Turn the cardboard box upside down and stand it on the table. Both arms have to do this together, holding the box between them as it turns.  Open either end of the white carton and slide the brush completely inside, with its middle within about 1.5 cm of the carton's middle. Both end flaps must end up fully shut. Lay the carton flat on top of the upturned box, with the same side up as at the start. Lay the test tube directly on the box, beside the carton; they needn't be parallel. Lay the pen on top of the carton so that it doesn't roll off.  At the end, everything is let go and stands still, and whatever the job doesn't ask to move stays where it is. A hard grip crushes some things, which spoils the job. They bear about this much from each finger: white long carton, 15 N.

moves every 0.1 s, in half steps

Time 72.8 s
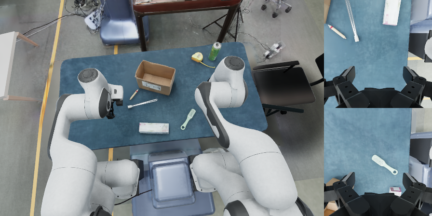C572 R555714329498600500503500400085e563629211 L429718317499600496509496400085e438629202

R495508507499506506460 L496508514497492496460
R492516513497510510460 L493514525495484491460
R485528524496518518460 L487526549490472485460
R479540534493524523460 L484540571485462478460
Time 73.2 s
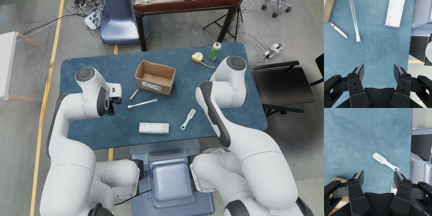C572 R554715330494600501499501400049e563629212 L428718319503600496516496401046e438628206

R476554543490530529460 L480550586479456475460
R475564547488532531460 L477558596475452472461
R475566551486534532472 L476560600475452472475
R473566551486534532486 L478558600475452472488
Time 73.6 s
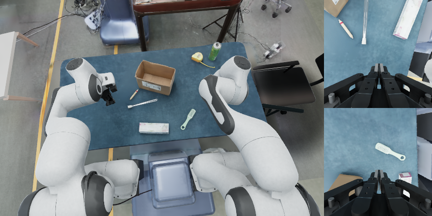C572 R551721336478598500484497401002e564626220 L425725330518598490536484408001e435623225

R471562553486534532500 L479556598475452474500
R468558554486534530500 L479552596475452474500
R468556556486532530500 L479550594473452474500
R468556556486532530500 L480548590471454474499
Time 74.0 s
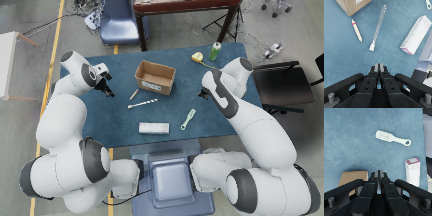C572 R546728341462593501469488406002e565623231 L422732343533594488554471421001e432622246

R470556557484532530499 L482548588467456475499
R472558557484530530499 L486548589467456475499
R474560557484528530499 L494550592465458475499
R474562557484526530499 L500550591463460475499
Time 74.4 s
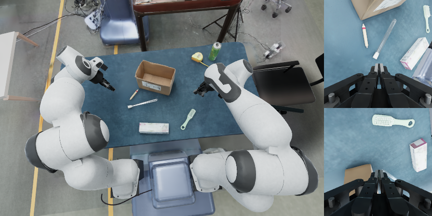C572 R542734348448585502457476413002e565622243 L420738354547587484565454440001e428627264

R476564557482524530499 L508550590461460475499
R476564557480522530499 L514550591461462477499
R476564557478520529499 L522550590459464476499
R474562555476518531499 L526550590457466476499
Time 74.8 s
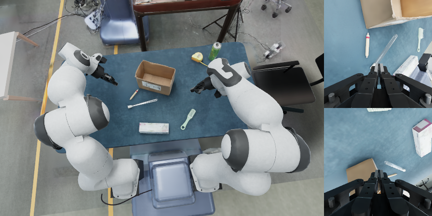C572 R538741354435576503450461422002e564623257 L422744366560578480569438463001e424636281

R474562557476518531499 L530548591457466478499
R474564557475518533499 L532550591455468478499
R474564557475518533499 L534550591455470478499
R476564555475518533499 L534550591453472477499
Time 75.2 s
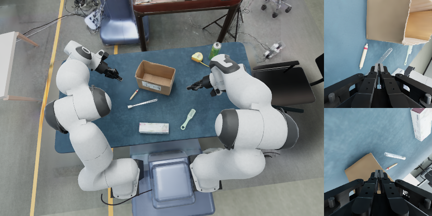C572 R534748360424565502450444434002e562626273 L427750377570567476566426489001e420649295

R478564556475518533499 L532550591453472477499
R483562554477518533499 L530548589455474478499
R490550543483512524499 L521536569466482483499
R491544539485510522499 L518532561470484484499
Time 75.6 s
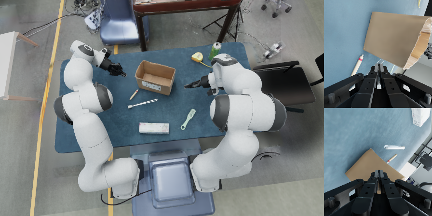C572 R531755366416555503453431444002e561632286 L432756387579556473560421513001e416664305

R489536535487510520499 L517524555472486486499
R486528532487510518499 L517518551474486486499
R488528529490510517499 L514518546478488487499
R489526525490508515499 L513518540482488487499
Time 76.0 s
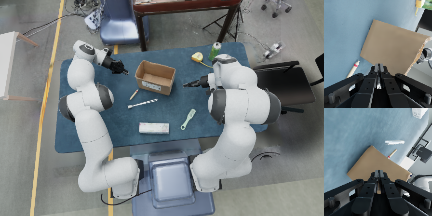C572 R529758369413549504456426449002e561636292 L434759393583549473555421526001e414675309

R491522523490508515499 L512516534483490490499
R491520521490508513499 L510514530485492490499
R493520521490506513499 L511510526485494490499
R493520519490506511499 L511508526487494490499
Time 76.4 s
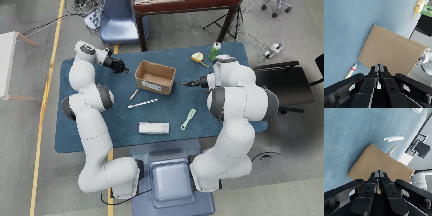C572 R528760371411545505458422453002e562638295 L435761397585545474552421533001e412682311

R493520519490506511499 L509510525487494490499
R494518517492506511499 L507508521489494492499
R496516516493504509499 L506506515493496493499
R496514512495502507499 L505504511495498493499
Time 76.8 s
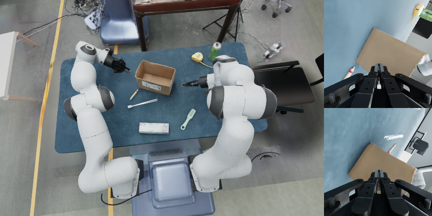C572 R528761372410543506459420455002e562640297 L436762399586543474550422536001e412686312

R498512512495502505499 L503500506495498493499
R499510510497502506499 L503500506495498493499
R497508510497502506499 L503500504495498493499
R499510508 L503502504
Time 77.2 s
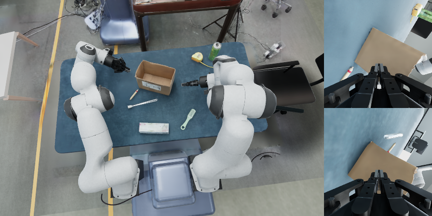C572 R528761372409542506460419456002e562641298 L436762399587541474549421538001e411688312

R499508506 L501504504
R499506504 L502504502
hold
hold
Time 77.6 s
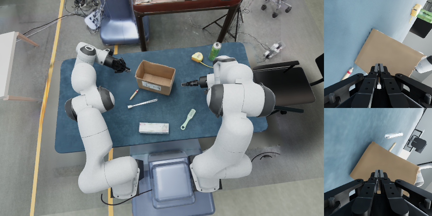C572 R528763373409540506461418457002e562642300 L436763400588540474547421539001e410690313

R500496500 L502496500
R500496498 L500496500
R500496498
R500496498
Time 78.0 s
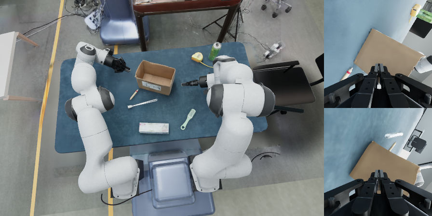C572 R528762374409540506461419457002e562642300 L436762400588540474547421538001e410691313

R500496498
R500496498
R500496498
R500496498
R500496498
R500496498
R500496498
R500496498
R501496496
R501498496
R501500496
R501500494
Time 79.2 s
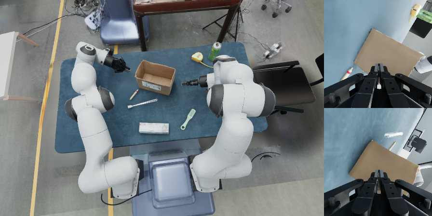C572 R528762374409540506461419457002e562642299 L436762400588540474547421538001e410691313

R501502494
R501502496
hold
hold
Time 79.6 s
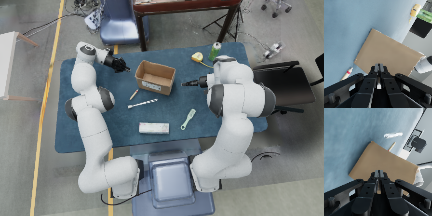C572 R527762373409540506461418457002e562642299 L436762400588540474547421538001e410690313

hold
hold
R481506506 L521504491
R460510511 L540510487
R433516519 L565516481
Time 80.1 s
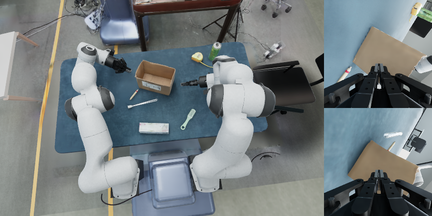C572 R527762373409540506462418457002e562642299 L438762399588539473547421539001e411689313

R412524526 L584520479
R426524522 L569516483506500501499
R439526522 L556510485506498501499
R454524524 L544506490508498499499
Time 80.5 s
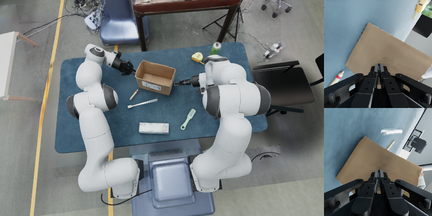C572 R515762375409540506461419456002e559642299 L449765395587541471549423540001e417682312

R466524526 L531504494508496499499
R472522527 L525502497508496497499
R470518528498502502499 L527498498507498495499
R464514529499502504499 L535494497505498491499
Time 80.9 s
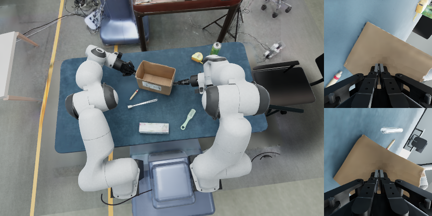C572 R514762375409540507461419457002e558642299 L450765394587542473550423540001e418678312

R463496537502504512499 L544476502502498482499
R460478545505506523499 L552458507500496474499
R466456560510504534499 L562438518497492461499
R472440573514502544499 L569424523495490451499
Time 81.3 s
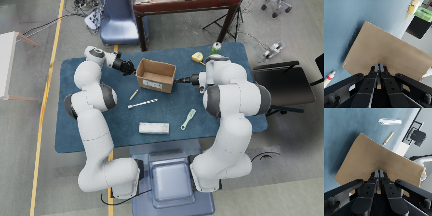C572 R515758380407534512464417458002e560643300 L451760396591535477541419542001e416678311

R477446584522498549499 L576428532497490445499
R478460590525496552499 L580442537502490442499
R472484585528494546499 L578464539506490444499
R468502576529492542499 L573480540509492449499
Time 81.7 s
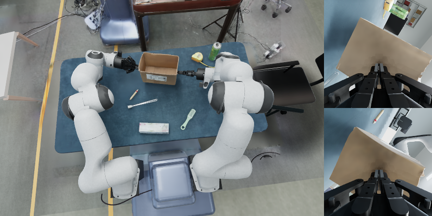C572 R521749390402512518480416450002e565648305 L457752399598513484519413545001e413680311

R454514554547490527499 L560490532536498458499
R445518533563488513499 L549492525561504466499
R439512520589488500499 L542492518589506472499
R436502514604488494499 L541490514606508474499
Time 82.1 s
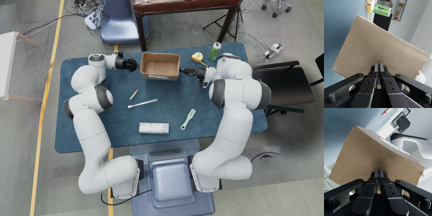C572 R522751394402504519483436425002e568654310 L458752402599504488506402518001e411685311

R438496510614488489499 L541490512616508475499
R438498508618488490499 L543494510620508476499
R441500506621488488499 L545498508622508478499
R441500506621488488499 L545504508624508478499
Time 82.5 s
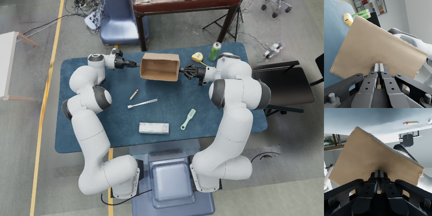C572 R522751395402504518481491402002e568655311 L458750402599502488497409459001e409685311

R441500506621488488499 L545506508624508480499
R441500506621488488499 L545508508624508480499
R439502506621488488499 L545510510624506480499
R439502504621488488499 L545510510624506480499
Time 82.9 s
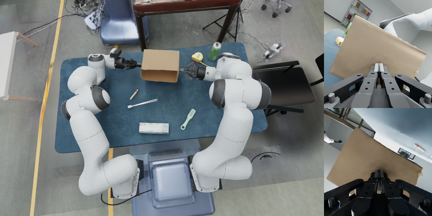C572 R522751395402504519486551415002e569655311 L458750402599502488490450414001e408685310

R439502504621488488499 L545510510624506480499
R439502504621488488499 L545508510624506480499
R439502504621488488499 L545508510624506480499
R439504504621488486499 L545508510624506480499
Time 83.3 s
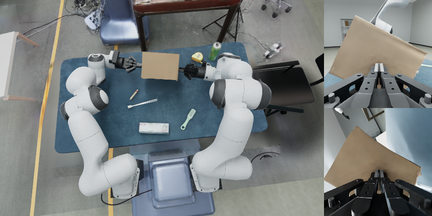C572 R522751395402503519495592460002e569655311 L458750402599502488488510401001e406686310

R439504504621488486499 L545508510624506478499
R439504504621488486499 L543508510624506478499
R439504504611488489499 L543506510614506479499
R439504504600488489499 L543504510603506482499
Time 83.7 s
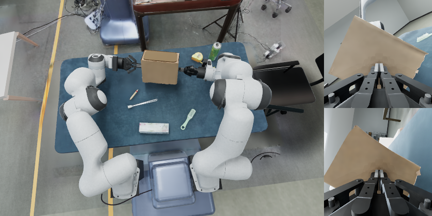C572 R522751396402503519506598518002e569655310 L458751402599502488489564424001e405686310

R441514504569486481499 L543512512575508496499
R443524502542486471499 L541522512553508511499
R445532503521486461499 L539532511535508523499
R446530499512484455499 L537536509528508532499
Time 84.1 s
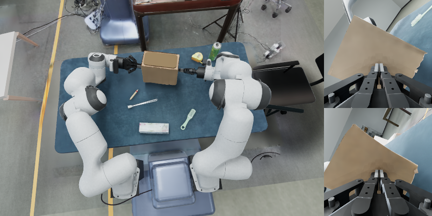C572 R522755397403514519520590538002e568654310 L458754403599510488484580442001e405685309

R446522495506484456499 L536536505520510533499
R447516491501484464499 L536534499516510532499
R447514487498486471499 L537532495510510528499
R448512483495486479499 L537528495509508521499
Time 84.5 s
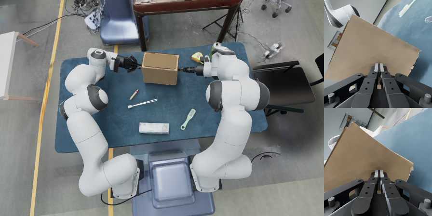C572 R522758398407532518537584540002e564650307 L458758404596526486471580447001e407682310

R448516481494486481499 L537528495508506517499
R446518479492486481499 L537528497506506517499
R446518481492488481499 L537528497506506517499
R446512481492488485499 L536520499506506513499
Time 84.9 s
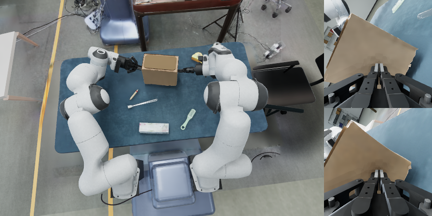C572 R523761398411542516545581538002e561649306 L458762404593534486464577448001e409680310

R446506481495488491499 L538512501505506509499
R446500481496488497499 L538504499505506505499
R446500481496488499499 L540502499504506503499
R448500481496488501499 L540502501504504501499
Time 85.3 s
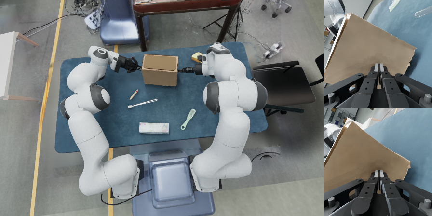C572 R523761398412544516547580537002e561648306 L457762404592537485461576448001e410679310

R446500481496488501499 L540502501
R446500483496488501499 L540502501
R446500483496488501499 L538502501
R446498483496488501499 L538502501504504501499
R446498483498488502499 L538500501504504501499
R446504483498488502499 L538508501504504501499
R446512483498488502499 L538514501504504501499
R446520483498488502499 L540524501504504501499
R446528483498488502499 L540530503504504499499
R454530484498488502499 L532530504504506499499
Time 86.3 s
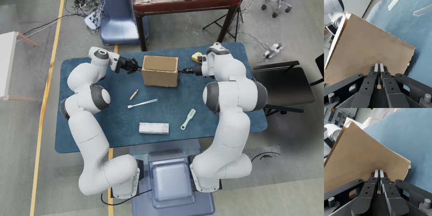C572 R523762397412544515547580536002e561648306 L458764403591538485460575447001e410679310

R461530487500488502499 L523530507506506499499
R480524487500488502499 L506522513506506497499
R492518487500488502499 L492516517506504497499
R502512486502488502499 L481510522506504497499
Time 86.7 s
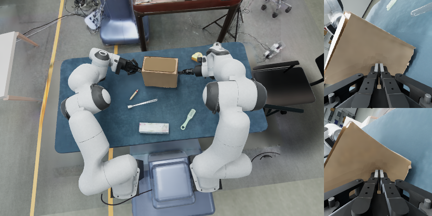C572 R523763396412545514547581536002e561648306 L457766402591538485460575447001e410680310

R504512488502488502499 L481506522506504499499
R512510489502490500499 L475504521506504499499
R517508492502492500499 L471504520506504499499
R521506493502492500499 L467506520506504499499
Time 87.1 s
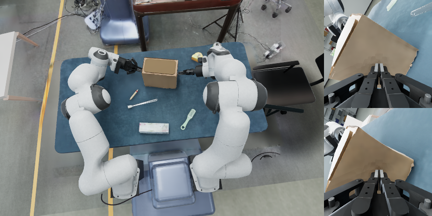C572 R524763395411544513546581536002e561648306 L456765403592537485461576448001e410681310

R523504493502492500499 L465506520506502499499
R523502493502492500499 L465508520
R521500493502492500499 L465508518
R517498492502492500499 L470508516
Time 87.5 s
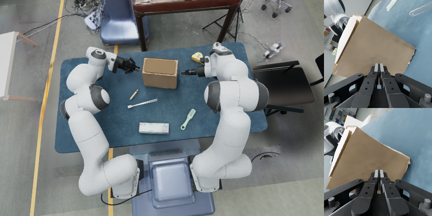C572 R527763395411544513546581536002e562648306 L453764404592537485461576448001e409682310

R511500493504492501499 L476510517
R507500495504492501499 L480512515
R503502494502492500499 L484512516
R501502494502492500499 L486512514
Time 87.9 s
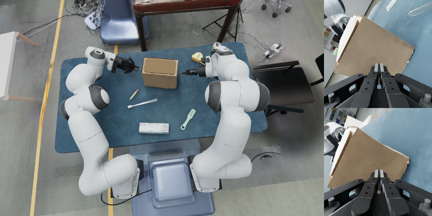C572 R528762395411544513546581536002e563648306 L452764404592537485461577449001e408682310

R501502494502492500499 L486512514
R501504494502492500499 L486512514
R502502498502494500499 L488510517
L489502519
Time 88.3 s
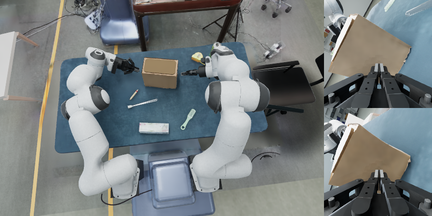C572 R528762393411544511545581538002e563648306 L451767403592537484460576449001e408684310

R501504504 L491494519
R499504504 L494488515
R497506504 L499486510
R498508502 L502490502
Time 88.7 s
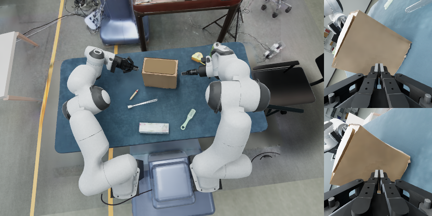C572 R528762394411544511544581538002e563648306 L450766406592537485460578451001e408687311

R498508502 L504496499
R498508502 L503500496
R499506504 L501500494
R499504504 L501502494
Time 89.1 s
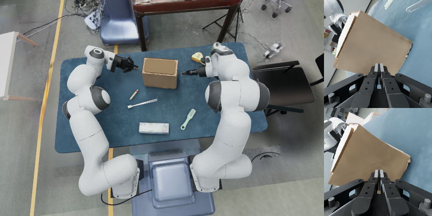C572 R528763394411544511544581538002e563649306 L450766406592537485460578451001e408687311

L501500496
L501500496
L501500496
L501500496
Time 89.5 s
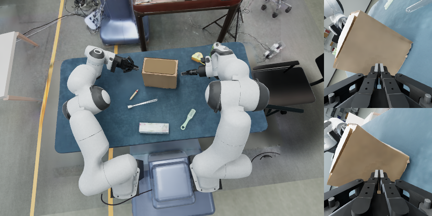C572 R528763394411544511544581538002e563649307 L450766406592537485460578451001e408687311

L501500496
hold
hold
hold
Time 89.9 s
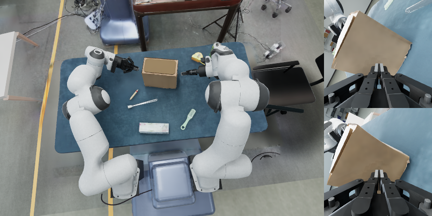C572 R528763394411544511544581538002e563649307 L450766405592537484461577451001e408687311

L500496500
L500496500
hold
hold
hold
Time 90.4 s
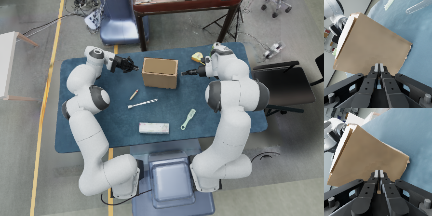C572 R528763394411544511544581538002e563649307 L450765405592537484460577451001e408686311

hold
hold
hold
hold
hold
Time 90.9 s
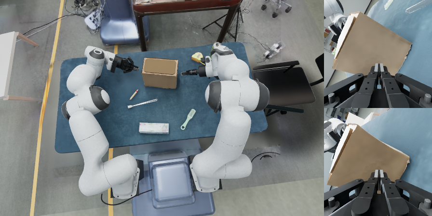C572 R528763394411544511544581538002e563649307 L450766405592537485460577450001e407685311

R515492494498500498540 L484494498498500502540
R530486490496500497540 L469488494497498504540
R534488474489502490540 L463488463492494511540
R533488462482506485538 L462492434488490517540
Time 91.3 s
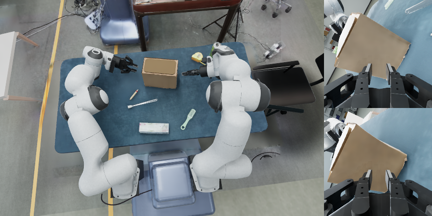C572 R531763393411545510546581537032e564649306 L447765405591538486461576449032e407683309

R525490451476508483526 L468496409483488524540
R518492442472510480515 L473496389480488526539
R514496439473510476500 L476494382480488528528
R513498437471510476500 L476494380480486528516
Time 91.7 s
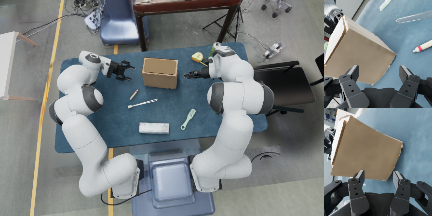C572 R535763387415553507552581525052e564645302 L443765392588547488456567440075e406667303

R511500437471508474500 L478494382482484530505
R510502439471510476500 L477496384482484528500
R510504439473510476500 L479496386482484528500
R509502451479508479500 L484496411485486522500
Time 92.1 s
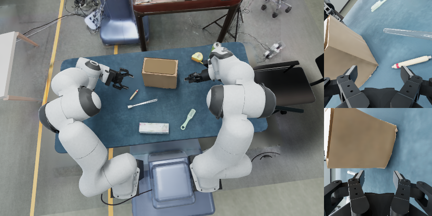C572 R536763380421561501561579512052e562641298 L440765376582556490453556432077e410652294

R509502449479508479500 L483496415485486522500
R509502449477508479500 L483496415485486522500
R509504445475510476500 L482498409484484526500
R508502453480508481500 L484496425487488520500
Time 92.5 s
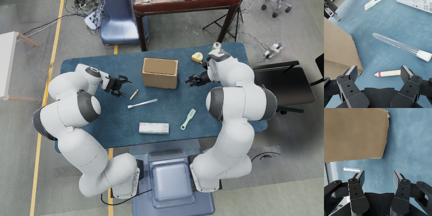C572 R537765374426567496567574501052e560638295 L438766364577563492453547425077e414643286

R509500451481510479500 L491494420487486522500
R511500447479510477500 L497494417487484524500
R512502441477512475500 L500496413484484526500
R511502437475514472500 L515494407484482528500
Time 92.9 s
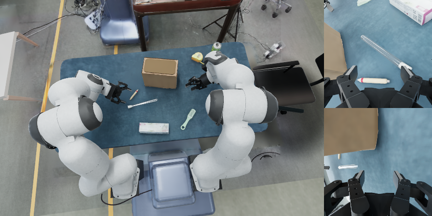C572 R539766368432573490574567491052e559636291 L438767352570571492455536418077e419635278

R511502435476514470500 L524490408486480528500
R511500437477514473500 L530490415486480528500
R510500439479516473500 L543488421488478527500
R512500439482516471500 L554486429491476525500
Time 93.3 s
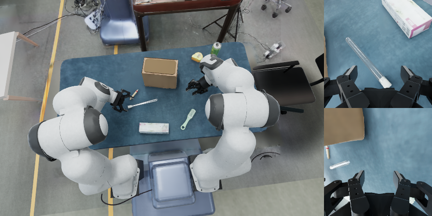C572 R540767361441579485580555478052e558633287 L442768338560579492458523412077e427629268

R512500439482516471500 L563486434493474523500
R512500439482516471500 L573486439495472522500
R510500439484518472500 L578486442495472522500
R510500441484518472500 L580486444495472522500
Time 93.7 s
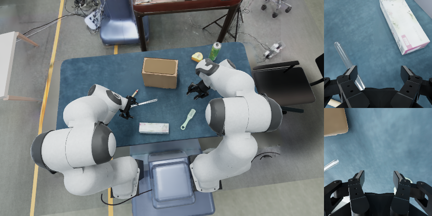C572 R542768353451585480585541467052e557631283 L452768327551586495467514407077e435624257

R509498451489514476500 L564484460498478516500
R508498453489512478500 L564484462498478516500
R511498451489514476500 L568486463498476516500
R511500447487516474500 L576488458498474516500
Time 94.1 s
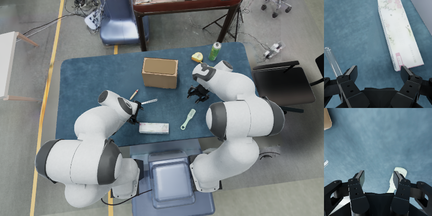C572 R543769347459588475587529460052e557629279 L461768320542591497475508403077e441623247

R508500455491514479500 L567486465498480512500
R506500454491512479500 L570486461498480514500
R506500452491512479500 L570484463498478514500
R508500453489514476500 L572486463498476514500
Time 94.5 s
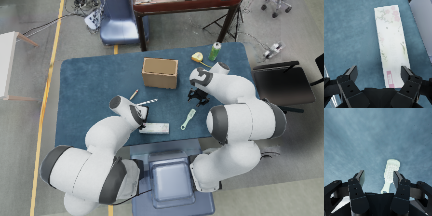C572 R545770341467590471587517453052e557628276 L469769313533594498484504401077e445622240

R508498457491512479500 L571486465498480512500
R504496468496510485500 L554486477499486506500
R503496474498508488500 L547486484499488504500
R505498476498508488500 L540486487500488502500
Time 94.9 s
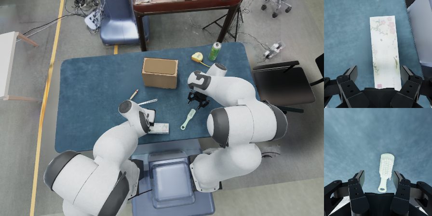C572 R545770337472590468586508449052e557627275 L475768308527596498490501401077e447622234

R505498476498508488500 L540488487500488502500
R503498476497506490500 L542488488500490502500
R501498478499506492500 L540488489500490502500
R501496480499506492500 L538488491500492500500
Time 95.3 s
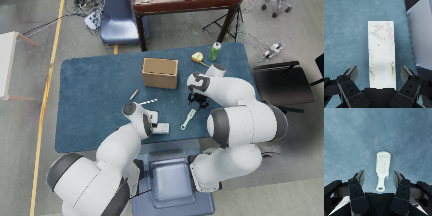C572 R546770336475591466585504447052e557627274 L478768306525597499494500400077e448623232

R501496480499504492500 L536488491500492500500
R503494480499504492500 L536488491500494500500
R501494480501504494500 L533488492500494500500
R500494484501504494500 L531488496e509504477
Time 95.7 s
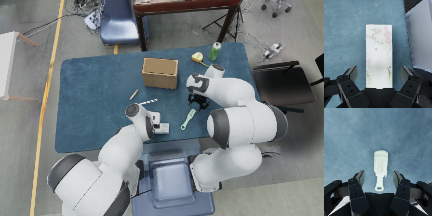C572 R546771334477591465584501446052e557627274 L480769304524597499497499400077e448623231

R500494486 L526488500e507502479
R500494488 L522488501
R499494490 L518486504
R499494490 L518486504
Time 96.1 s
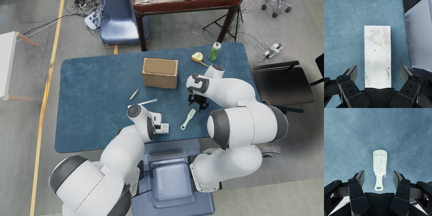C572 R546770334478591465584499446052e557627273 L481768303522598499496500400077e449623229

R497494490 L520488505501496496500
R499496494 L520488503
R499498496 L518490502
L514492502
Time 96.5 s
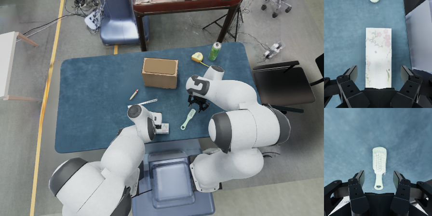C572 R546769332478591466584499445052e557626271 L482767303523597500498501400077e450623228

L512494502
R502502502 L510498503
R501502504 L506500501
R502502502
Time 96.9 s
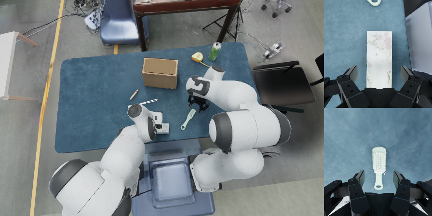C572 R546769332478592466584500445052e558626271 L483767304524597500498501400077e450623227

R502502502
R502502502
R501502504
R501502504
R501502504
R501502504
R501502504
R501502504
R502502502
R502504502
R502504500
R502504500
R502504500
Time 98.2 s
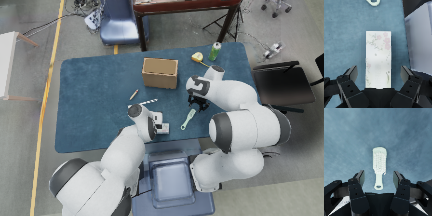C572 R546769332478592466584500445052e558626271 L483767303524597499498500400077e450623228

hold
hold
hold
hold
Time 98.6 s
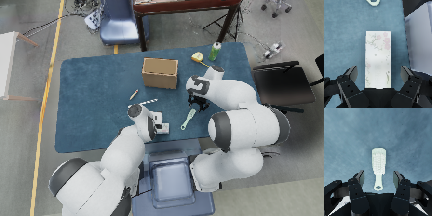C572 R546770333479592466583499445052e557626272 L483767303524597499498500400077e450623228

hold
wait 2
R498516500 L500514502
R498532500 L498528502
R498552500 L498546500
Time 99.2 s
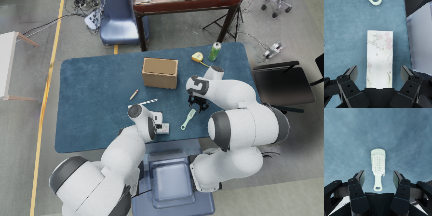C572 R547771332479592466583498445052e557626273 L483768304524597501499501400077e449623231

R498562500 L498558498
R494562501 L501558496
R494550501 L504554497
R493536505 L506544499
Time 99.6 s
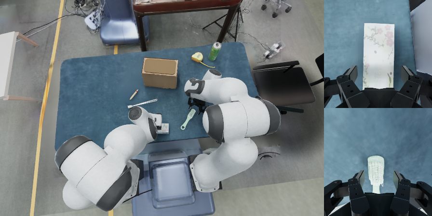C572 R547779331481591464584497446052e554629279 L482776303523597500500500400077e449623243

R491524509503500506500 L508534501
R491516509503502506500 L508526503
R491512509505502507500 L507520505
R491508507505502505500 L505518505
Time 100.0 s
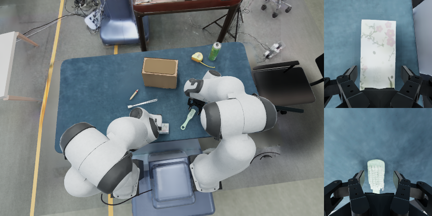C572 R547782332480591464584497446052e553630282 L482780303523597499500499400077e449624252

R491506507503502504500 L505518505
R491504505503502504500 L505516505
R491504505503502504500 L506512503
R491504505503502504500 L506506503
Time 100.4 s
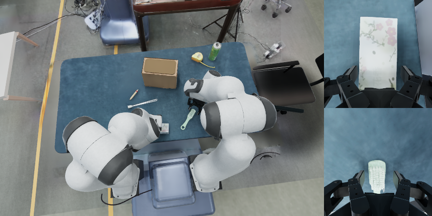C572 R547782332479591465584498445052e553631282 L482782303523597499500499400077e449625257

R494504503 L505502505
R496502501 L505498505
L503498506
L503498506
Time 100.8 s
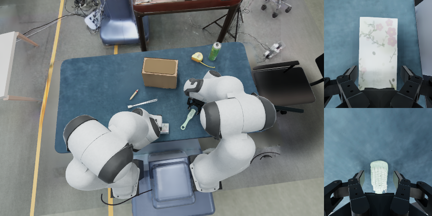C572 R546782333478591466583499445052e553631282 L483783303523597499499499400077e449626258

L503498504
hold
hold
hold
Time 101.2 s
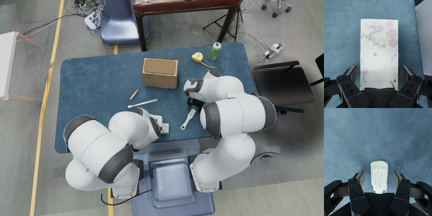C572 R546782333478591466583499445052e553631282 L483782304524597500498500400077e449626258

hold
hold
hold
hold
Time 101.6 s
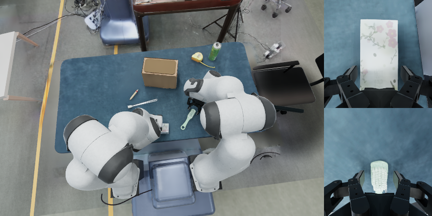C572 R546782333478591466583499445052e553631282 L483782304524597500498500400077e449626258

hold
hold
hold
hold
R500500498500500500460 L500500500500502500479
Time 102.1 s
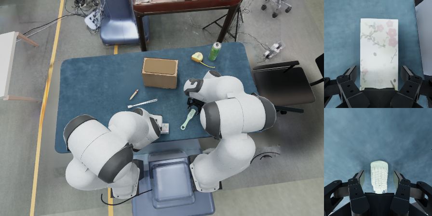C572 R546782333478591466583499445052e553631282 L483783304524597500498500400076e449626258

R500500498500500500460 L500500500500502500479
R500500498500500500460 L500500500500500500482
R500500498500500500464 L500500500500500500495
R500500498500500500476
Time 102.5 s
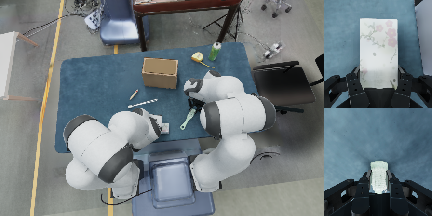C572 R546782333478591466583499445024e553631282 L483783304524597500498500400056e449626258

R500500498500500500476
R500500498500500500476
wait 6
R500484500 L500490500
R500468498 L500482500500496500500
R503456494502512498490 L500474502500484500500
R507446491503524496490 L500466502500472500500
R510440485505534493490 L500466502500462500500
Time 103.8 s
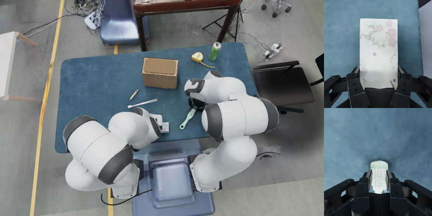C572 R546780332477592468580499440025e554629279 L483782305524597501505500400055e449625257

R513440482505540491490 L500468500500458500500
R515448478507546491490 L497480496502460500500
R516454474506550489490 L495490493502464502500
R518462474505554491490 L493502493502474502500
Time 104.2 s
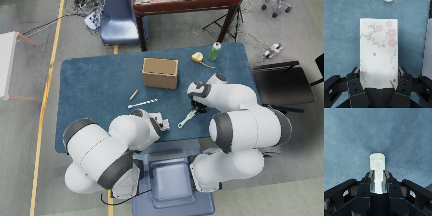C572 R548775330474594476564498423014e558625270 L483780305524597505524499403055e450625255

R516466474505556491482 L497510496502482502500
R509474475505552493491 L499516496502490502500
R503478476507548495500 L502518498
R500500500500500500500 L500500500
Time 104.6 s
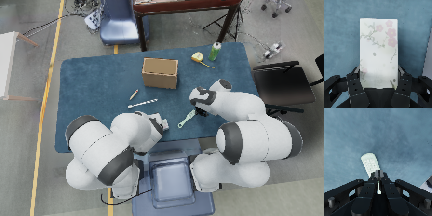C572 R550773326474595485545498411001e562623262 L482782304523597507529500404055e450626257

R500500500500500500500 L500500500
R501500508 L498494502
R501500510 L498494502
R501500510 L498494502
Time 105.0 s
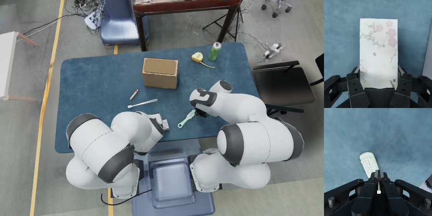C572 R550773326474595485546499411001e562623261 L482782304523597507529500404055e450626259

R501500510498502500540 L499496504
R501500510498502500540 L501498506
R498500514496494501540 L501498506
R493500519495486505538 L501498506
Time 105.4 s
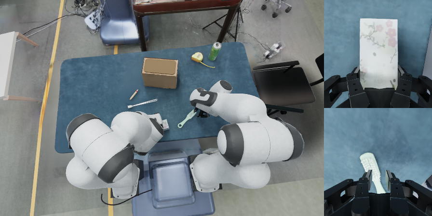C572 R550773326474595485547499412032e562623261 L482782304523597507529500404055e450626259

R488500527493472509526 L501498506
R484500532490462513515 L501498504
R485512534488462513500 L501498504
R485524534488464513500
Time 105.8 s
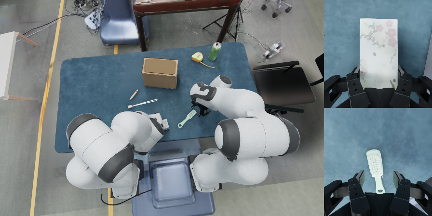C572 R548772329471593478560500420052e560624266 L483782305523597507529500404055e450626259

R490538527491474507500
R493544519491482505500
R492542511494488503500
R491534509494490501500
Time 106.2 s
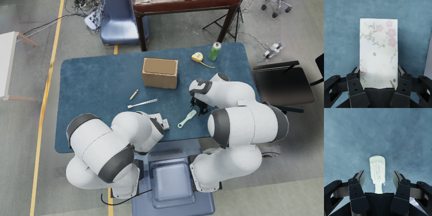C572 R548777331471592473567499425052e557627275 L483782305523597507529500404055e450626259

R489524509496494501500
R488520511
R490518511
R493520509
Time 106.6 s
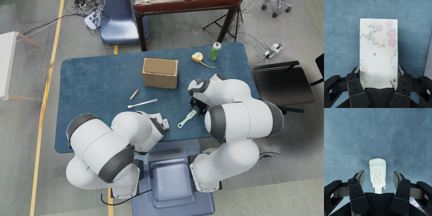C572 R548780331471591471567498426052e556628278 L483782305523597507530500404055e450626259

R493518509
R495516509
R494510511
R494508511
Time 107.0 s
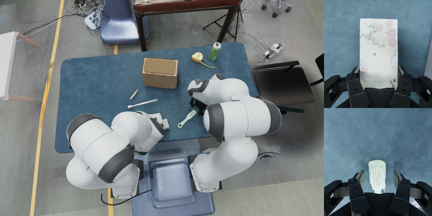C572 R548782331471591471567498426052e555629280 L483782305523597507529500404055e450626259

R494506513
R494504511
R495504509
R497504506
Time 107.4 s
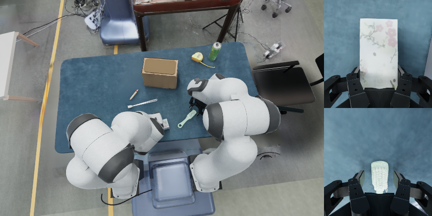C572 R547782332471591471568499427052e555630280 L483782305523597507529500404055e450626259

R498504502
hold
hold
hold
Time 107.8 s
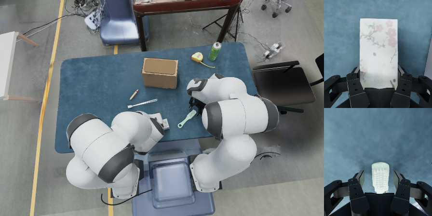C572 R547783332471591471568498427052e554630281 L483782305523597507529500404055e450626259

hold
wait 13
R500496500500500500460
R500496500500500500460
R500496500500500500460
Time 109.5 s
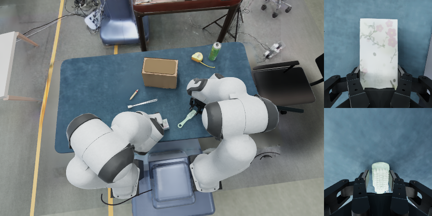C572 R547783332471591471568498427032e554630281 L483782305523597507529500404055e450626259

R500496500500500500464
R500498500500500500472
R500498498500500500472
R502498498500500500472
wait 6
R500486498
R500470498
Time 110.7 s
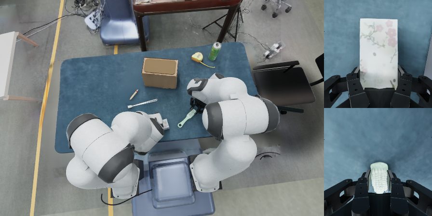C572 R547782333471591472568499427028e555630280 L483782305523597507529500404055e450626259

R503458492500508498490
R508452485501520494490
R511452477501530492490
R514454472503534490490
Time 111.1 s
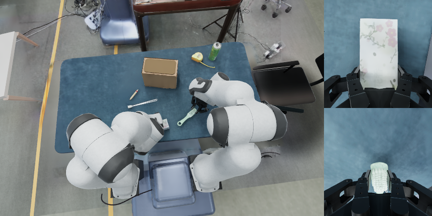C572 R548776332469592475561499421028e557627274 L483782305523597507529500404055e450626259

R516462470504538488490
R516472470506542487490
R512484471506542487490
R508492473506538487490
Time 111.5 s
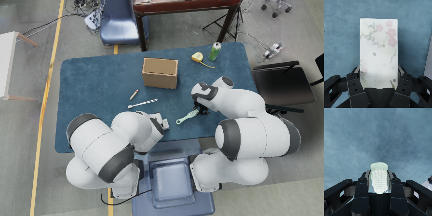C572 R549772328469594483543498410028e562624264 L483782305523597507529500404055e450626259

R502500472504534488490
R495506475504530488490
R494506483503520490490
R489508490503512494490
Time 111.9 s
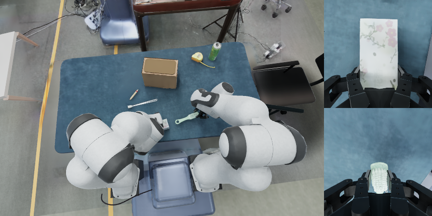C572 R550773325471595488531497405028e563623259 L483782305523597507529500404055e450626259

R486508496503508496490
R484510500502506498490
R482514502
R482516502
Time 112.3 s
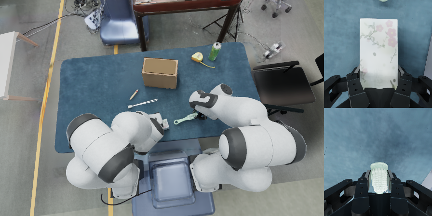C572 R547773324471595489529498404028e563623258 L483782305523597507529500404055e450626259

R488516502
R494516503
R499514504
R501514504
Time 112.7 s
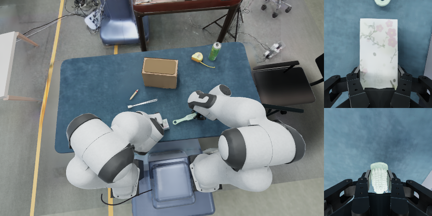C572 R546773323470595489529498404028e562623259 L483782305523597507529500404055e450626259

R503514504
R503514504
R503514504
R504512503
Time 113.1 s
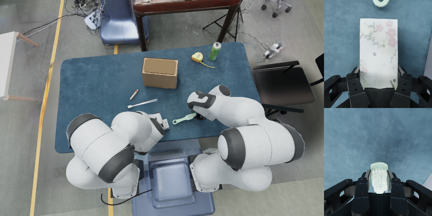C572 R546774324471595490528499404028e562623259 L483782305523597507529500404055e450626259

R504510503
R504506503
R501502506
R501498508
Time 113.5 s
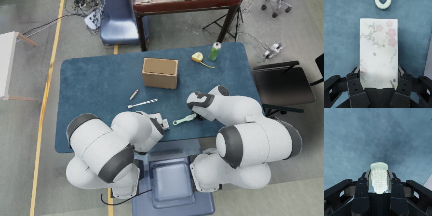C572 R546776323472595489528498404028e561623261 L483782305523597507529500404055e450626259

R499496508
R499496506
hold
hold
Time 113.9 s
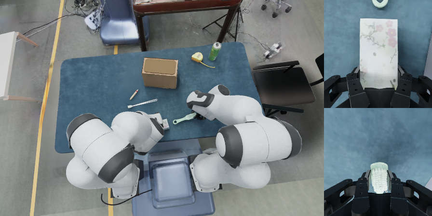C572 R546775324472596490528498404028e561623261 L483782305523597507529500404055e450626259

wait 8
R496504497498502498490 L500502500
R492508497 L500504500
R485516494496506497490 L500504500
R479522493497508496490 L500504500
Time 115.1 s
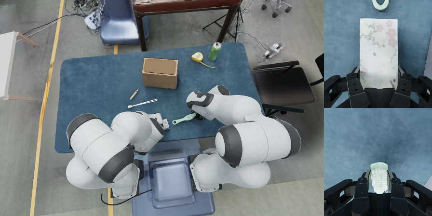C572 R545776323471595489527497404028e560623262 L483782305523597507529500404055e450626259

R475524493497506496490 L500504500
R473522494499506494490 L500504500
R470518496501504494490 L500504500
R470512498503502492490 L500504500
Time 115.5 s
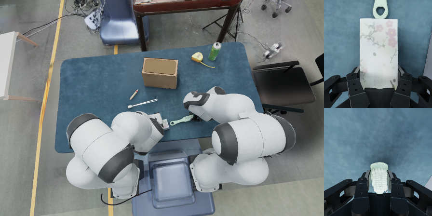C572 R541778322471595488525495403028e558624264 L483782305523597507530500405055e450626259

R474508499503502492490 L500504502
R480506499503502492490 L500504502
R482504498503502492490 L501504504
R484504498503504492490 L501504504
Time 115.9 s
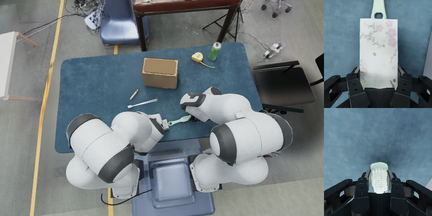C572 R538779322473595488526495404028e557624265 L482782304523597507529500404055e450626259

R486504496503504492490 L503504504
R485506494503504490490 L503504504
R485506494503504490490 L502502502
R485506492503502490490
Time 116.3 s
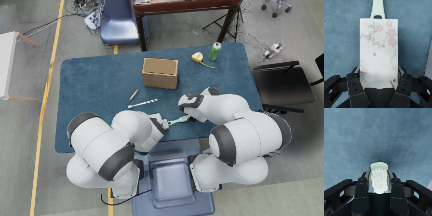C572 R537779322474596489525496403028e556624264 L482782305522597508530501405055e450626260

R487506490503502492490
R487504490501502494490 L506498501
R489504488 L506498501
R489504488500502498490 L506498501
R491502491497502504490 L506498501
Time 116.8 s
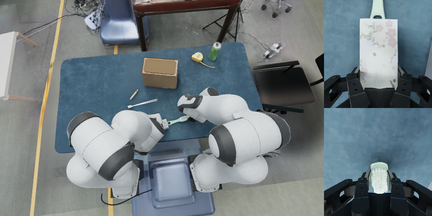C572 R536779322475596490525496403028e556624265 L482782305522597508530501405055e450626260

R493502491497502510490 L506498501
R497500494496500514490 L506498499
R499496496494498517490 L506498499
R500494500494498517490 L506498499
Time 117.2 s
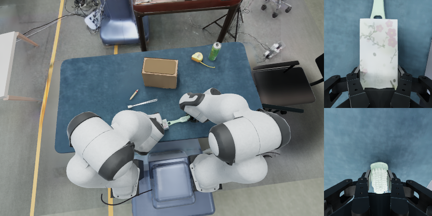C572 R537780321470595489523496403028e556624265 L482782305522597507530501405055e450626260

R504492503494496517490 L506498501
R508492503496498516490 L504498501
R511492506496498516490
R515492506496498516490
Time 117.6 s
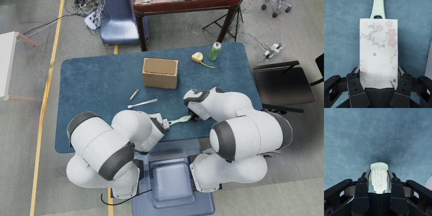C572 R538779321464592487524495403028e557624266 L483782305523597507529500404055e450626260

R519492507496498514490 L496500497
R525492509496498512490 L494500497
R529492512498498512490 L492502497
R535492513499498508490 L490502497
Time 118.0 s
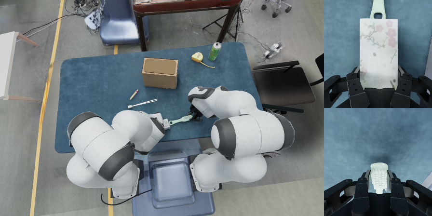C572 R541778322459590485524495403028e559624267 L484782305523597507529500404055e450626260

R536494515 L490502497
R537494513500496500490 L490502497
R531496510 L490502497
R529496508500494498490 L490502497
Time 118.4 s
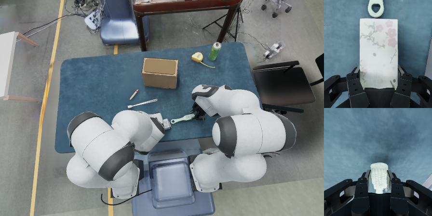C572 R544777324458590486523496403028e560625267 L484782305523597507529500404055e450626260

R529498506499496496490 L490502497
R532498504499496496490 L492502497
R534498505499496496490 L494500499
R528500504
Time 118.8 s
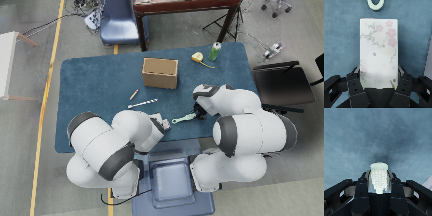C572 R546777324459590486524496403028e560625267 L483782305523597507529500404055e450626260

R522500503
R518500502
R516500500
R516500500
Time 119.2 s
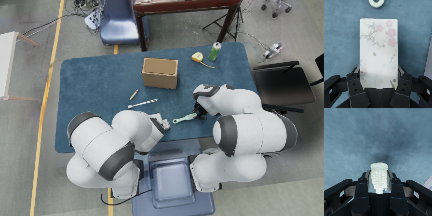C572 R547777325460590486525496403028e560625268 L483782305523597507529500404055e450626260

R512498502
R508498501
hold
hold
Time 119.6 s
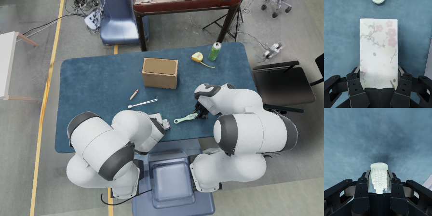C572 R549777325460590485525495403028e561625268 L482782305523597507529500404055e450626260

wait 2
R494502499
R490504497
R482506496500500498490
R475510493
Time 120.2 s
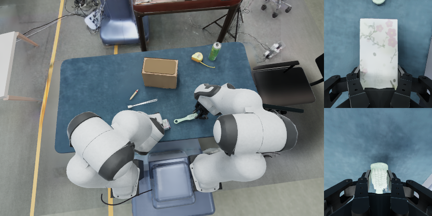C572 R549777325460590484525494403028e560625268 L482782305523597507529500404055e450626260

R467510491
R465512491502498498490
R463512491
R463512491
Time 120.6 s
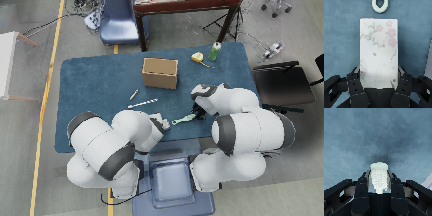C572 R545778324461590482527493404028e559625269 L482782305523597507529500404055e450626260

R465510491
R467510490504504497490
R469508488504504497490
R471506488504504497490
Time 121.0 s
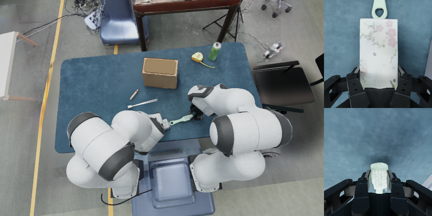C572 R541779323461590482527493404028e558625269 L482782305523597507529500404055e450626260

R471504488506504497490
R471504488506504497490
R475502489506504499490
R479502489504504499490
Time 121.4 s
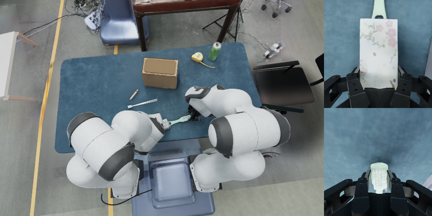C572 R538779322461591482527493404028e557625269 L482782305523597507529500404055e450626260

R487500492504504501490
R491498493503504504490
R497498496503504508490
R501496496500504514490
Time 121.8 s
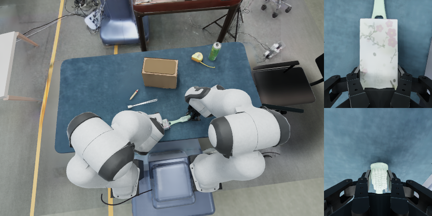C572 R537779322461590482527493404028e557625269 L482782305522597507530501404055e450626260

R506494499500502516490
R514492504500502516490
R519490509502500514490
R524488513502500512490
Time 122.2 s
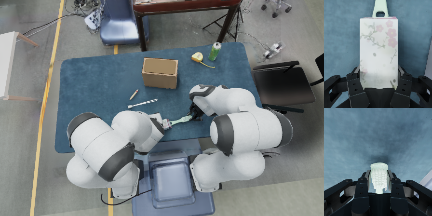C572 R540778321455588481526492404028e558625269 L482782305522597508529501404055e450626260

R528482514502500512490
R532474514503498510490
R526462514503498508490
R519450511503498508490
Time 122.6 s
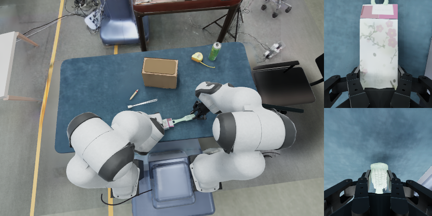C572 R545776323452586480526492404028e560625269 L482782305522597508529501404055e450626260

R499450504503498506490
R484450498505500507490
R476474495505500505490
R477496493505500505490
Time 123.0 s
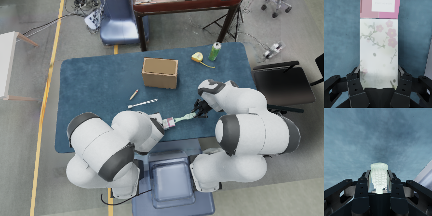C572 R545772324451585480527492404028e562624267 L482782305523597508529501404055e450626260

R479514489
R479522489
R483522492
R487526494506500501490
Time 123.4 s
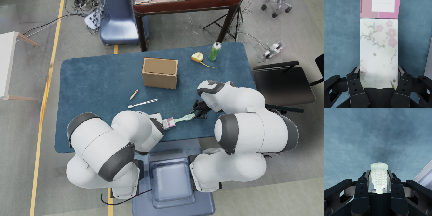C572 R544774323450584479526492404028e561625268 L483782305523597507529500404055e450626260

R488526498508500501490
R488526500508500501490
R486528500508500501490
R488528500506500499490
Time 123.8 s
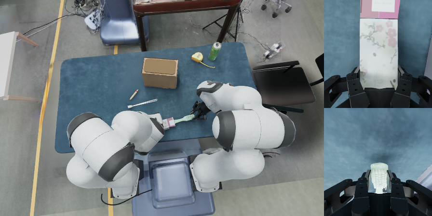C572 R544776323450584479526492404028e560626271 L483782305523597507529500404055e450626260

R488522502506500499490
R490516503506498499490
R489510507508498501490
R489508509508500501490
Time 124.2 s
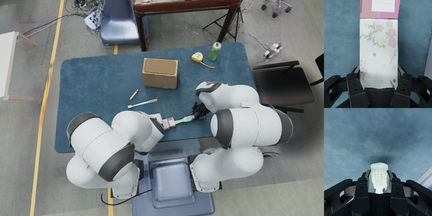C572 R544778322450584479526491404028e559626273 L483782305523597507529500404055e450626260

R491506509508500501490
R491506509508500501490
R491506505506500501490
R494504501
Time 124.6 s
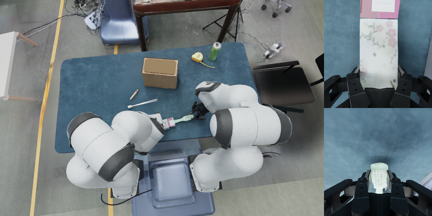C572 R542779323450584481526494404028e559626273 L483782305523597507529500404055e450626260

R498504500
R500502498
hold
hold
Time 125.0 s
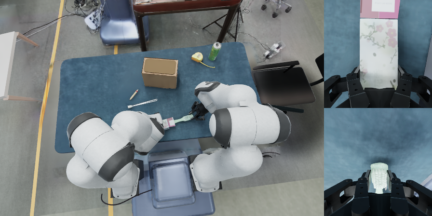C572 R542779323450584481526495404028e559626273 L483782305523597507529500404055e450626260

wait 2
R502484498
R506472499
R506452499499500504490
R508432499
R506422499499500506490
R502418498499502506490
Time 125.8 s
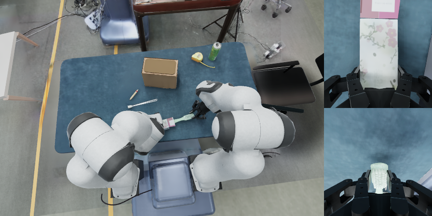C572 R543775324450584481528495404028e560625270 L483782305523597507529500404055e450626260

R501440494499502506490
R502466488
R502496484
R504516482
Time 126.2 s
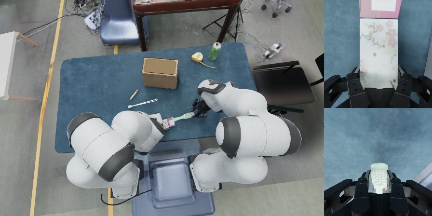C572 R542771324448583482527496404028e562624266 L483782305523597507529500404055e450626260

R504524486
R503530490498500500490
R505526495
R503526496
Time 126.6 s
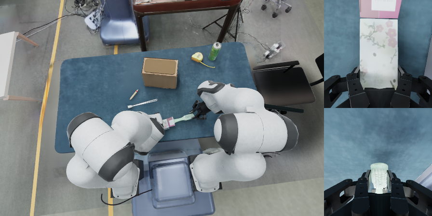C572 R543774323448583482527496404028e561625269 L483782305523597507529500404055e450626260

R500522498
R500520502
R499520504
R499520504498500500490
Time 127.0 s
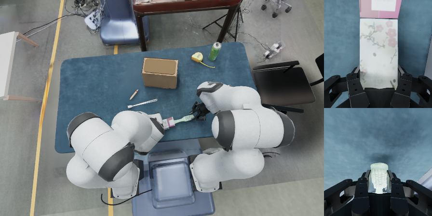C572 R543777322448583482527495404028e560626271 L483782305523597507529500404055e450626260

R499516506
R499510508
R501506510
R501502510
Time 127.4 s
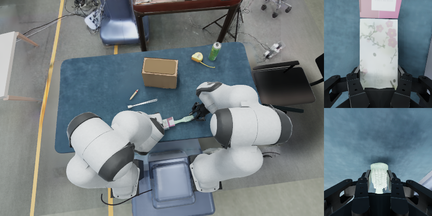C572 R543779322448583481527495404028e559626273 L483782305523597507529500404055e450626260

R499500510
R499500510
R499500508
R499502504
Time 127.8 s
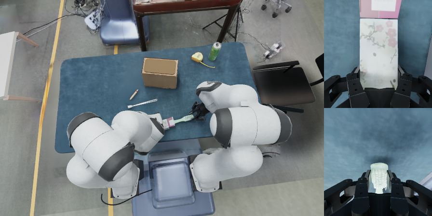C572 R543779323448583481527495404028e559627274 L483782305523597507529500404055e450626260

hold
hold
hold
hold
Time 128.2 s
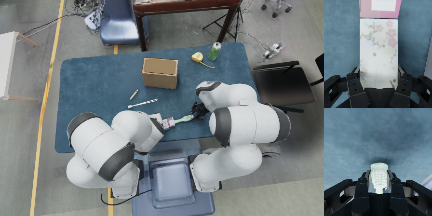C572 R543779323448583481527494404028e559627274 L483782305523597507529500404055e450626260

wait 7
R496498499
R492498499500500502490
R482498496
R475498493499500504490
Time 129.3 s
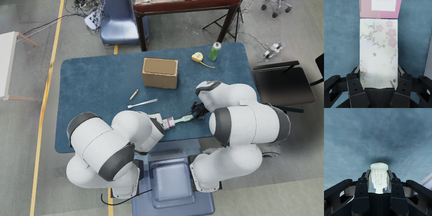C572 R541779323447583481527494404028e558627274 L483782305523597507529500404055e450626260

R461498487
R452500481
R437500473
R428502468
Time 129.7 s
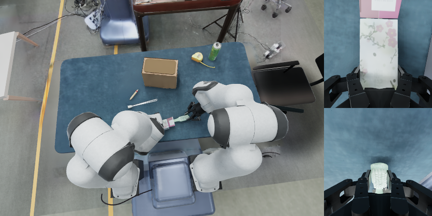C572 R534779322445581480526495404028e557627274 L483782305523597507529500404055e450626260

R445502470
R451502471503498494490
R459500474503500492490
R463500477503502492490
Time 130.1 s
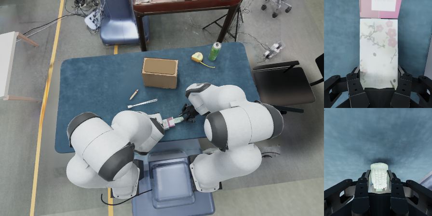C572 R525780319445581480528495404028e554627274 L483782305523597507529500404055e450626260

R467498477503502494490
R471498478501502494490
R478498481501502494490
R484498484501502494490
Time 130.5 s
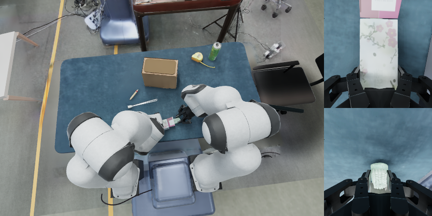C572 R520780317445581479528495404028e553627274 L483782305523597507529500404055e450626260

R486498484501502492490
R486500484501502492490
R486500484501502492490
R488500484501502494490
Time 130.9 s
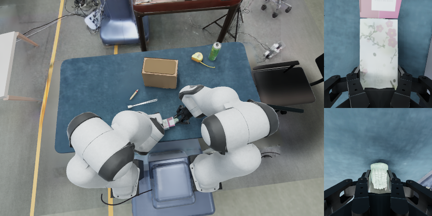C572 R517780317445581479529495404028e552627273 L483782305523597507529500404055e450626260

R494500485501504494490
R502500488501504492490
R506500489501502492490
R506500489501502492490
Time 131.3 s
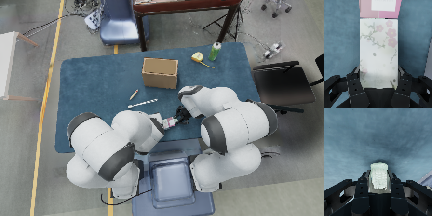C572 R516780316445581480528495404028e551627273 L483782305523597507529500404055e450626260

R506498489501502494490
R503498490
R501494492
R501492496
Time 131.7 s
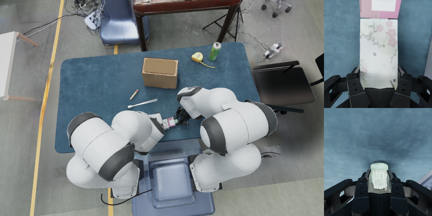C572 R516781315447582480528494404028e551627273 L483782305523597507529500404055e450626260

R500492500
R502492502
R502496502
hold
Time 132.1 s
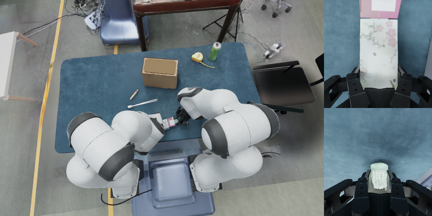C572 R516780315447582481527495404028e552626271 L483782305523597507530500404055e450626260

hold
hold
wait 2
R500502500500500500516
R500502500500500500516
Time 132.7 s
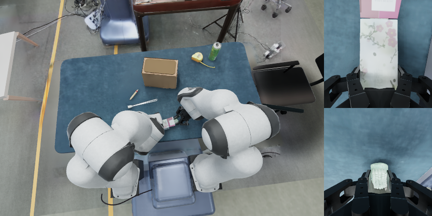C572 R517780315447582481527495404032e552626271 L483782305523597507530500404055e450626260

R500502500500500500516
R500502500500500500510
hold
hold
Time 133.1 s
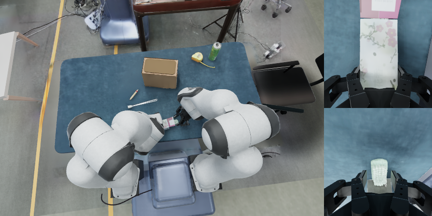C572 R517780315447582481527495404044e552626271 L483782305523597507529500404055e450626260

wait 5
R510500503500498502500
R519500507499498504500
R533502510498498514500
R541504512497498520500
R545506512497496524500
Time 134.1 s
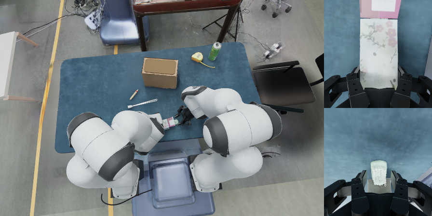C572 R519779315442579481526497404044e553626272 L483782305523597507529500404055e450626260

R545510514497496520500
R536514515496496518500
R528514514496494514500
R524514513496494514500
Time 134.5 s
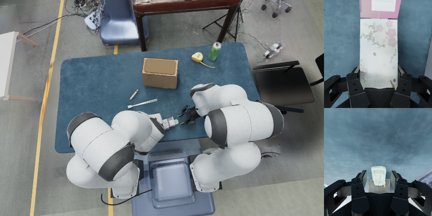C572 R524779317435574482525499403044e555628276 L483782305523597507529500404055e450626260

R525514511496492514500
R525512511496492514500
R525512509496492512500
R521512507497494508500
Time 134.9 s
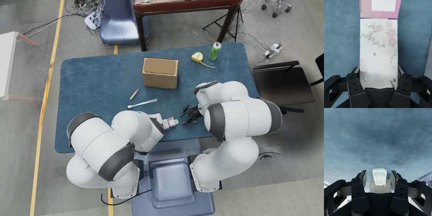C572 R526780318431570482526500403044e556629280 L483782305523597507529500404055e450626260

R516510504496494503500
R512508502496494501500
R508504501496492501500
R508504501498492502500
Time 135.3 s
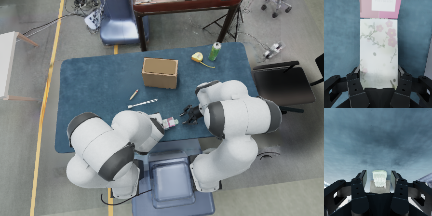C572 R527781318430569481526500403044e556630281 L483782305523597507529500404055e450626260

R508504503498492502500
R508504503
R506506503
R504504501
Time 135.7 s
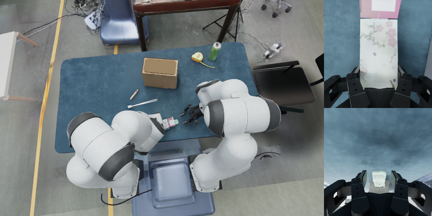C572 R528781318430569479528500404044e556631282 L483782305523597507529500404055e450626260

hold
hold
R496498499
R496496499
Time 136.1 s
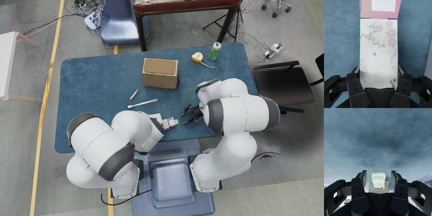C572 R528782318430568478529499404044e556631283 L483782305523597507529500404055e450626260

hold
hold
hold
hold
R500498500500502500460
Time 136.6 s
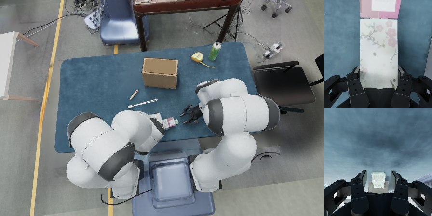C572 R528782318430568478529499404044e556631283 L483782305523597507529500404055e450626260

R500498500500502500460
R488498498500502500460
R478498495500502500472
R459498488500502500486
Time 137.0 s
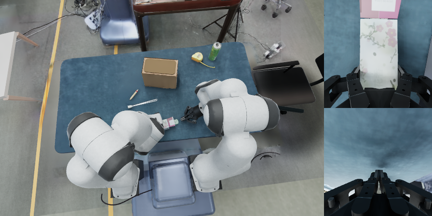C572 R527782318430568478530499405002e555631283 L483782305523597507529500404055e450626260

R444498484
R426500478
R417500471
R412500466
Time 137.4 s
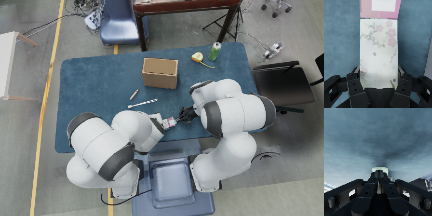C572 R517782316429567478530499405002e553631283 L483782305523597507529500404055e450626260

R412498464
R424496468
R433494471501504496499
R449494477501506496499
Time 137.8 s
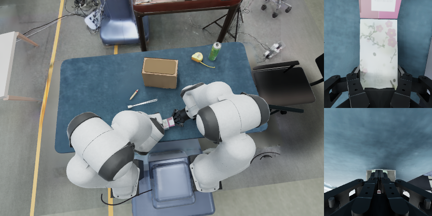C572 R505782313429567477531500405002e549631281 L482782305523597507529500404055e450626260

R458498480501506494499
R472500482499506494499
R484500486499506494499
R492500487499506494499
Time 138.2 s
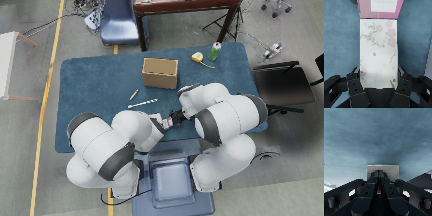C572 R501781312429567478531500405002e548631280 L482782305523597507529500404055e450626260

R496502487499506496499
R513498494499504496499
R529496498499504496499
R556486506499504496499
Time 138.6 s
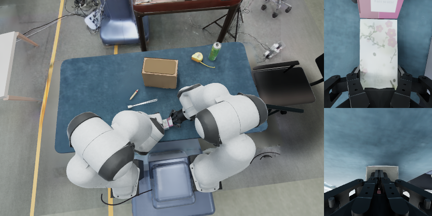C572 R503782312429567478530500405002e548630280 L482782305523597507529500404055e450626260

R579474513
R569472513
R555440511
R542414506
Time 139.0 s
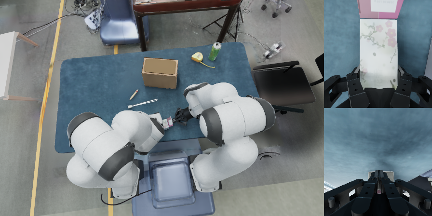C572 R513779315431569478529499404002e552629277 L482782305523597507529500404055e450626260

R519388496
R503370492
R470386480
R448410467
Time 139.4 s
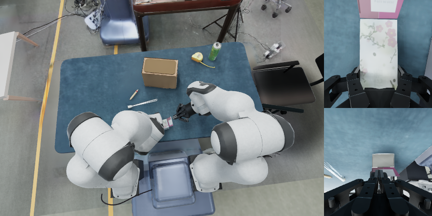C572 R512764317430568479528499404002e558624263 L482782305523597507529500404055e450626260

R431450456
R420484451
R436514463
R459536474
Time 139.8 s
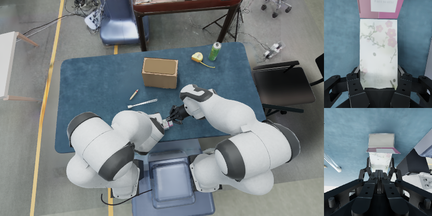C572 R501760311430568478529500404002e559622255 L482782305523597507529500404055e450626260

R491544491
R514552502
R535554511
R550552519
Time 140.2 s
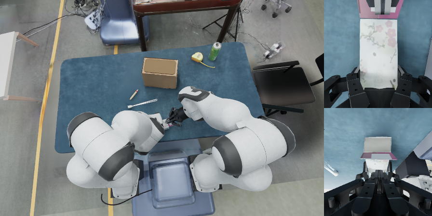C572 R502763309430568478529499404002e557623258 L482782305523597507529500404055e450626260

R559552526
R562552531
R551558525
R540562519
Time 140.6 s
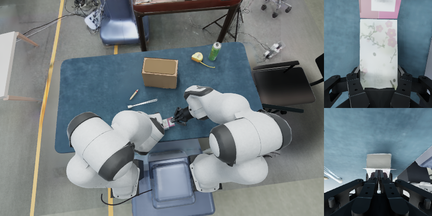C572 R510770313430569481527500404002e556624266 L482782305523597507529500404055e450626260

R519566511
R501566506
R493552505
R483544504
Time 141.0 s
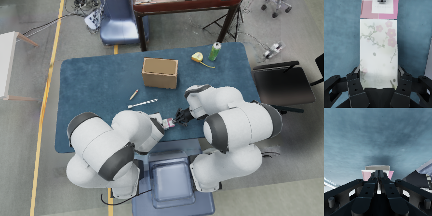C572 R512777312431569479528499404002e553627274 L482782305523597507529500404055e450626260

R475534503
R475526503
R474522500
R476518501
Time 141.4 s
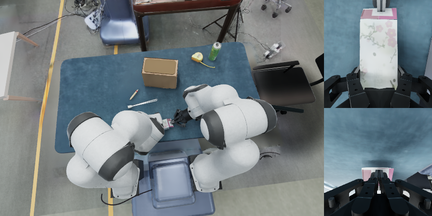C572 R510779312430568479528499404002e552628277 L482782305523597507529500404055e450626260

R476518501
R480518501
R480518501
R480518501
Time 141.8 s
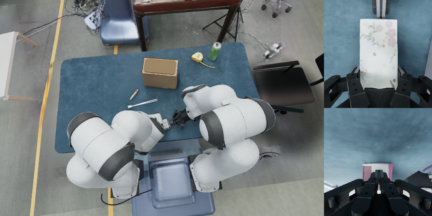C572 R507779311430568479528499404002e551628277 L483782305523597507529500404055e450626260

R482518502
R485518504
R489518505
R489518505
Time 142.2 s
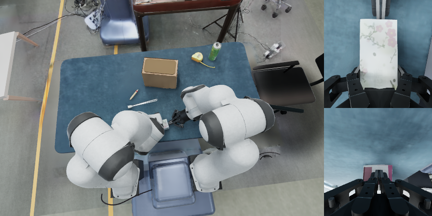C572 R506779311430568479528499404002e550629277 L482782305523597507529500404055e450626260

R489518505
R489518505
R490516503
R490514501
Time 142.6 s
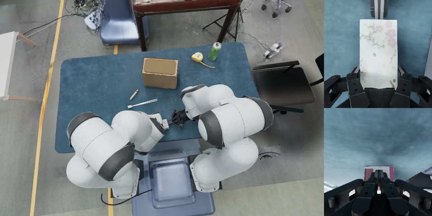C572 R506780312430568479528499404002e550629278 L482782305523597507530500404055e450626260

R492510499
R492508499
R492506497
R492504497
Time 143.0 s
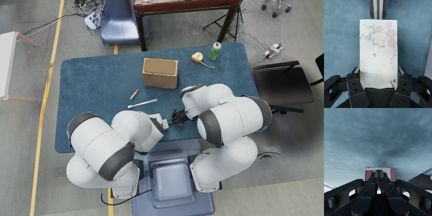C572 R506781312430568479528499404002e550629279 L482782305522597507530500404055e450626260

R492504497
R514500504
R535494509
R562488518500498498499
R589480528501498496499
R583478527
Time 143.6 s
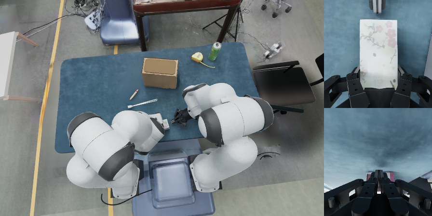C572 R511781313432570479530500404002e550629279 L483782305523597507529500404055e450626260

R583468529501504492499 L494484499
R577460529502504486499 L494468499
R569454527505502478499 L493438505
R562448531508504471499 L485412506
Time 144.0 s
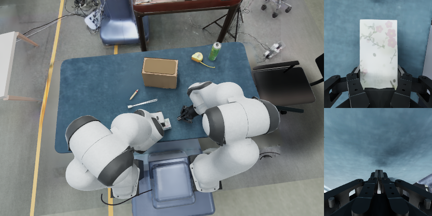C572 R523780319438576480529499404002e554628277 L487779306525597505528498404055e450625254

R544450520507504477499 L473420504503498504500
R534450515510504473499 L462414509505498507500
R527454506510502469499 L460412515503500508500
R524462499508502469499 L464426513501500508500
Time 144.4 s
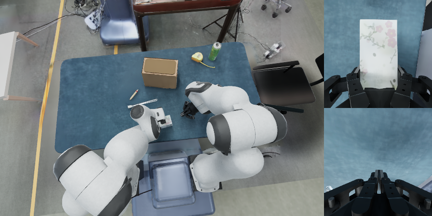C572 R527776325449584484529499404002e556626271 L487767309526596506526499403055e450623234

R518462498508502469499 L466424526501500506500
R522462501510504467499 L469424532501500506500
R524464501510504467499 L475426535499500506500
R526462503512504467499 L482422544497502506500
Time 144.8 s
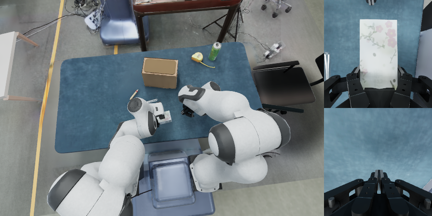C572 R528774327463592487529498404002e556624265 L486756313525597506522500403055e450624221

R526462503512504467499 L487418551497502504500
R528462504512504467499 L487418553497502504500
R527462506512506467499 L486418557497502504500
R529464506512506467499 L486418557497502506500
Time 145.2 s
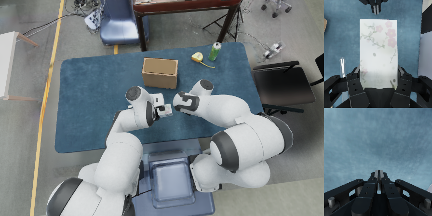C572 R529771330479597491529497404002e556623260 L487744321526596505518500402055e451625218

R535464509514506468499 L487422555495502505500
R537466509514506470499 L488426561495504505500
R539468507514506472499 L489432567495504505500
R540470505511506475499 L487444565495502505500
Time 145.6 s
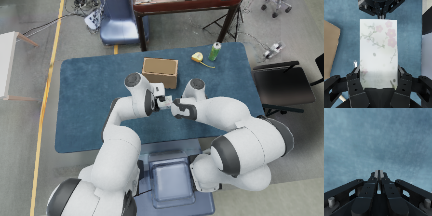C572 R530768332494600496529498404002e556623258 L487732330526596505513501401055e452625220

R536474503511506481499 L490458575493504505500
R534476501508506489499 L493470584492504503500
R533480498507506493499 L495480584490504503500
R533480496505506495499 L496490592490504503500
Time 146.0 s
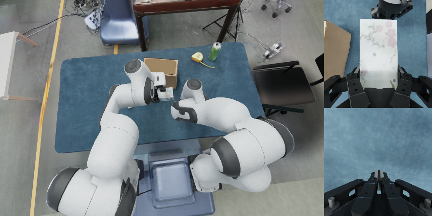C572 R530768333498600497528498404002e556622257 L488725341526597504508502400055e451623228

R533480496505506495499 L497498598490504503500
R533480496505506495499 L499502599490502503500
R529482494505504495499 L501506601490502503500
R519484492 L502510603490504503500
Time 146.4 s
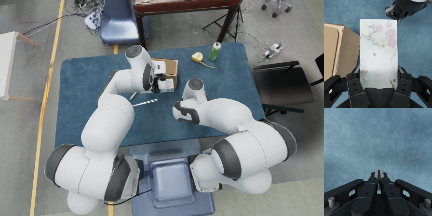C572 R533766333500600499526499403002e557622255 L488724354526597501504500400055e446623244

R509490491 L504512603490504501500
R501494494 L504516607492504501500
L503518609492504501500
R498504502 L502520607492504503500
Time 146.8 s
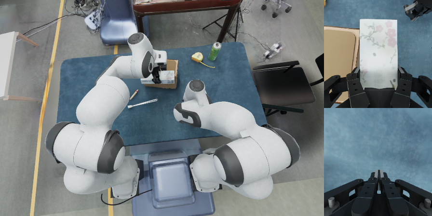C572 R534765332501600500526500403002e558622251 L490725368527596499499499400055e441626260

R497506504 L502524607492504503500
R497506504 L504528607492504501500
R497506504 L506530606492504501500
R497506504 L504536605494504503500
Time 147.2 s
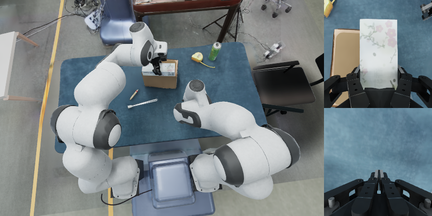C572 R534764332501600500526500403002e558622251 L491727382528596496494498400055e436632276

R497506504 L502538601493504505500
R497506504 L500536593493502505500
R497506504 L499534581495502505500
R497506504 L495528568495500505500
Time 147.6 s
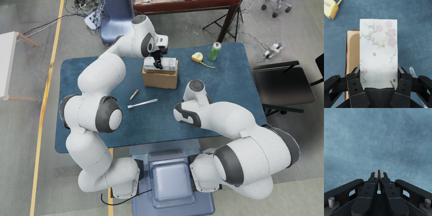C572 R534765332501600500526500403002e557622252 L493731394529595494490497401055e434640288

R497504504 L492524557497500508500
R497502506 L490520547497498508500
R497500506 L488518541497498508500
R497500506 L487516535499498510500
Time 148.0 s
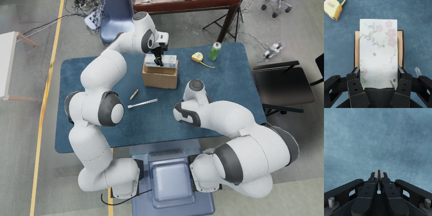C572 R534765332501600500526499403002e557622253 L494732399530595493489496401055e435645294

L488516533499498510500
L488518531499498510500
L488518531499498510500
L486518526499498510500
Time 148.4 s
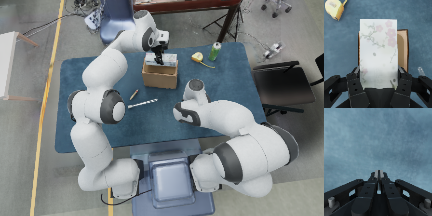C572 R534765333501600500526499403002e557622253 L494733402530595493488496401055e435648296

L485516522499498508500
L484514516499498508500
L482512514499498510500
L482510512499498510500
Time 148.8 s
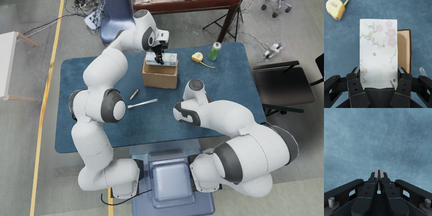C572 R534765333501600500526499403002e557622253 L495734403530595492488496401055e435649297

L482510512499498510500
L487510510499496508500
L493508507497496504500
L497506504
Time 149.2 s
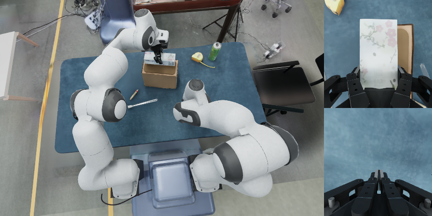C572 R534765333501600499526499403002e557622253 L492735404527596492489495401055e436650298

hold
hold
hold
L500496498
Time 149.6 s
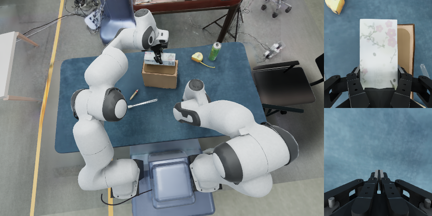C572 R534765333501600500526499403002e557622253 L492735405527596492489494401055e436651299

L500496498
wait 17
L500508498
L500514498
L500524498
L500530498
L500532500
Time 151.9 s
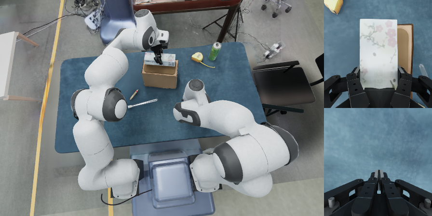C572 R534765333501600500526499403002e557622253 L492736403526596491489493401055e436651299

L499534504
L501534508
L501530510
L501528510
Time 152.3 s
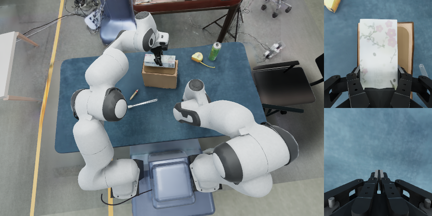C572 R534765333501600500526499403002e557622253 L492739403526596490489493401055e436651299

L500526512
L500524512
L500524512
L501522510
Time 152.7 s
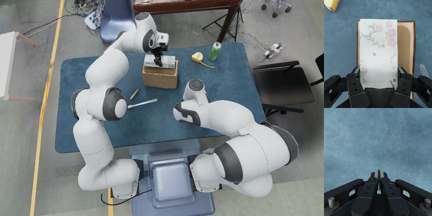C572 R534765333501600500526499403002e557622253 L492740403526596490489493401055e436651299

L501518510
L503516510
L500516512
L500514512
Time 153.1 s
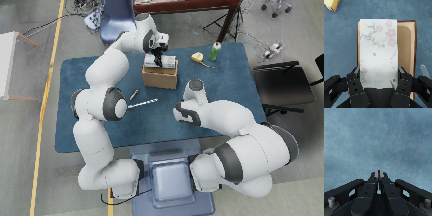C572 R534765333501600500526499403002e557622253 L492741403527596491490493401055e435652299

L501514510
L501512506
L501506504
hold
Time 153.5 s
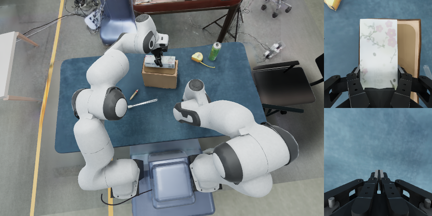C572 R534765333501600500526500403002e557622253 L493743404527596491490494401055e435652300

hold
L498496500
L498496500
L498496500
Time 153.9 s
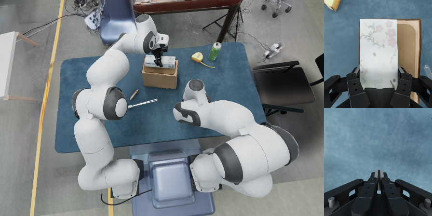C572 R534765333501600500526500403002e557622253 L493743404527596492489494401055e436652300

L498496500
L498496500
L498496500
L498496500
L498496500
L498496500
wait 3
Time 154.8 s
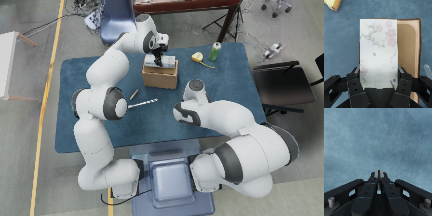C572 R534765333501600500526500403002e557622253 L492742404527596492489495401055e436652300

hold
hold
R500500500500500500540 L500500498500500502517
R500500500500500500540 L500500498500500502517
R500500500500500500540 L500500498500500502514
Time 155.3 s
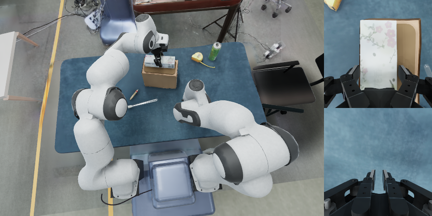C572 R534765333501600500526500403021e557622253 L492742404527596492489495401071e436652300

R500500500500500500527
R500500500500500500516
R500500500500500500505
hold
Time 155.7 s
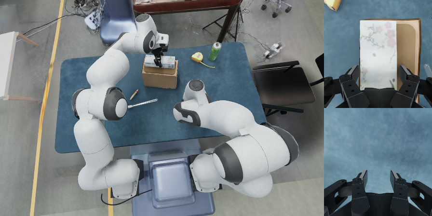C572 R534765332501600500526500403042e557622253 L492742404526596492489495401072e436652300

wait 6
R475502505 L500482502
R448504511 L500466502
R421508518 L492452499500496500500
R402512525 L486446498
R393518532 L480446495498492500500
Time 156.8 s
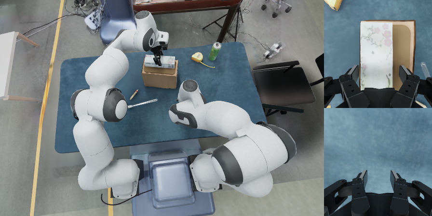C572 R525764333500600502527502404042e556622253 L491736404524597492490495401072e436650298

R413524531 L482460496498492498500
R415530533494504501500 L475468491496490497500
R413534535494504499500 L468474484496488497500
R402534535494504499500 L461476477496484497500
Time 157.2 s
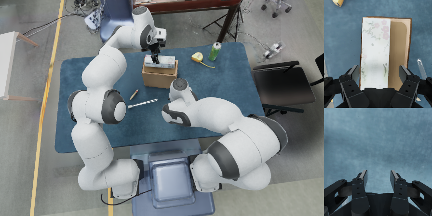C572 R513764336500600502527502404042e553623258 L486731404522597493494495400072e435647295

R415532531494502499500 L469480476496486497500
R409534530494502499500 L460484466496484497500
R409534530494502499500 L453488459496482499500
R401532533494504499500 L444490452494478499500
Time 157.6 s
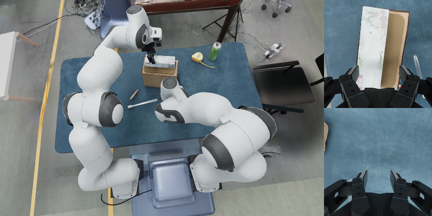C572 R502766338500600503528503404042e549625265 L479728401520598494502493400072e434643291

R416530527492504499500 L453494459496482499500
R411532528492504499500 L447498457496480499500
R407532530492504499500 L444504454498476500500
R399534531494504499500 L436508449498472500500
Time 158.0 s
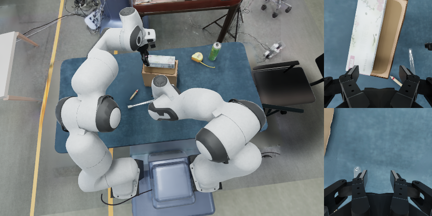C572 R490766341500600502527502404042e545627271 L470727396517598493512491401072e433638286

R414532527494504499500 L449508459500478498500
R410534526494504499500 L445512456500478500500
R407534528494504497500 L445516456500476500500
R399534531494504497500 L440522454500472502500
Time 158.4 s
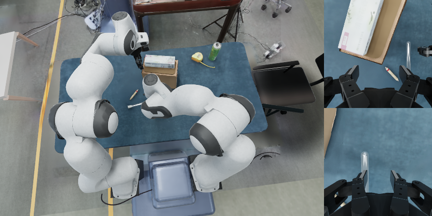C572 R479768343500600503527503404042e540630276 L460728391515599494523490403072e432634280

R414532527494504499500 L455520462500476500500
R416534527494502499500 L449526461502476500500
R420534528494502499500 L445530458502474500500
R420534528494504497500 L439536456502472500500
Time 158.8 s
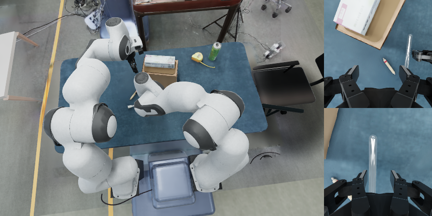C572 R468769346499600502528502404042e535634281 L450731386512599494534491407072e431632275

R437530522494504497500 L434544451502470500500
R455530516494504497500 L432548450502468500500
R474528513494504497500 L434550451504468501500
R486526512494504497500 L434552451504468503500
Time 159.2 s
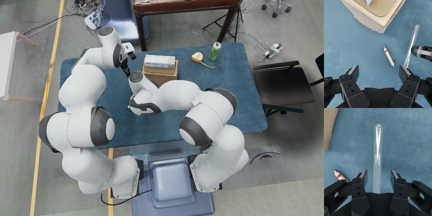C572 R463770347499600501528501404042e533637283 L439737380509599496548492413072e430630271

R488522511496504497500 L436552453504468503500
R488520511 L436552453504468503500
R489520509 L434552453503468504500
R491516507 L431554454505468505500
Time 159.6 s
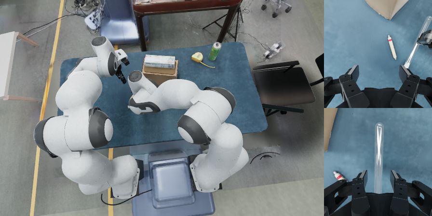C572 R462772348500600500526500404042e532638285 L428745374507600497561493421072e429629269

R494510503 L429554454505470507500
R498504502 L428554454505470507500
L431550454503472508500
R502492498 L439544459503476506500
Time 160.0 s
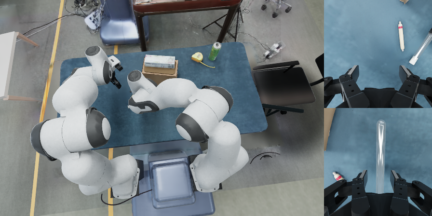C572 R461773349501600500526499403042e530640287 L417752368504600498573496431072e428628268

R503492496 L448536465503480506500
R503492496 L459530472503482504500
R504494497 L469526478503486504500
R504494497 L476522483503488504500
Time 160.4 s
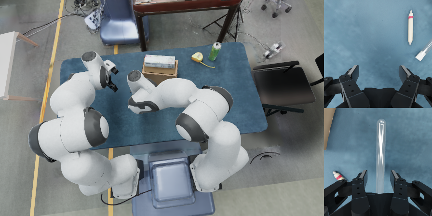C572 R461773349500600500526500403042e530640287 L411756364502600498578497438072e427629268

R504494497 L480520485504490503500
R504494497 L483518488504492503500
R504494497 L483518488504494503500
R504496497 L483518488504494503500
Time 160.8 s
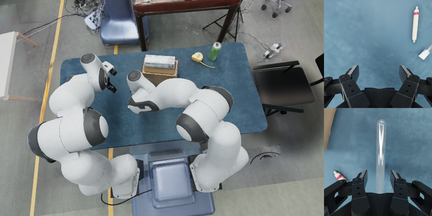C572 R461773349501600500526500403042e531639287 L408758362501600499581499441072e426629268

R504498497 L483520488504494503500
R504500497 L487518490504494503500
R504502497 L491514493
R504502499 L497512496
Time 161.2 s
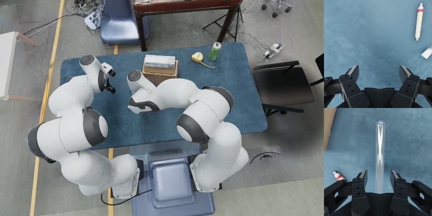C572 R461772348501600500526500403042e531639286 L406759361500600499582499443072e426629268

L498510498
L498510498
L498510498
L501510496
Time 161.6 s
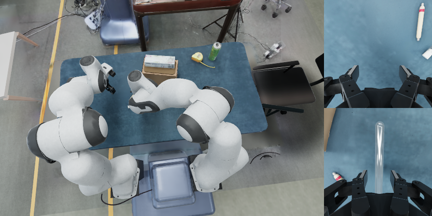C572 R462773348501600500526499403042e531639286 L405759361500600500582500443072e426629268

L500508498
L502504500
hold
L504500503
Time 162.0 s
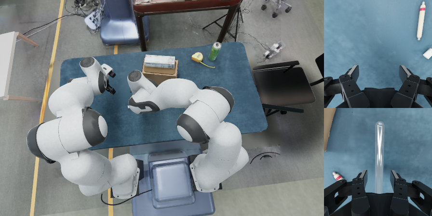C572 R461772348501600500526499403042e531639286 L405760361500600500583501443072e426629267

hold
hold
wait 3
R498516498
R498532498
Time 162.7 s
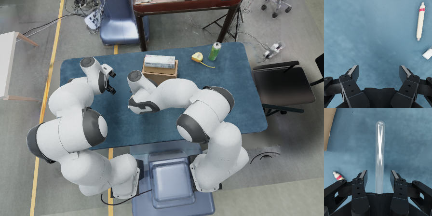C572 R461773348500600500526500404042e531639286 L406760361500600500582501443072e426629267

R498532498
R496540499
R496544503
R493544507
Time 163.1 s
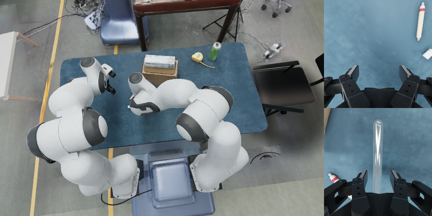C572 R462776347500600500527500404042e531640287 L406760361500600500582501443072e426629267

R493544507
R493542509
R493534509
R493532509
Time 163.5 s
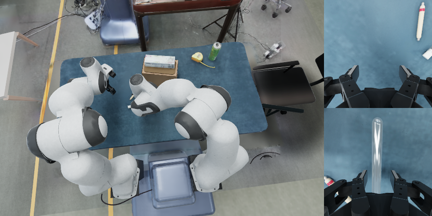C572 R462779347500600500527500404042e530641289 L406760361500600500582501443072e426629267

R491532509
R491532509
R491528509
R490524511
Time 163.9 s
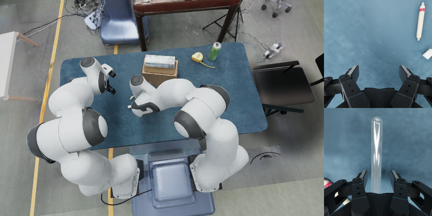C572 R462781347500600500527500404042e529642290 L406760361500600500582501443072e426629267

R490520511
R490518511
R490516511
R490516511
R488516511
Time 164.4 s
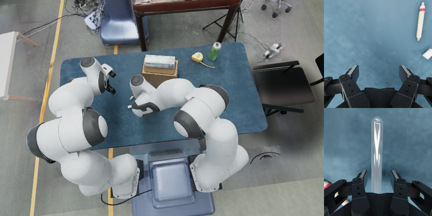C572 R462782347500600500526500404042e529643290 L406760361500600500582501443072e426629267

R489512509
R491508505
R496504503
hold
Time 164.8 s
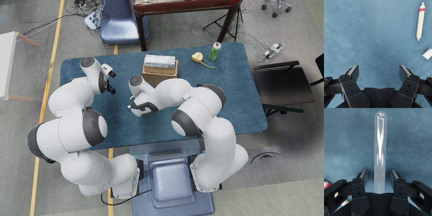C572 R461784348500600500526500403042e527645291 L406760361500600500582501443072e426629267

R502496500
R504494499
R503494496
R503494496
R504494497
R503494496
R504494497
R504494497
R504494497
R504494497
R504496497
R504496497
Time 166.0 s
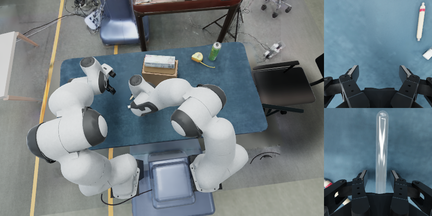C572 R460784349500600500526500403042e527645291 L406760361500600500583501443072e425629268

R505498495
R505500495
R503500496
hold
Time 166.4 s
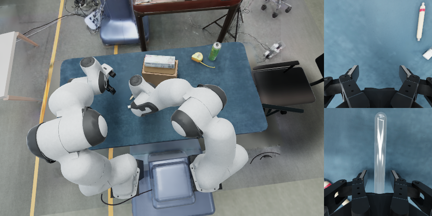C572 R461784348501600500526500403042e527644291 L406760361500600500582501443072e425629268

hold
hold
hold
R500500500500502500460 L500498500500500500462
R500500500500500500460 L500498500500500500462
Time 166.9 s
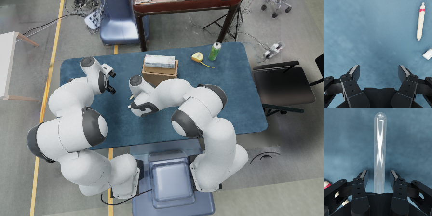C572 R461784348501600500526500403033e527644291 L406760361500600500582501443061e425629268

R500500500500500500460 L500498500500500500465
R500500500500500500475 L500500500500500500480
R500502500500500500482 L500500500500500500494
R500502500500500502482
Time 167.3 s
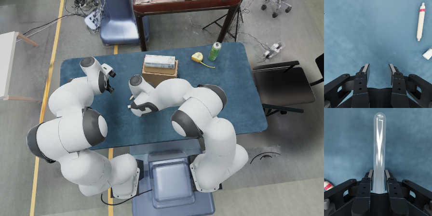C572 R461784348501600500526500403019e527644291 L406760361500600501582501443034e425629268

R500502500500500502482
hold
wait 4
R498486502
R498470500
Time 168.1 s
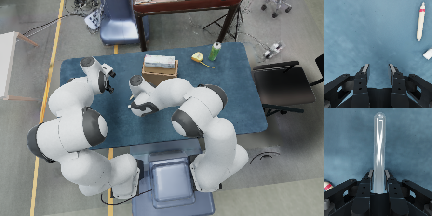C572 R461783348500600500526500403019e528644291 L406760361500600501582501443034e425629268

R505442509500504500490
R512418516500506500490
R516418516500508498490
R520410519498510498490
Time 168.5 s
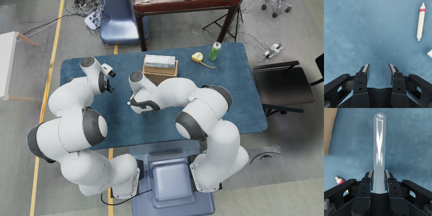C572 R462774351500600502523502403019e531640288 L406760361500600501582501443034e425629268

R520410519498510498490
R518420515498510500490
R517420521498510500490
R519418525498512500490
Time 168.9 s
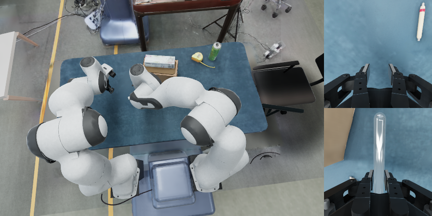C572 R466762355501600503519503402019e535635283 L406760361500600501582501443034e425629268

R521420527496512499490
R520414533496514499490
R519410537498514500490
R517414537498514500490
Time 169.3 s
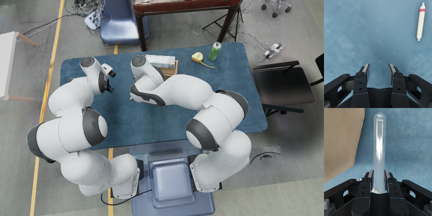C572 R470751360502600504512504401019e539632279 L406760361500600501582501443034e425629268

R521416541498516500490
R524420546498518500490
R521432541498516500490
R526442550498516500490 L520506501
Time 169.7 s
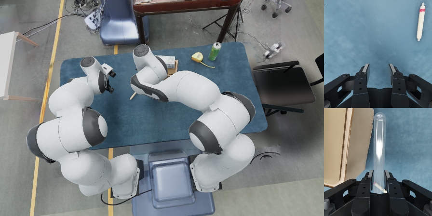C572 R475740367503600505506505400019e541630277 L406760361500600501582501443034e426629268

R531448557498518500490 L540514499
R525460552496516499490 L544516500
R525470552496516501490 L565524499
R523480554498514502490 L577530498
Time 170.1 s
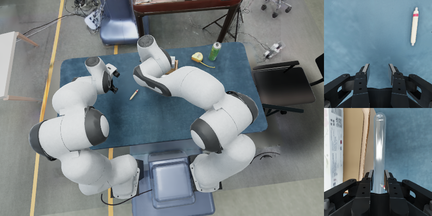C572 R482734374504600506499506400019e543630277 L412762362500600499582500443034e427629269

R521490555498514502490 L589536498
R510496544496510501490 L569530497
R506508543496510501490 L571530495
R504516543496510501490 L571530495
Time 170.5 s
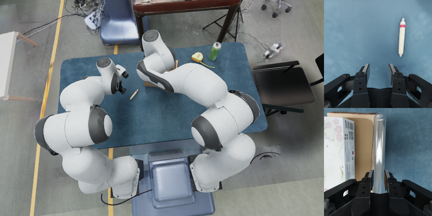C572 R486732379504600507495507400019e543631279 L423765362500600499582500443034e428630272

R506522547496510499490 L579532497
R503520541496508499490 L565528495
R501522540496506499490 L563526494
R497522536496506501490 L555524495
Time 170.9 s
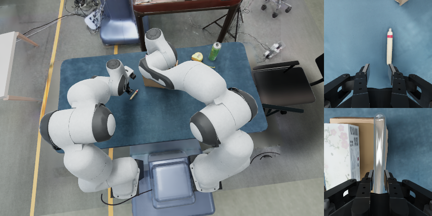C572 R489735384505600506491507401019e543632282 L434770363499600499582500443034e431631275

R495522534 L551522495
R494520531 L547520496
R490514527 L533514494
R487518524 L519508496
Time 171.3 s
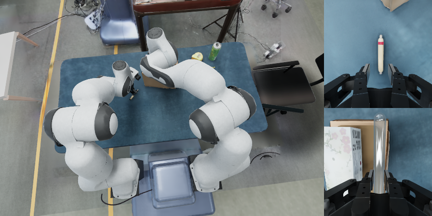C572 R491737386505600505489506401019e543633284 L440772363499600499582500443034e432632277

R485522522 L506504497
R485524520
R485528520
R485528518
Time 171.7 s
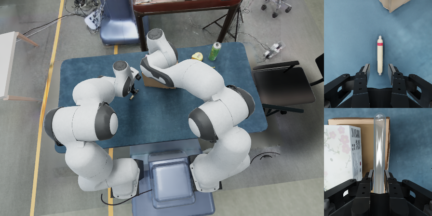C572 R491739386505600505489506401019e542634285 L441772363499600499582500443034e432633277

R487526518 L503502494
R488522517 L501502492
R488520517 L501500494
R488514515 L499498496
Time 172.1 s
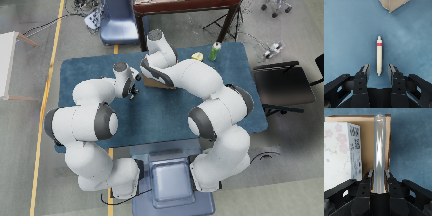C572 R490742387505600505489505401019e542635286 L441773362500600500582500443034e432632277

R488512515 L498496498
R488510515 L498496500
R488508515 L500496500
R488508515 L500496500
R488508515 L500496500
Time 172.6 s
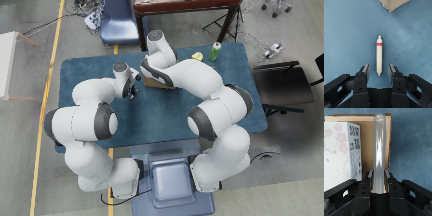C572 R490742387505600505489505401019e542635287 L441773362500600500583500444034e432632277

R490508513 L500496500
R490506511 L500496500
R491502507 L500496500
R492500503
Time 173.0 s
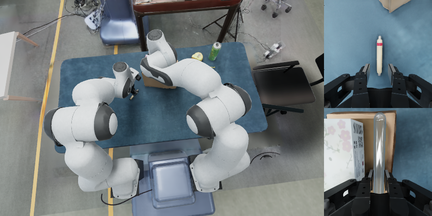C572 R490743389504600505489506401019e541636288 L441773362500600501583501444034e432632277

R494500499
R497500496
R501500494
R503500494
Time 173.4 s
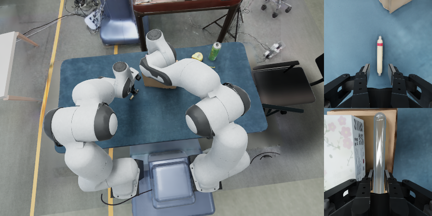C572 R489743389504600505489506401019e541637288 L441772363500600501583501444034e432632276

R503500494
R503500494
R503500494
R503500494
R503500496
R503500496
R503500496
R503500496
R503500496
R503500496
hold
R503500496500500498514
R503500496500500498509
R503500496500500498509
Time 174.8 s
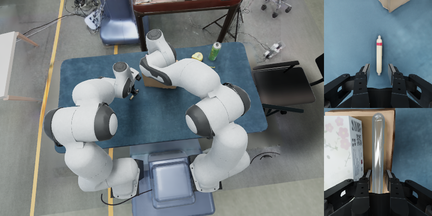C572 R489743388504600504489505401027e541637288 L441772362500600500582501443034e432632276

hold
R499496504
R499496504
R499496504
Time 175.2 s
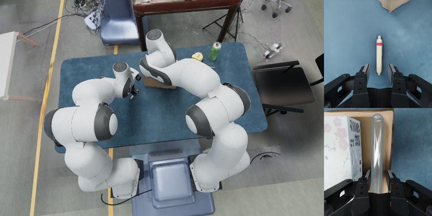C572 R489743388505600504489504401028e541637288 L441772362500600500582501443034e432632276

R499496504
R499496504
R499496504
R499496504
R502488502 L498516500
R502478500 L498532498
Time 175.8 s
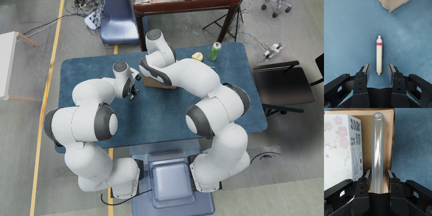C572 R489743388504600505489505401028e541636288 L441773362499600500582501443034e432632277

R506450497 L498552498
R511424493502502498500 L500570502
R513432492 L501564506
R530428486498506498500 L503560510
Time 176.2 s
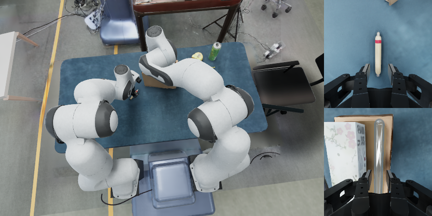C572 R489735388504600507489507401028e542634284 L441778360499600499583501444034e431634279

R545432482498508498500 L502550512
R568442477496512499500 L500536516
R583450471496514499500 L500526516
R579464468496514501500 L502518518
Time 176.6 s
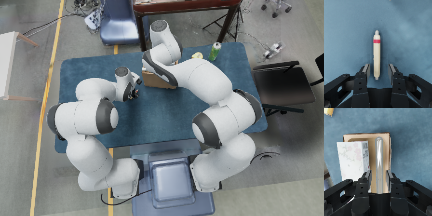C572 R498725387506600507484508402028e545630279 L441782360499600499583500444034e431636282

R584474463496516501500 L502516518
R584480459496516503500 L502514518
R588484457494516503500 L502514518
R591482456496518503500 L500514516
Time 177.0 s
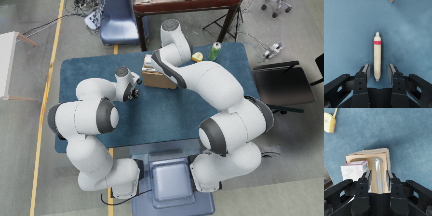C572 R510722384507599507478508403028e550627273 L441782360499600500582501443034e431636282

R586482457495516505500 L500514514
R576484460495514505500 L501510510
R563486464495512505500 L501504506
R551488468495510505500
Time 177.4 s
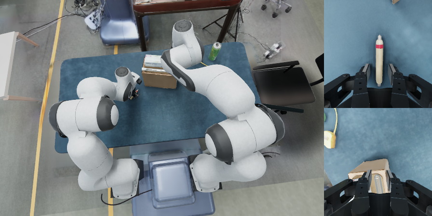C572 R522720380508599507471509405028e554625266 L441784362500600500583500444034e431638284

R538492473495508505500 L500496500
R530494476495506505500 L500494498
R523494479495504505500 L498496498
R521496481495504505500 L499496496
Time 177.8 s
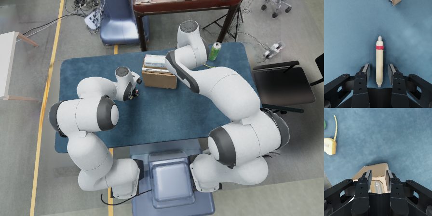C572 R527719378508599506468509406028e555624264 L441784362500600501582500443034e431638285

R519496482495504505500 L499496496
R519494482495504505500 L499496496
R519494482495504505500 L499496496
R514494484495502505500 L499496496
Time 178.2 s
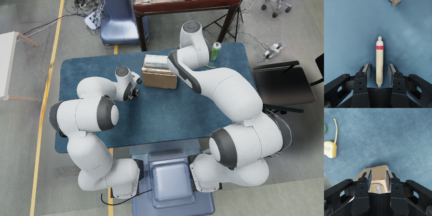C572 R530718378508599506466509406028e556623262 L441784362500600501582500443034e431638285

R510496485495502505500 L499496496
R504498486495500505500 L499496496
R502498486495500505500 L499496496
R500498488495500505500 L499496496
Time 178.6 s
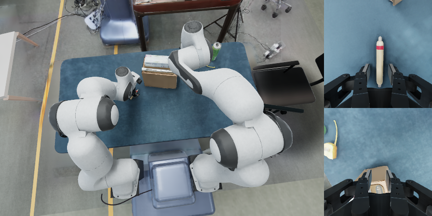C572 R531718377507600506465508407028e556623262 L441784362500600501583501443034e431638285

R500498488495500505500 L499496496
R501498490 L499498496
R503498492 L499500494
R501498496 L499500494
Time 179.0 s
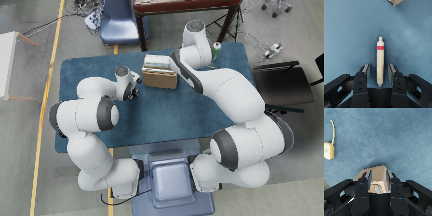C572 R531718376506600505465506406028e557623261 L441784363500600501583501444034e431638284

L501500494
hold
hold
hold
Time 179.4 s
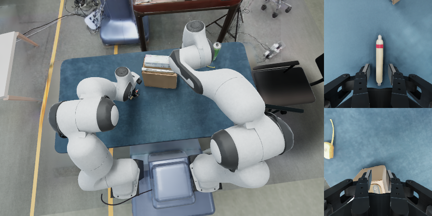C572 R531718376505600504466506406028e557623261 L441784362500600501583501443034e431637284

hold
hold
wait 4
L500502500498500500466
L500502500498500500466
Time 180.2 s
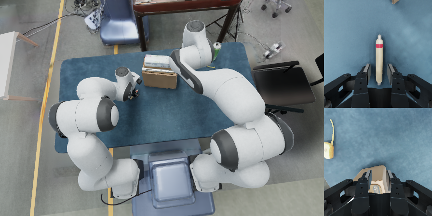C572 R531718376505600504466506406028e557623261 L441784362499600500582501443024e431637284

L500500502500500500469
L501500504500500498484
L501500504500500498488
L501500504500500498488
L501500504500500498488
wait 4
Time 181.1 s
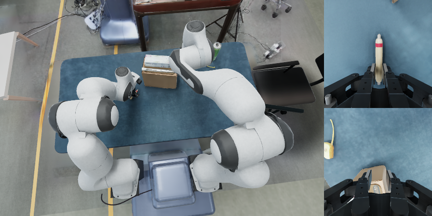C572 R531718376505600504466506406028e557623261 L441784361499600500583500444012e431637284

L501486504
L500470502
L500436502500512500490
L500406500498522500490
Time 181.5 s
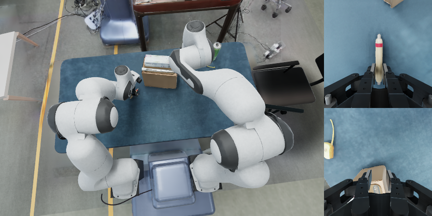C572 R531718376505600504466506406028e557623261 L441780362501600500581499442012e431635281

L502380500498530500490
L502366500500534500490
L502362500500540502490
L502362498500546502490
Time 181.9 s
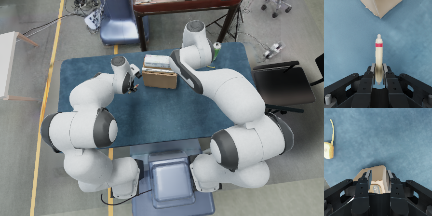C572 R531718376505600504466506406028e557623261 L442761364501600500570499429012e433629270

L502364498498550500490
L504366501498552500490
L503368504498552500490
L505370507498552500490
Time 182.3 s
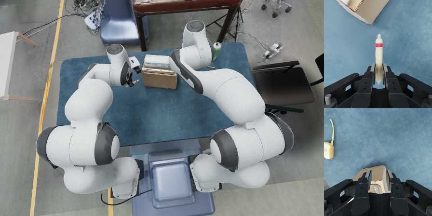C572 R531718376505600504466506406028e557623261 L444740364501600499549498413012e436625259

L512380514498552498490
L519390521498552498490
L532412535498552498490
L542428546498552498490
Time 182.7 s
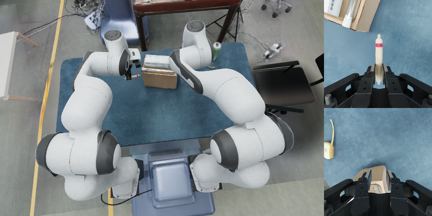C572 R531718376505600504466506406028e557623261 L447722367501600499523498403012e438624254

L555454558496550497490
L563472569496548497490
L552494565494536497490
L551508571494534499490
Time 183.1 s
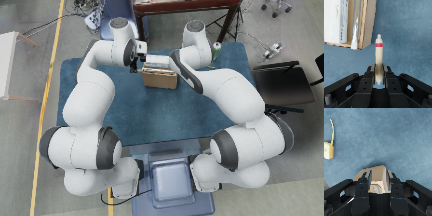C572 R531718376505600504466506406028e557623261 L457715374504600498501498400012e438625259

L550516577496534501490
L548516579498536502490
L556514582498536502490
L557512584498538502490
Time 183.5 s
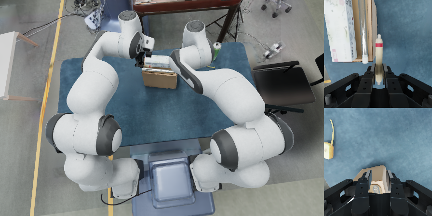C572 R531718376505600504465506406028e557623261 L466716383505600497484498401012e437629269

L554512582497536504490
L555518584497538504490
L557524586497538504490
L548528579497534504490
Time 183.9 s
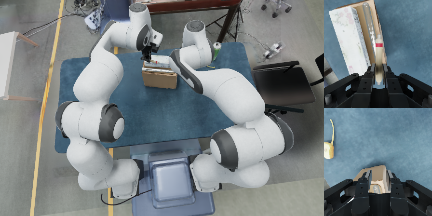C572 R531718376505600504465506406028e557623261 L475716392505600496466498406012e438635280

L548532577500534502490
L542532574500532502490
L537530568500530502490
L530526561499526504490
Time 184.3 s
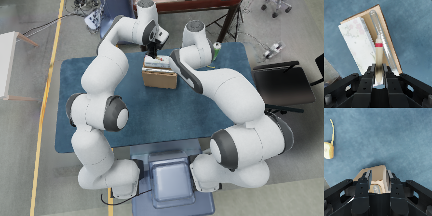C572 R531718376505600504465506406028e557623261 L483719399506600494451498413012e439642290

L522530549501522504490
L513532540501518506490
L508534533501514506490
L502532527501512506490
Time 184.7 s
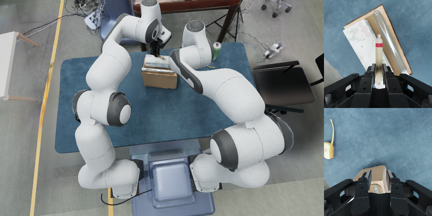C572 R531718376505600504465506406028e557623261 L486722403506600494444499417012e440646295

L503530525501510506490
L501530524501510506490
L503530525501510506490
L503528525501510506490
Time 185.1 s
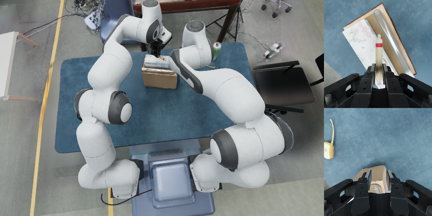C572 R531718376505600504465506406028e557623261 L487724404507600493441498419012e441648296

L501524522501508506490
L499520520501506506490
L496516516501504506490
L494514515503504506490
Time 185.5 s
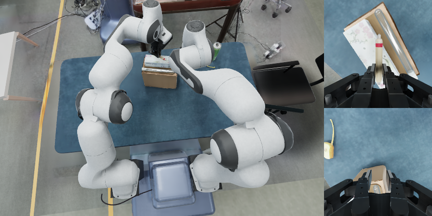C572 R531718376505600504465506406028e557623261 L487726405507600493440499420012e441650297

L494512513503502506490
L494512513503502506490
L498512514501502506490
L501510510
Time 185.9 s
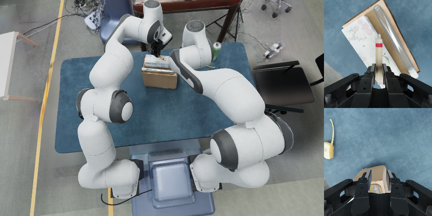C572 R531718376505600504465506406028e557623261 L487727406504600494438498421012e441650298

L503508506
L501502504
L498498500
L496496499
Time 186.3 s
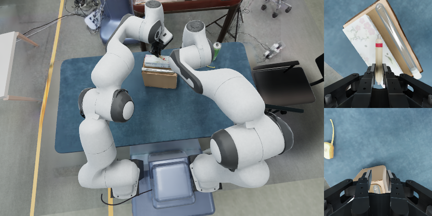C572 R531718376505600504465506406028e557623261 L487728407504600494438497422012e442652299

L496496497
L496498497
L497498496
L499500496
L498500498
L498500498
L498500498
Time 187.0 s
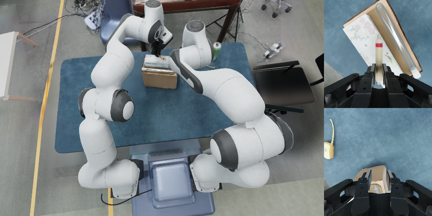C572 R531718376505600504465506406028e557623261 L487727407504600494438497421012e442652299

L499498496
hold
L499498496
L499498496
L499498496
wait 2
L499502496
L499502496
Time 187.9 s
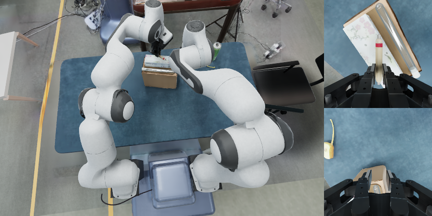C572 R531718376505600504465506406028e557623261 L487727407503600494439497421012e442652299

hold
hold
hold
L502508502
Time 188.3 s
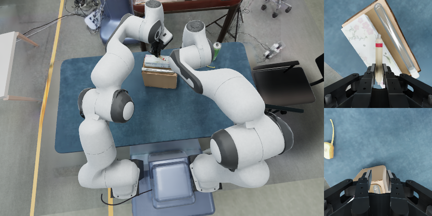C572 R531718376505600504465506406028e557623261 L487727407503600494438497421012e442651299

L504514503
L504520503
L505522505
L507524507
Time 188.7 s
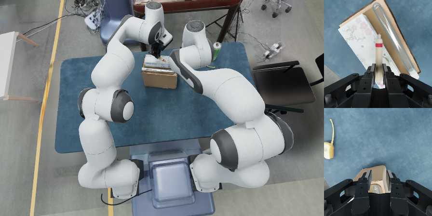C572 R531718376505600504465506406028e557623261 L487729406502600493438496421012e442651299

L507518509
L507518509
L507518511
L507518511
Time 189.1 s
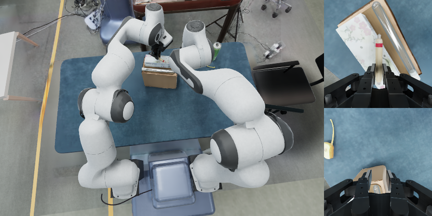C572 R531718376505600504465506406028e557623261 L487731405502600493438496421012e442651299

L507516511
L507514511
L506510513
L506508513
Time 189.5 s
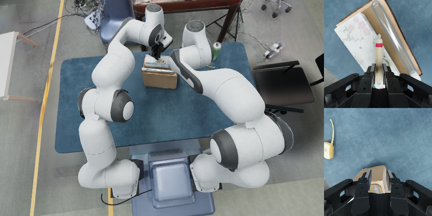C572 R531718376505600504465506406028e557623261 L486732405502600493438496421012e442651299

L506508513
L506508513
L507508511
L505508509
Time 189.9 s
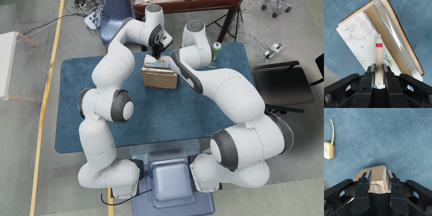C572 R531718376505600504465506406028e557623261 L487732406503600494439497421012e442652299

L503506506
L503502504
L501500504
L501496504
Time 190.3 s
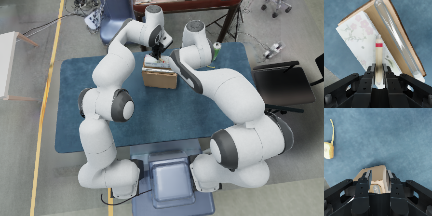C572 R531718376505600504465506406028e557623261 L487733406503600494439497421012e442652299

L501496504
L501496504
L502496502
hold
hold
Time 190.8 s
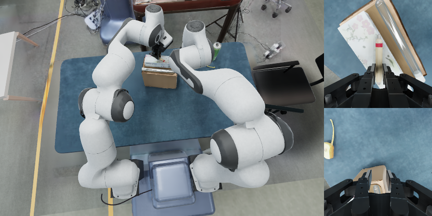C572 R531718376505600504465506406028e557623261 L487733407504600494439498421012e442652299

hold
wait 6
L500498498500500500514
L500500498500500500512
L500500500500500500512
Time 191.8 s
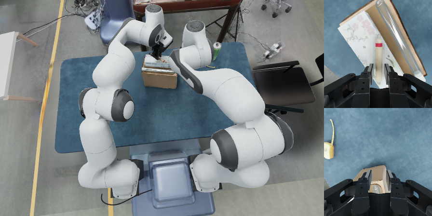C572 R531718376505600504465506406028e557623261 L487733407504600494439497421022e442652300

hold
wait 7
L498488500
L498478500
L492448499
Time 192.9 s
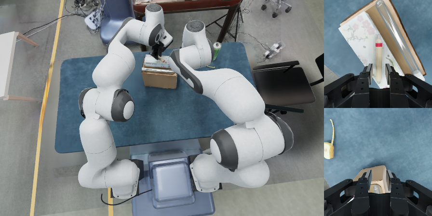C572 R531718376505600504465506406028e557623261 L487732407503600494439497421024e442652299

L484422496
L468408484500496500500
L451402471500494498500
L435418455500492498500
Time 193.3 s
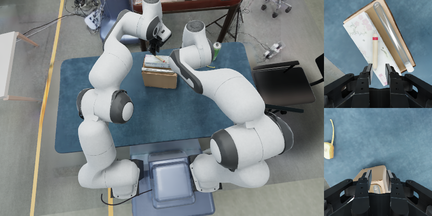C572 R531718376505600504465506406028e557623261 L483720407502600495440497420024e441649297

L427434442499490496500
L428456434499490496500
L426472423497490496500
L428482422499492496500
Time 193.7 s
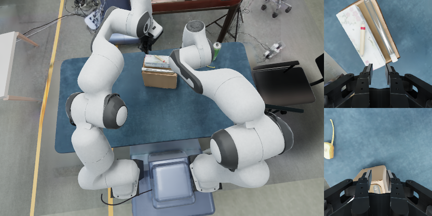C572 R531718376505600504465506406028e557623261 L472712402503600494446496416024e437642290

L434486424499494496500
L442490434501496496500
L461496448
L470498456503498494500
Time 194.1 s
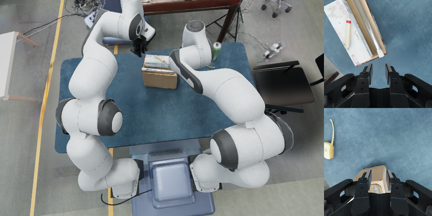C572 R531718376505600504465506406028e557623261 L464709396502600493449495414024e435637283

L473500460503498494500
L473500462503498494500
L472500466503500494500
L474498468503500494500
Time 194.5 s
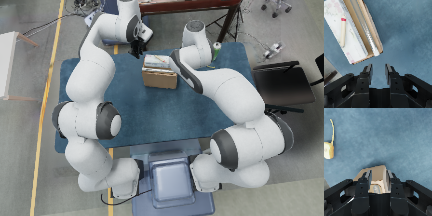C572 R531718376505600504465506406028e557623261 L461708393502600493451495413024e435634280

L476498469503500494500
L478500471505500495500
L478500471505500495500
L480500471503500494500
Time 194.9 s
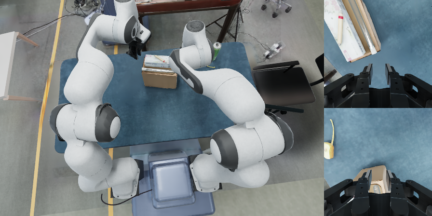C572 R531718376505600504465506406028e557623261 L459708391502600493452495412024e434633278

L483502474503500494500
L487502478503502494500
L491504481503502494500
L492504481503502494500
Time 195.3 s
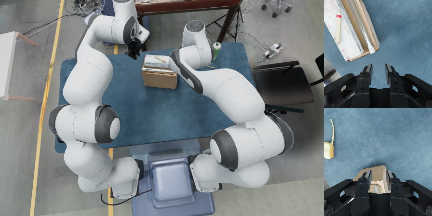C572 R531718376505600504465506406028e557623261 L458707390502600493452495412024e434632277

L492504481503502494500
L492504483503502494500
L492506481
L492508481
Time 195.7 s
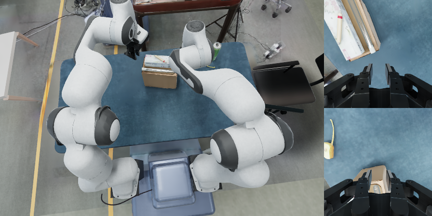C572 R531718376505600504465506406028e557623261 L457706389504600495452498412024e434631274

L498512486
L501512492
L504508499
L504504503
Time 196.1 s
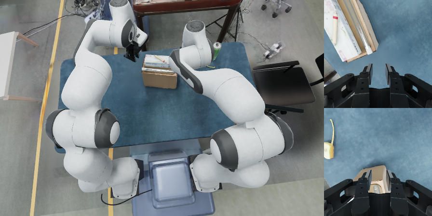C572 R531718376505600504465506406028e557623261 L457708387504600495452497413024e435630273

L503500504
L503500506
L503500506
L503500506
L503500506
L503500506
L503500506
L503500506
L503500506
L503500506
L503500504
hold
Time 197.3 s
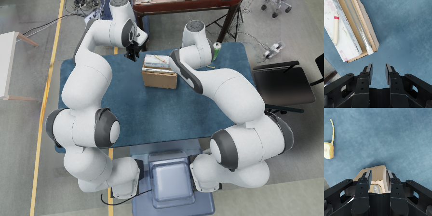C572 R531718376505600504465506406028e557623261 L457708388505600495451498413024e435630273

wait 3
L499498496
L499498496
L499498496
L497498496
L497498496
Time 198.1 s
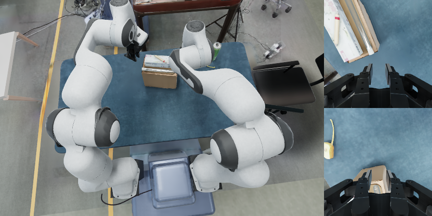C572 R531718376505600504465506406028e557623261 L457708388505600495451498413024e435631274

L496498497
hold
hold
hold
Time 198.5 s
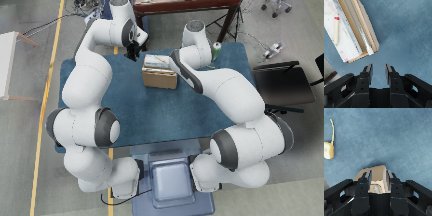C572 R531718376505600504465506406028e557623261 L457708388505600494451497413024e435631274

hold
hold
hold
hold
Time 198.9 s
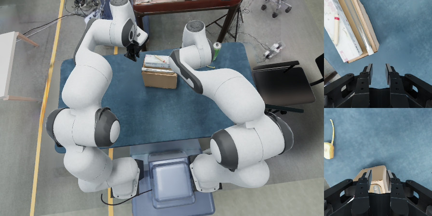C572 R531718376505600504465506406028e557623261 L457708388505600494451497413024e435631274

done
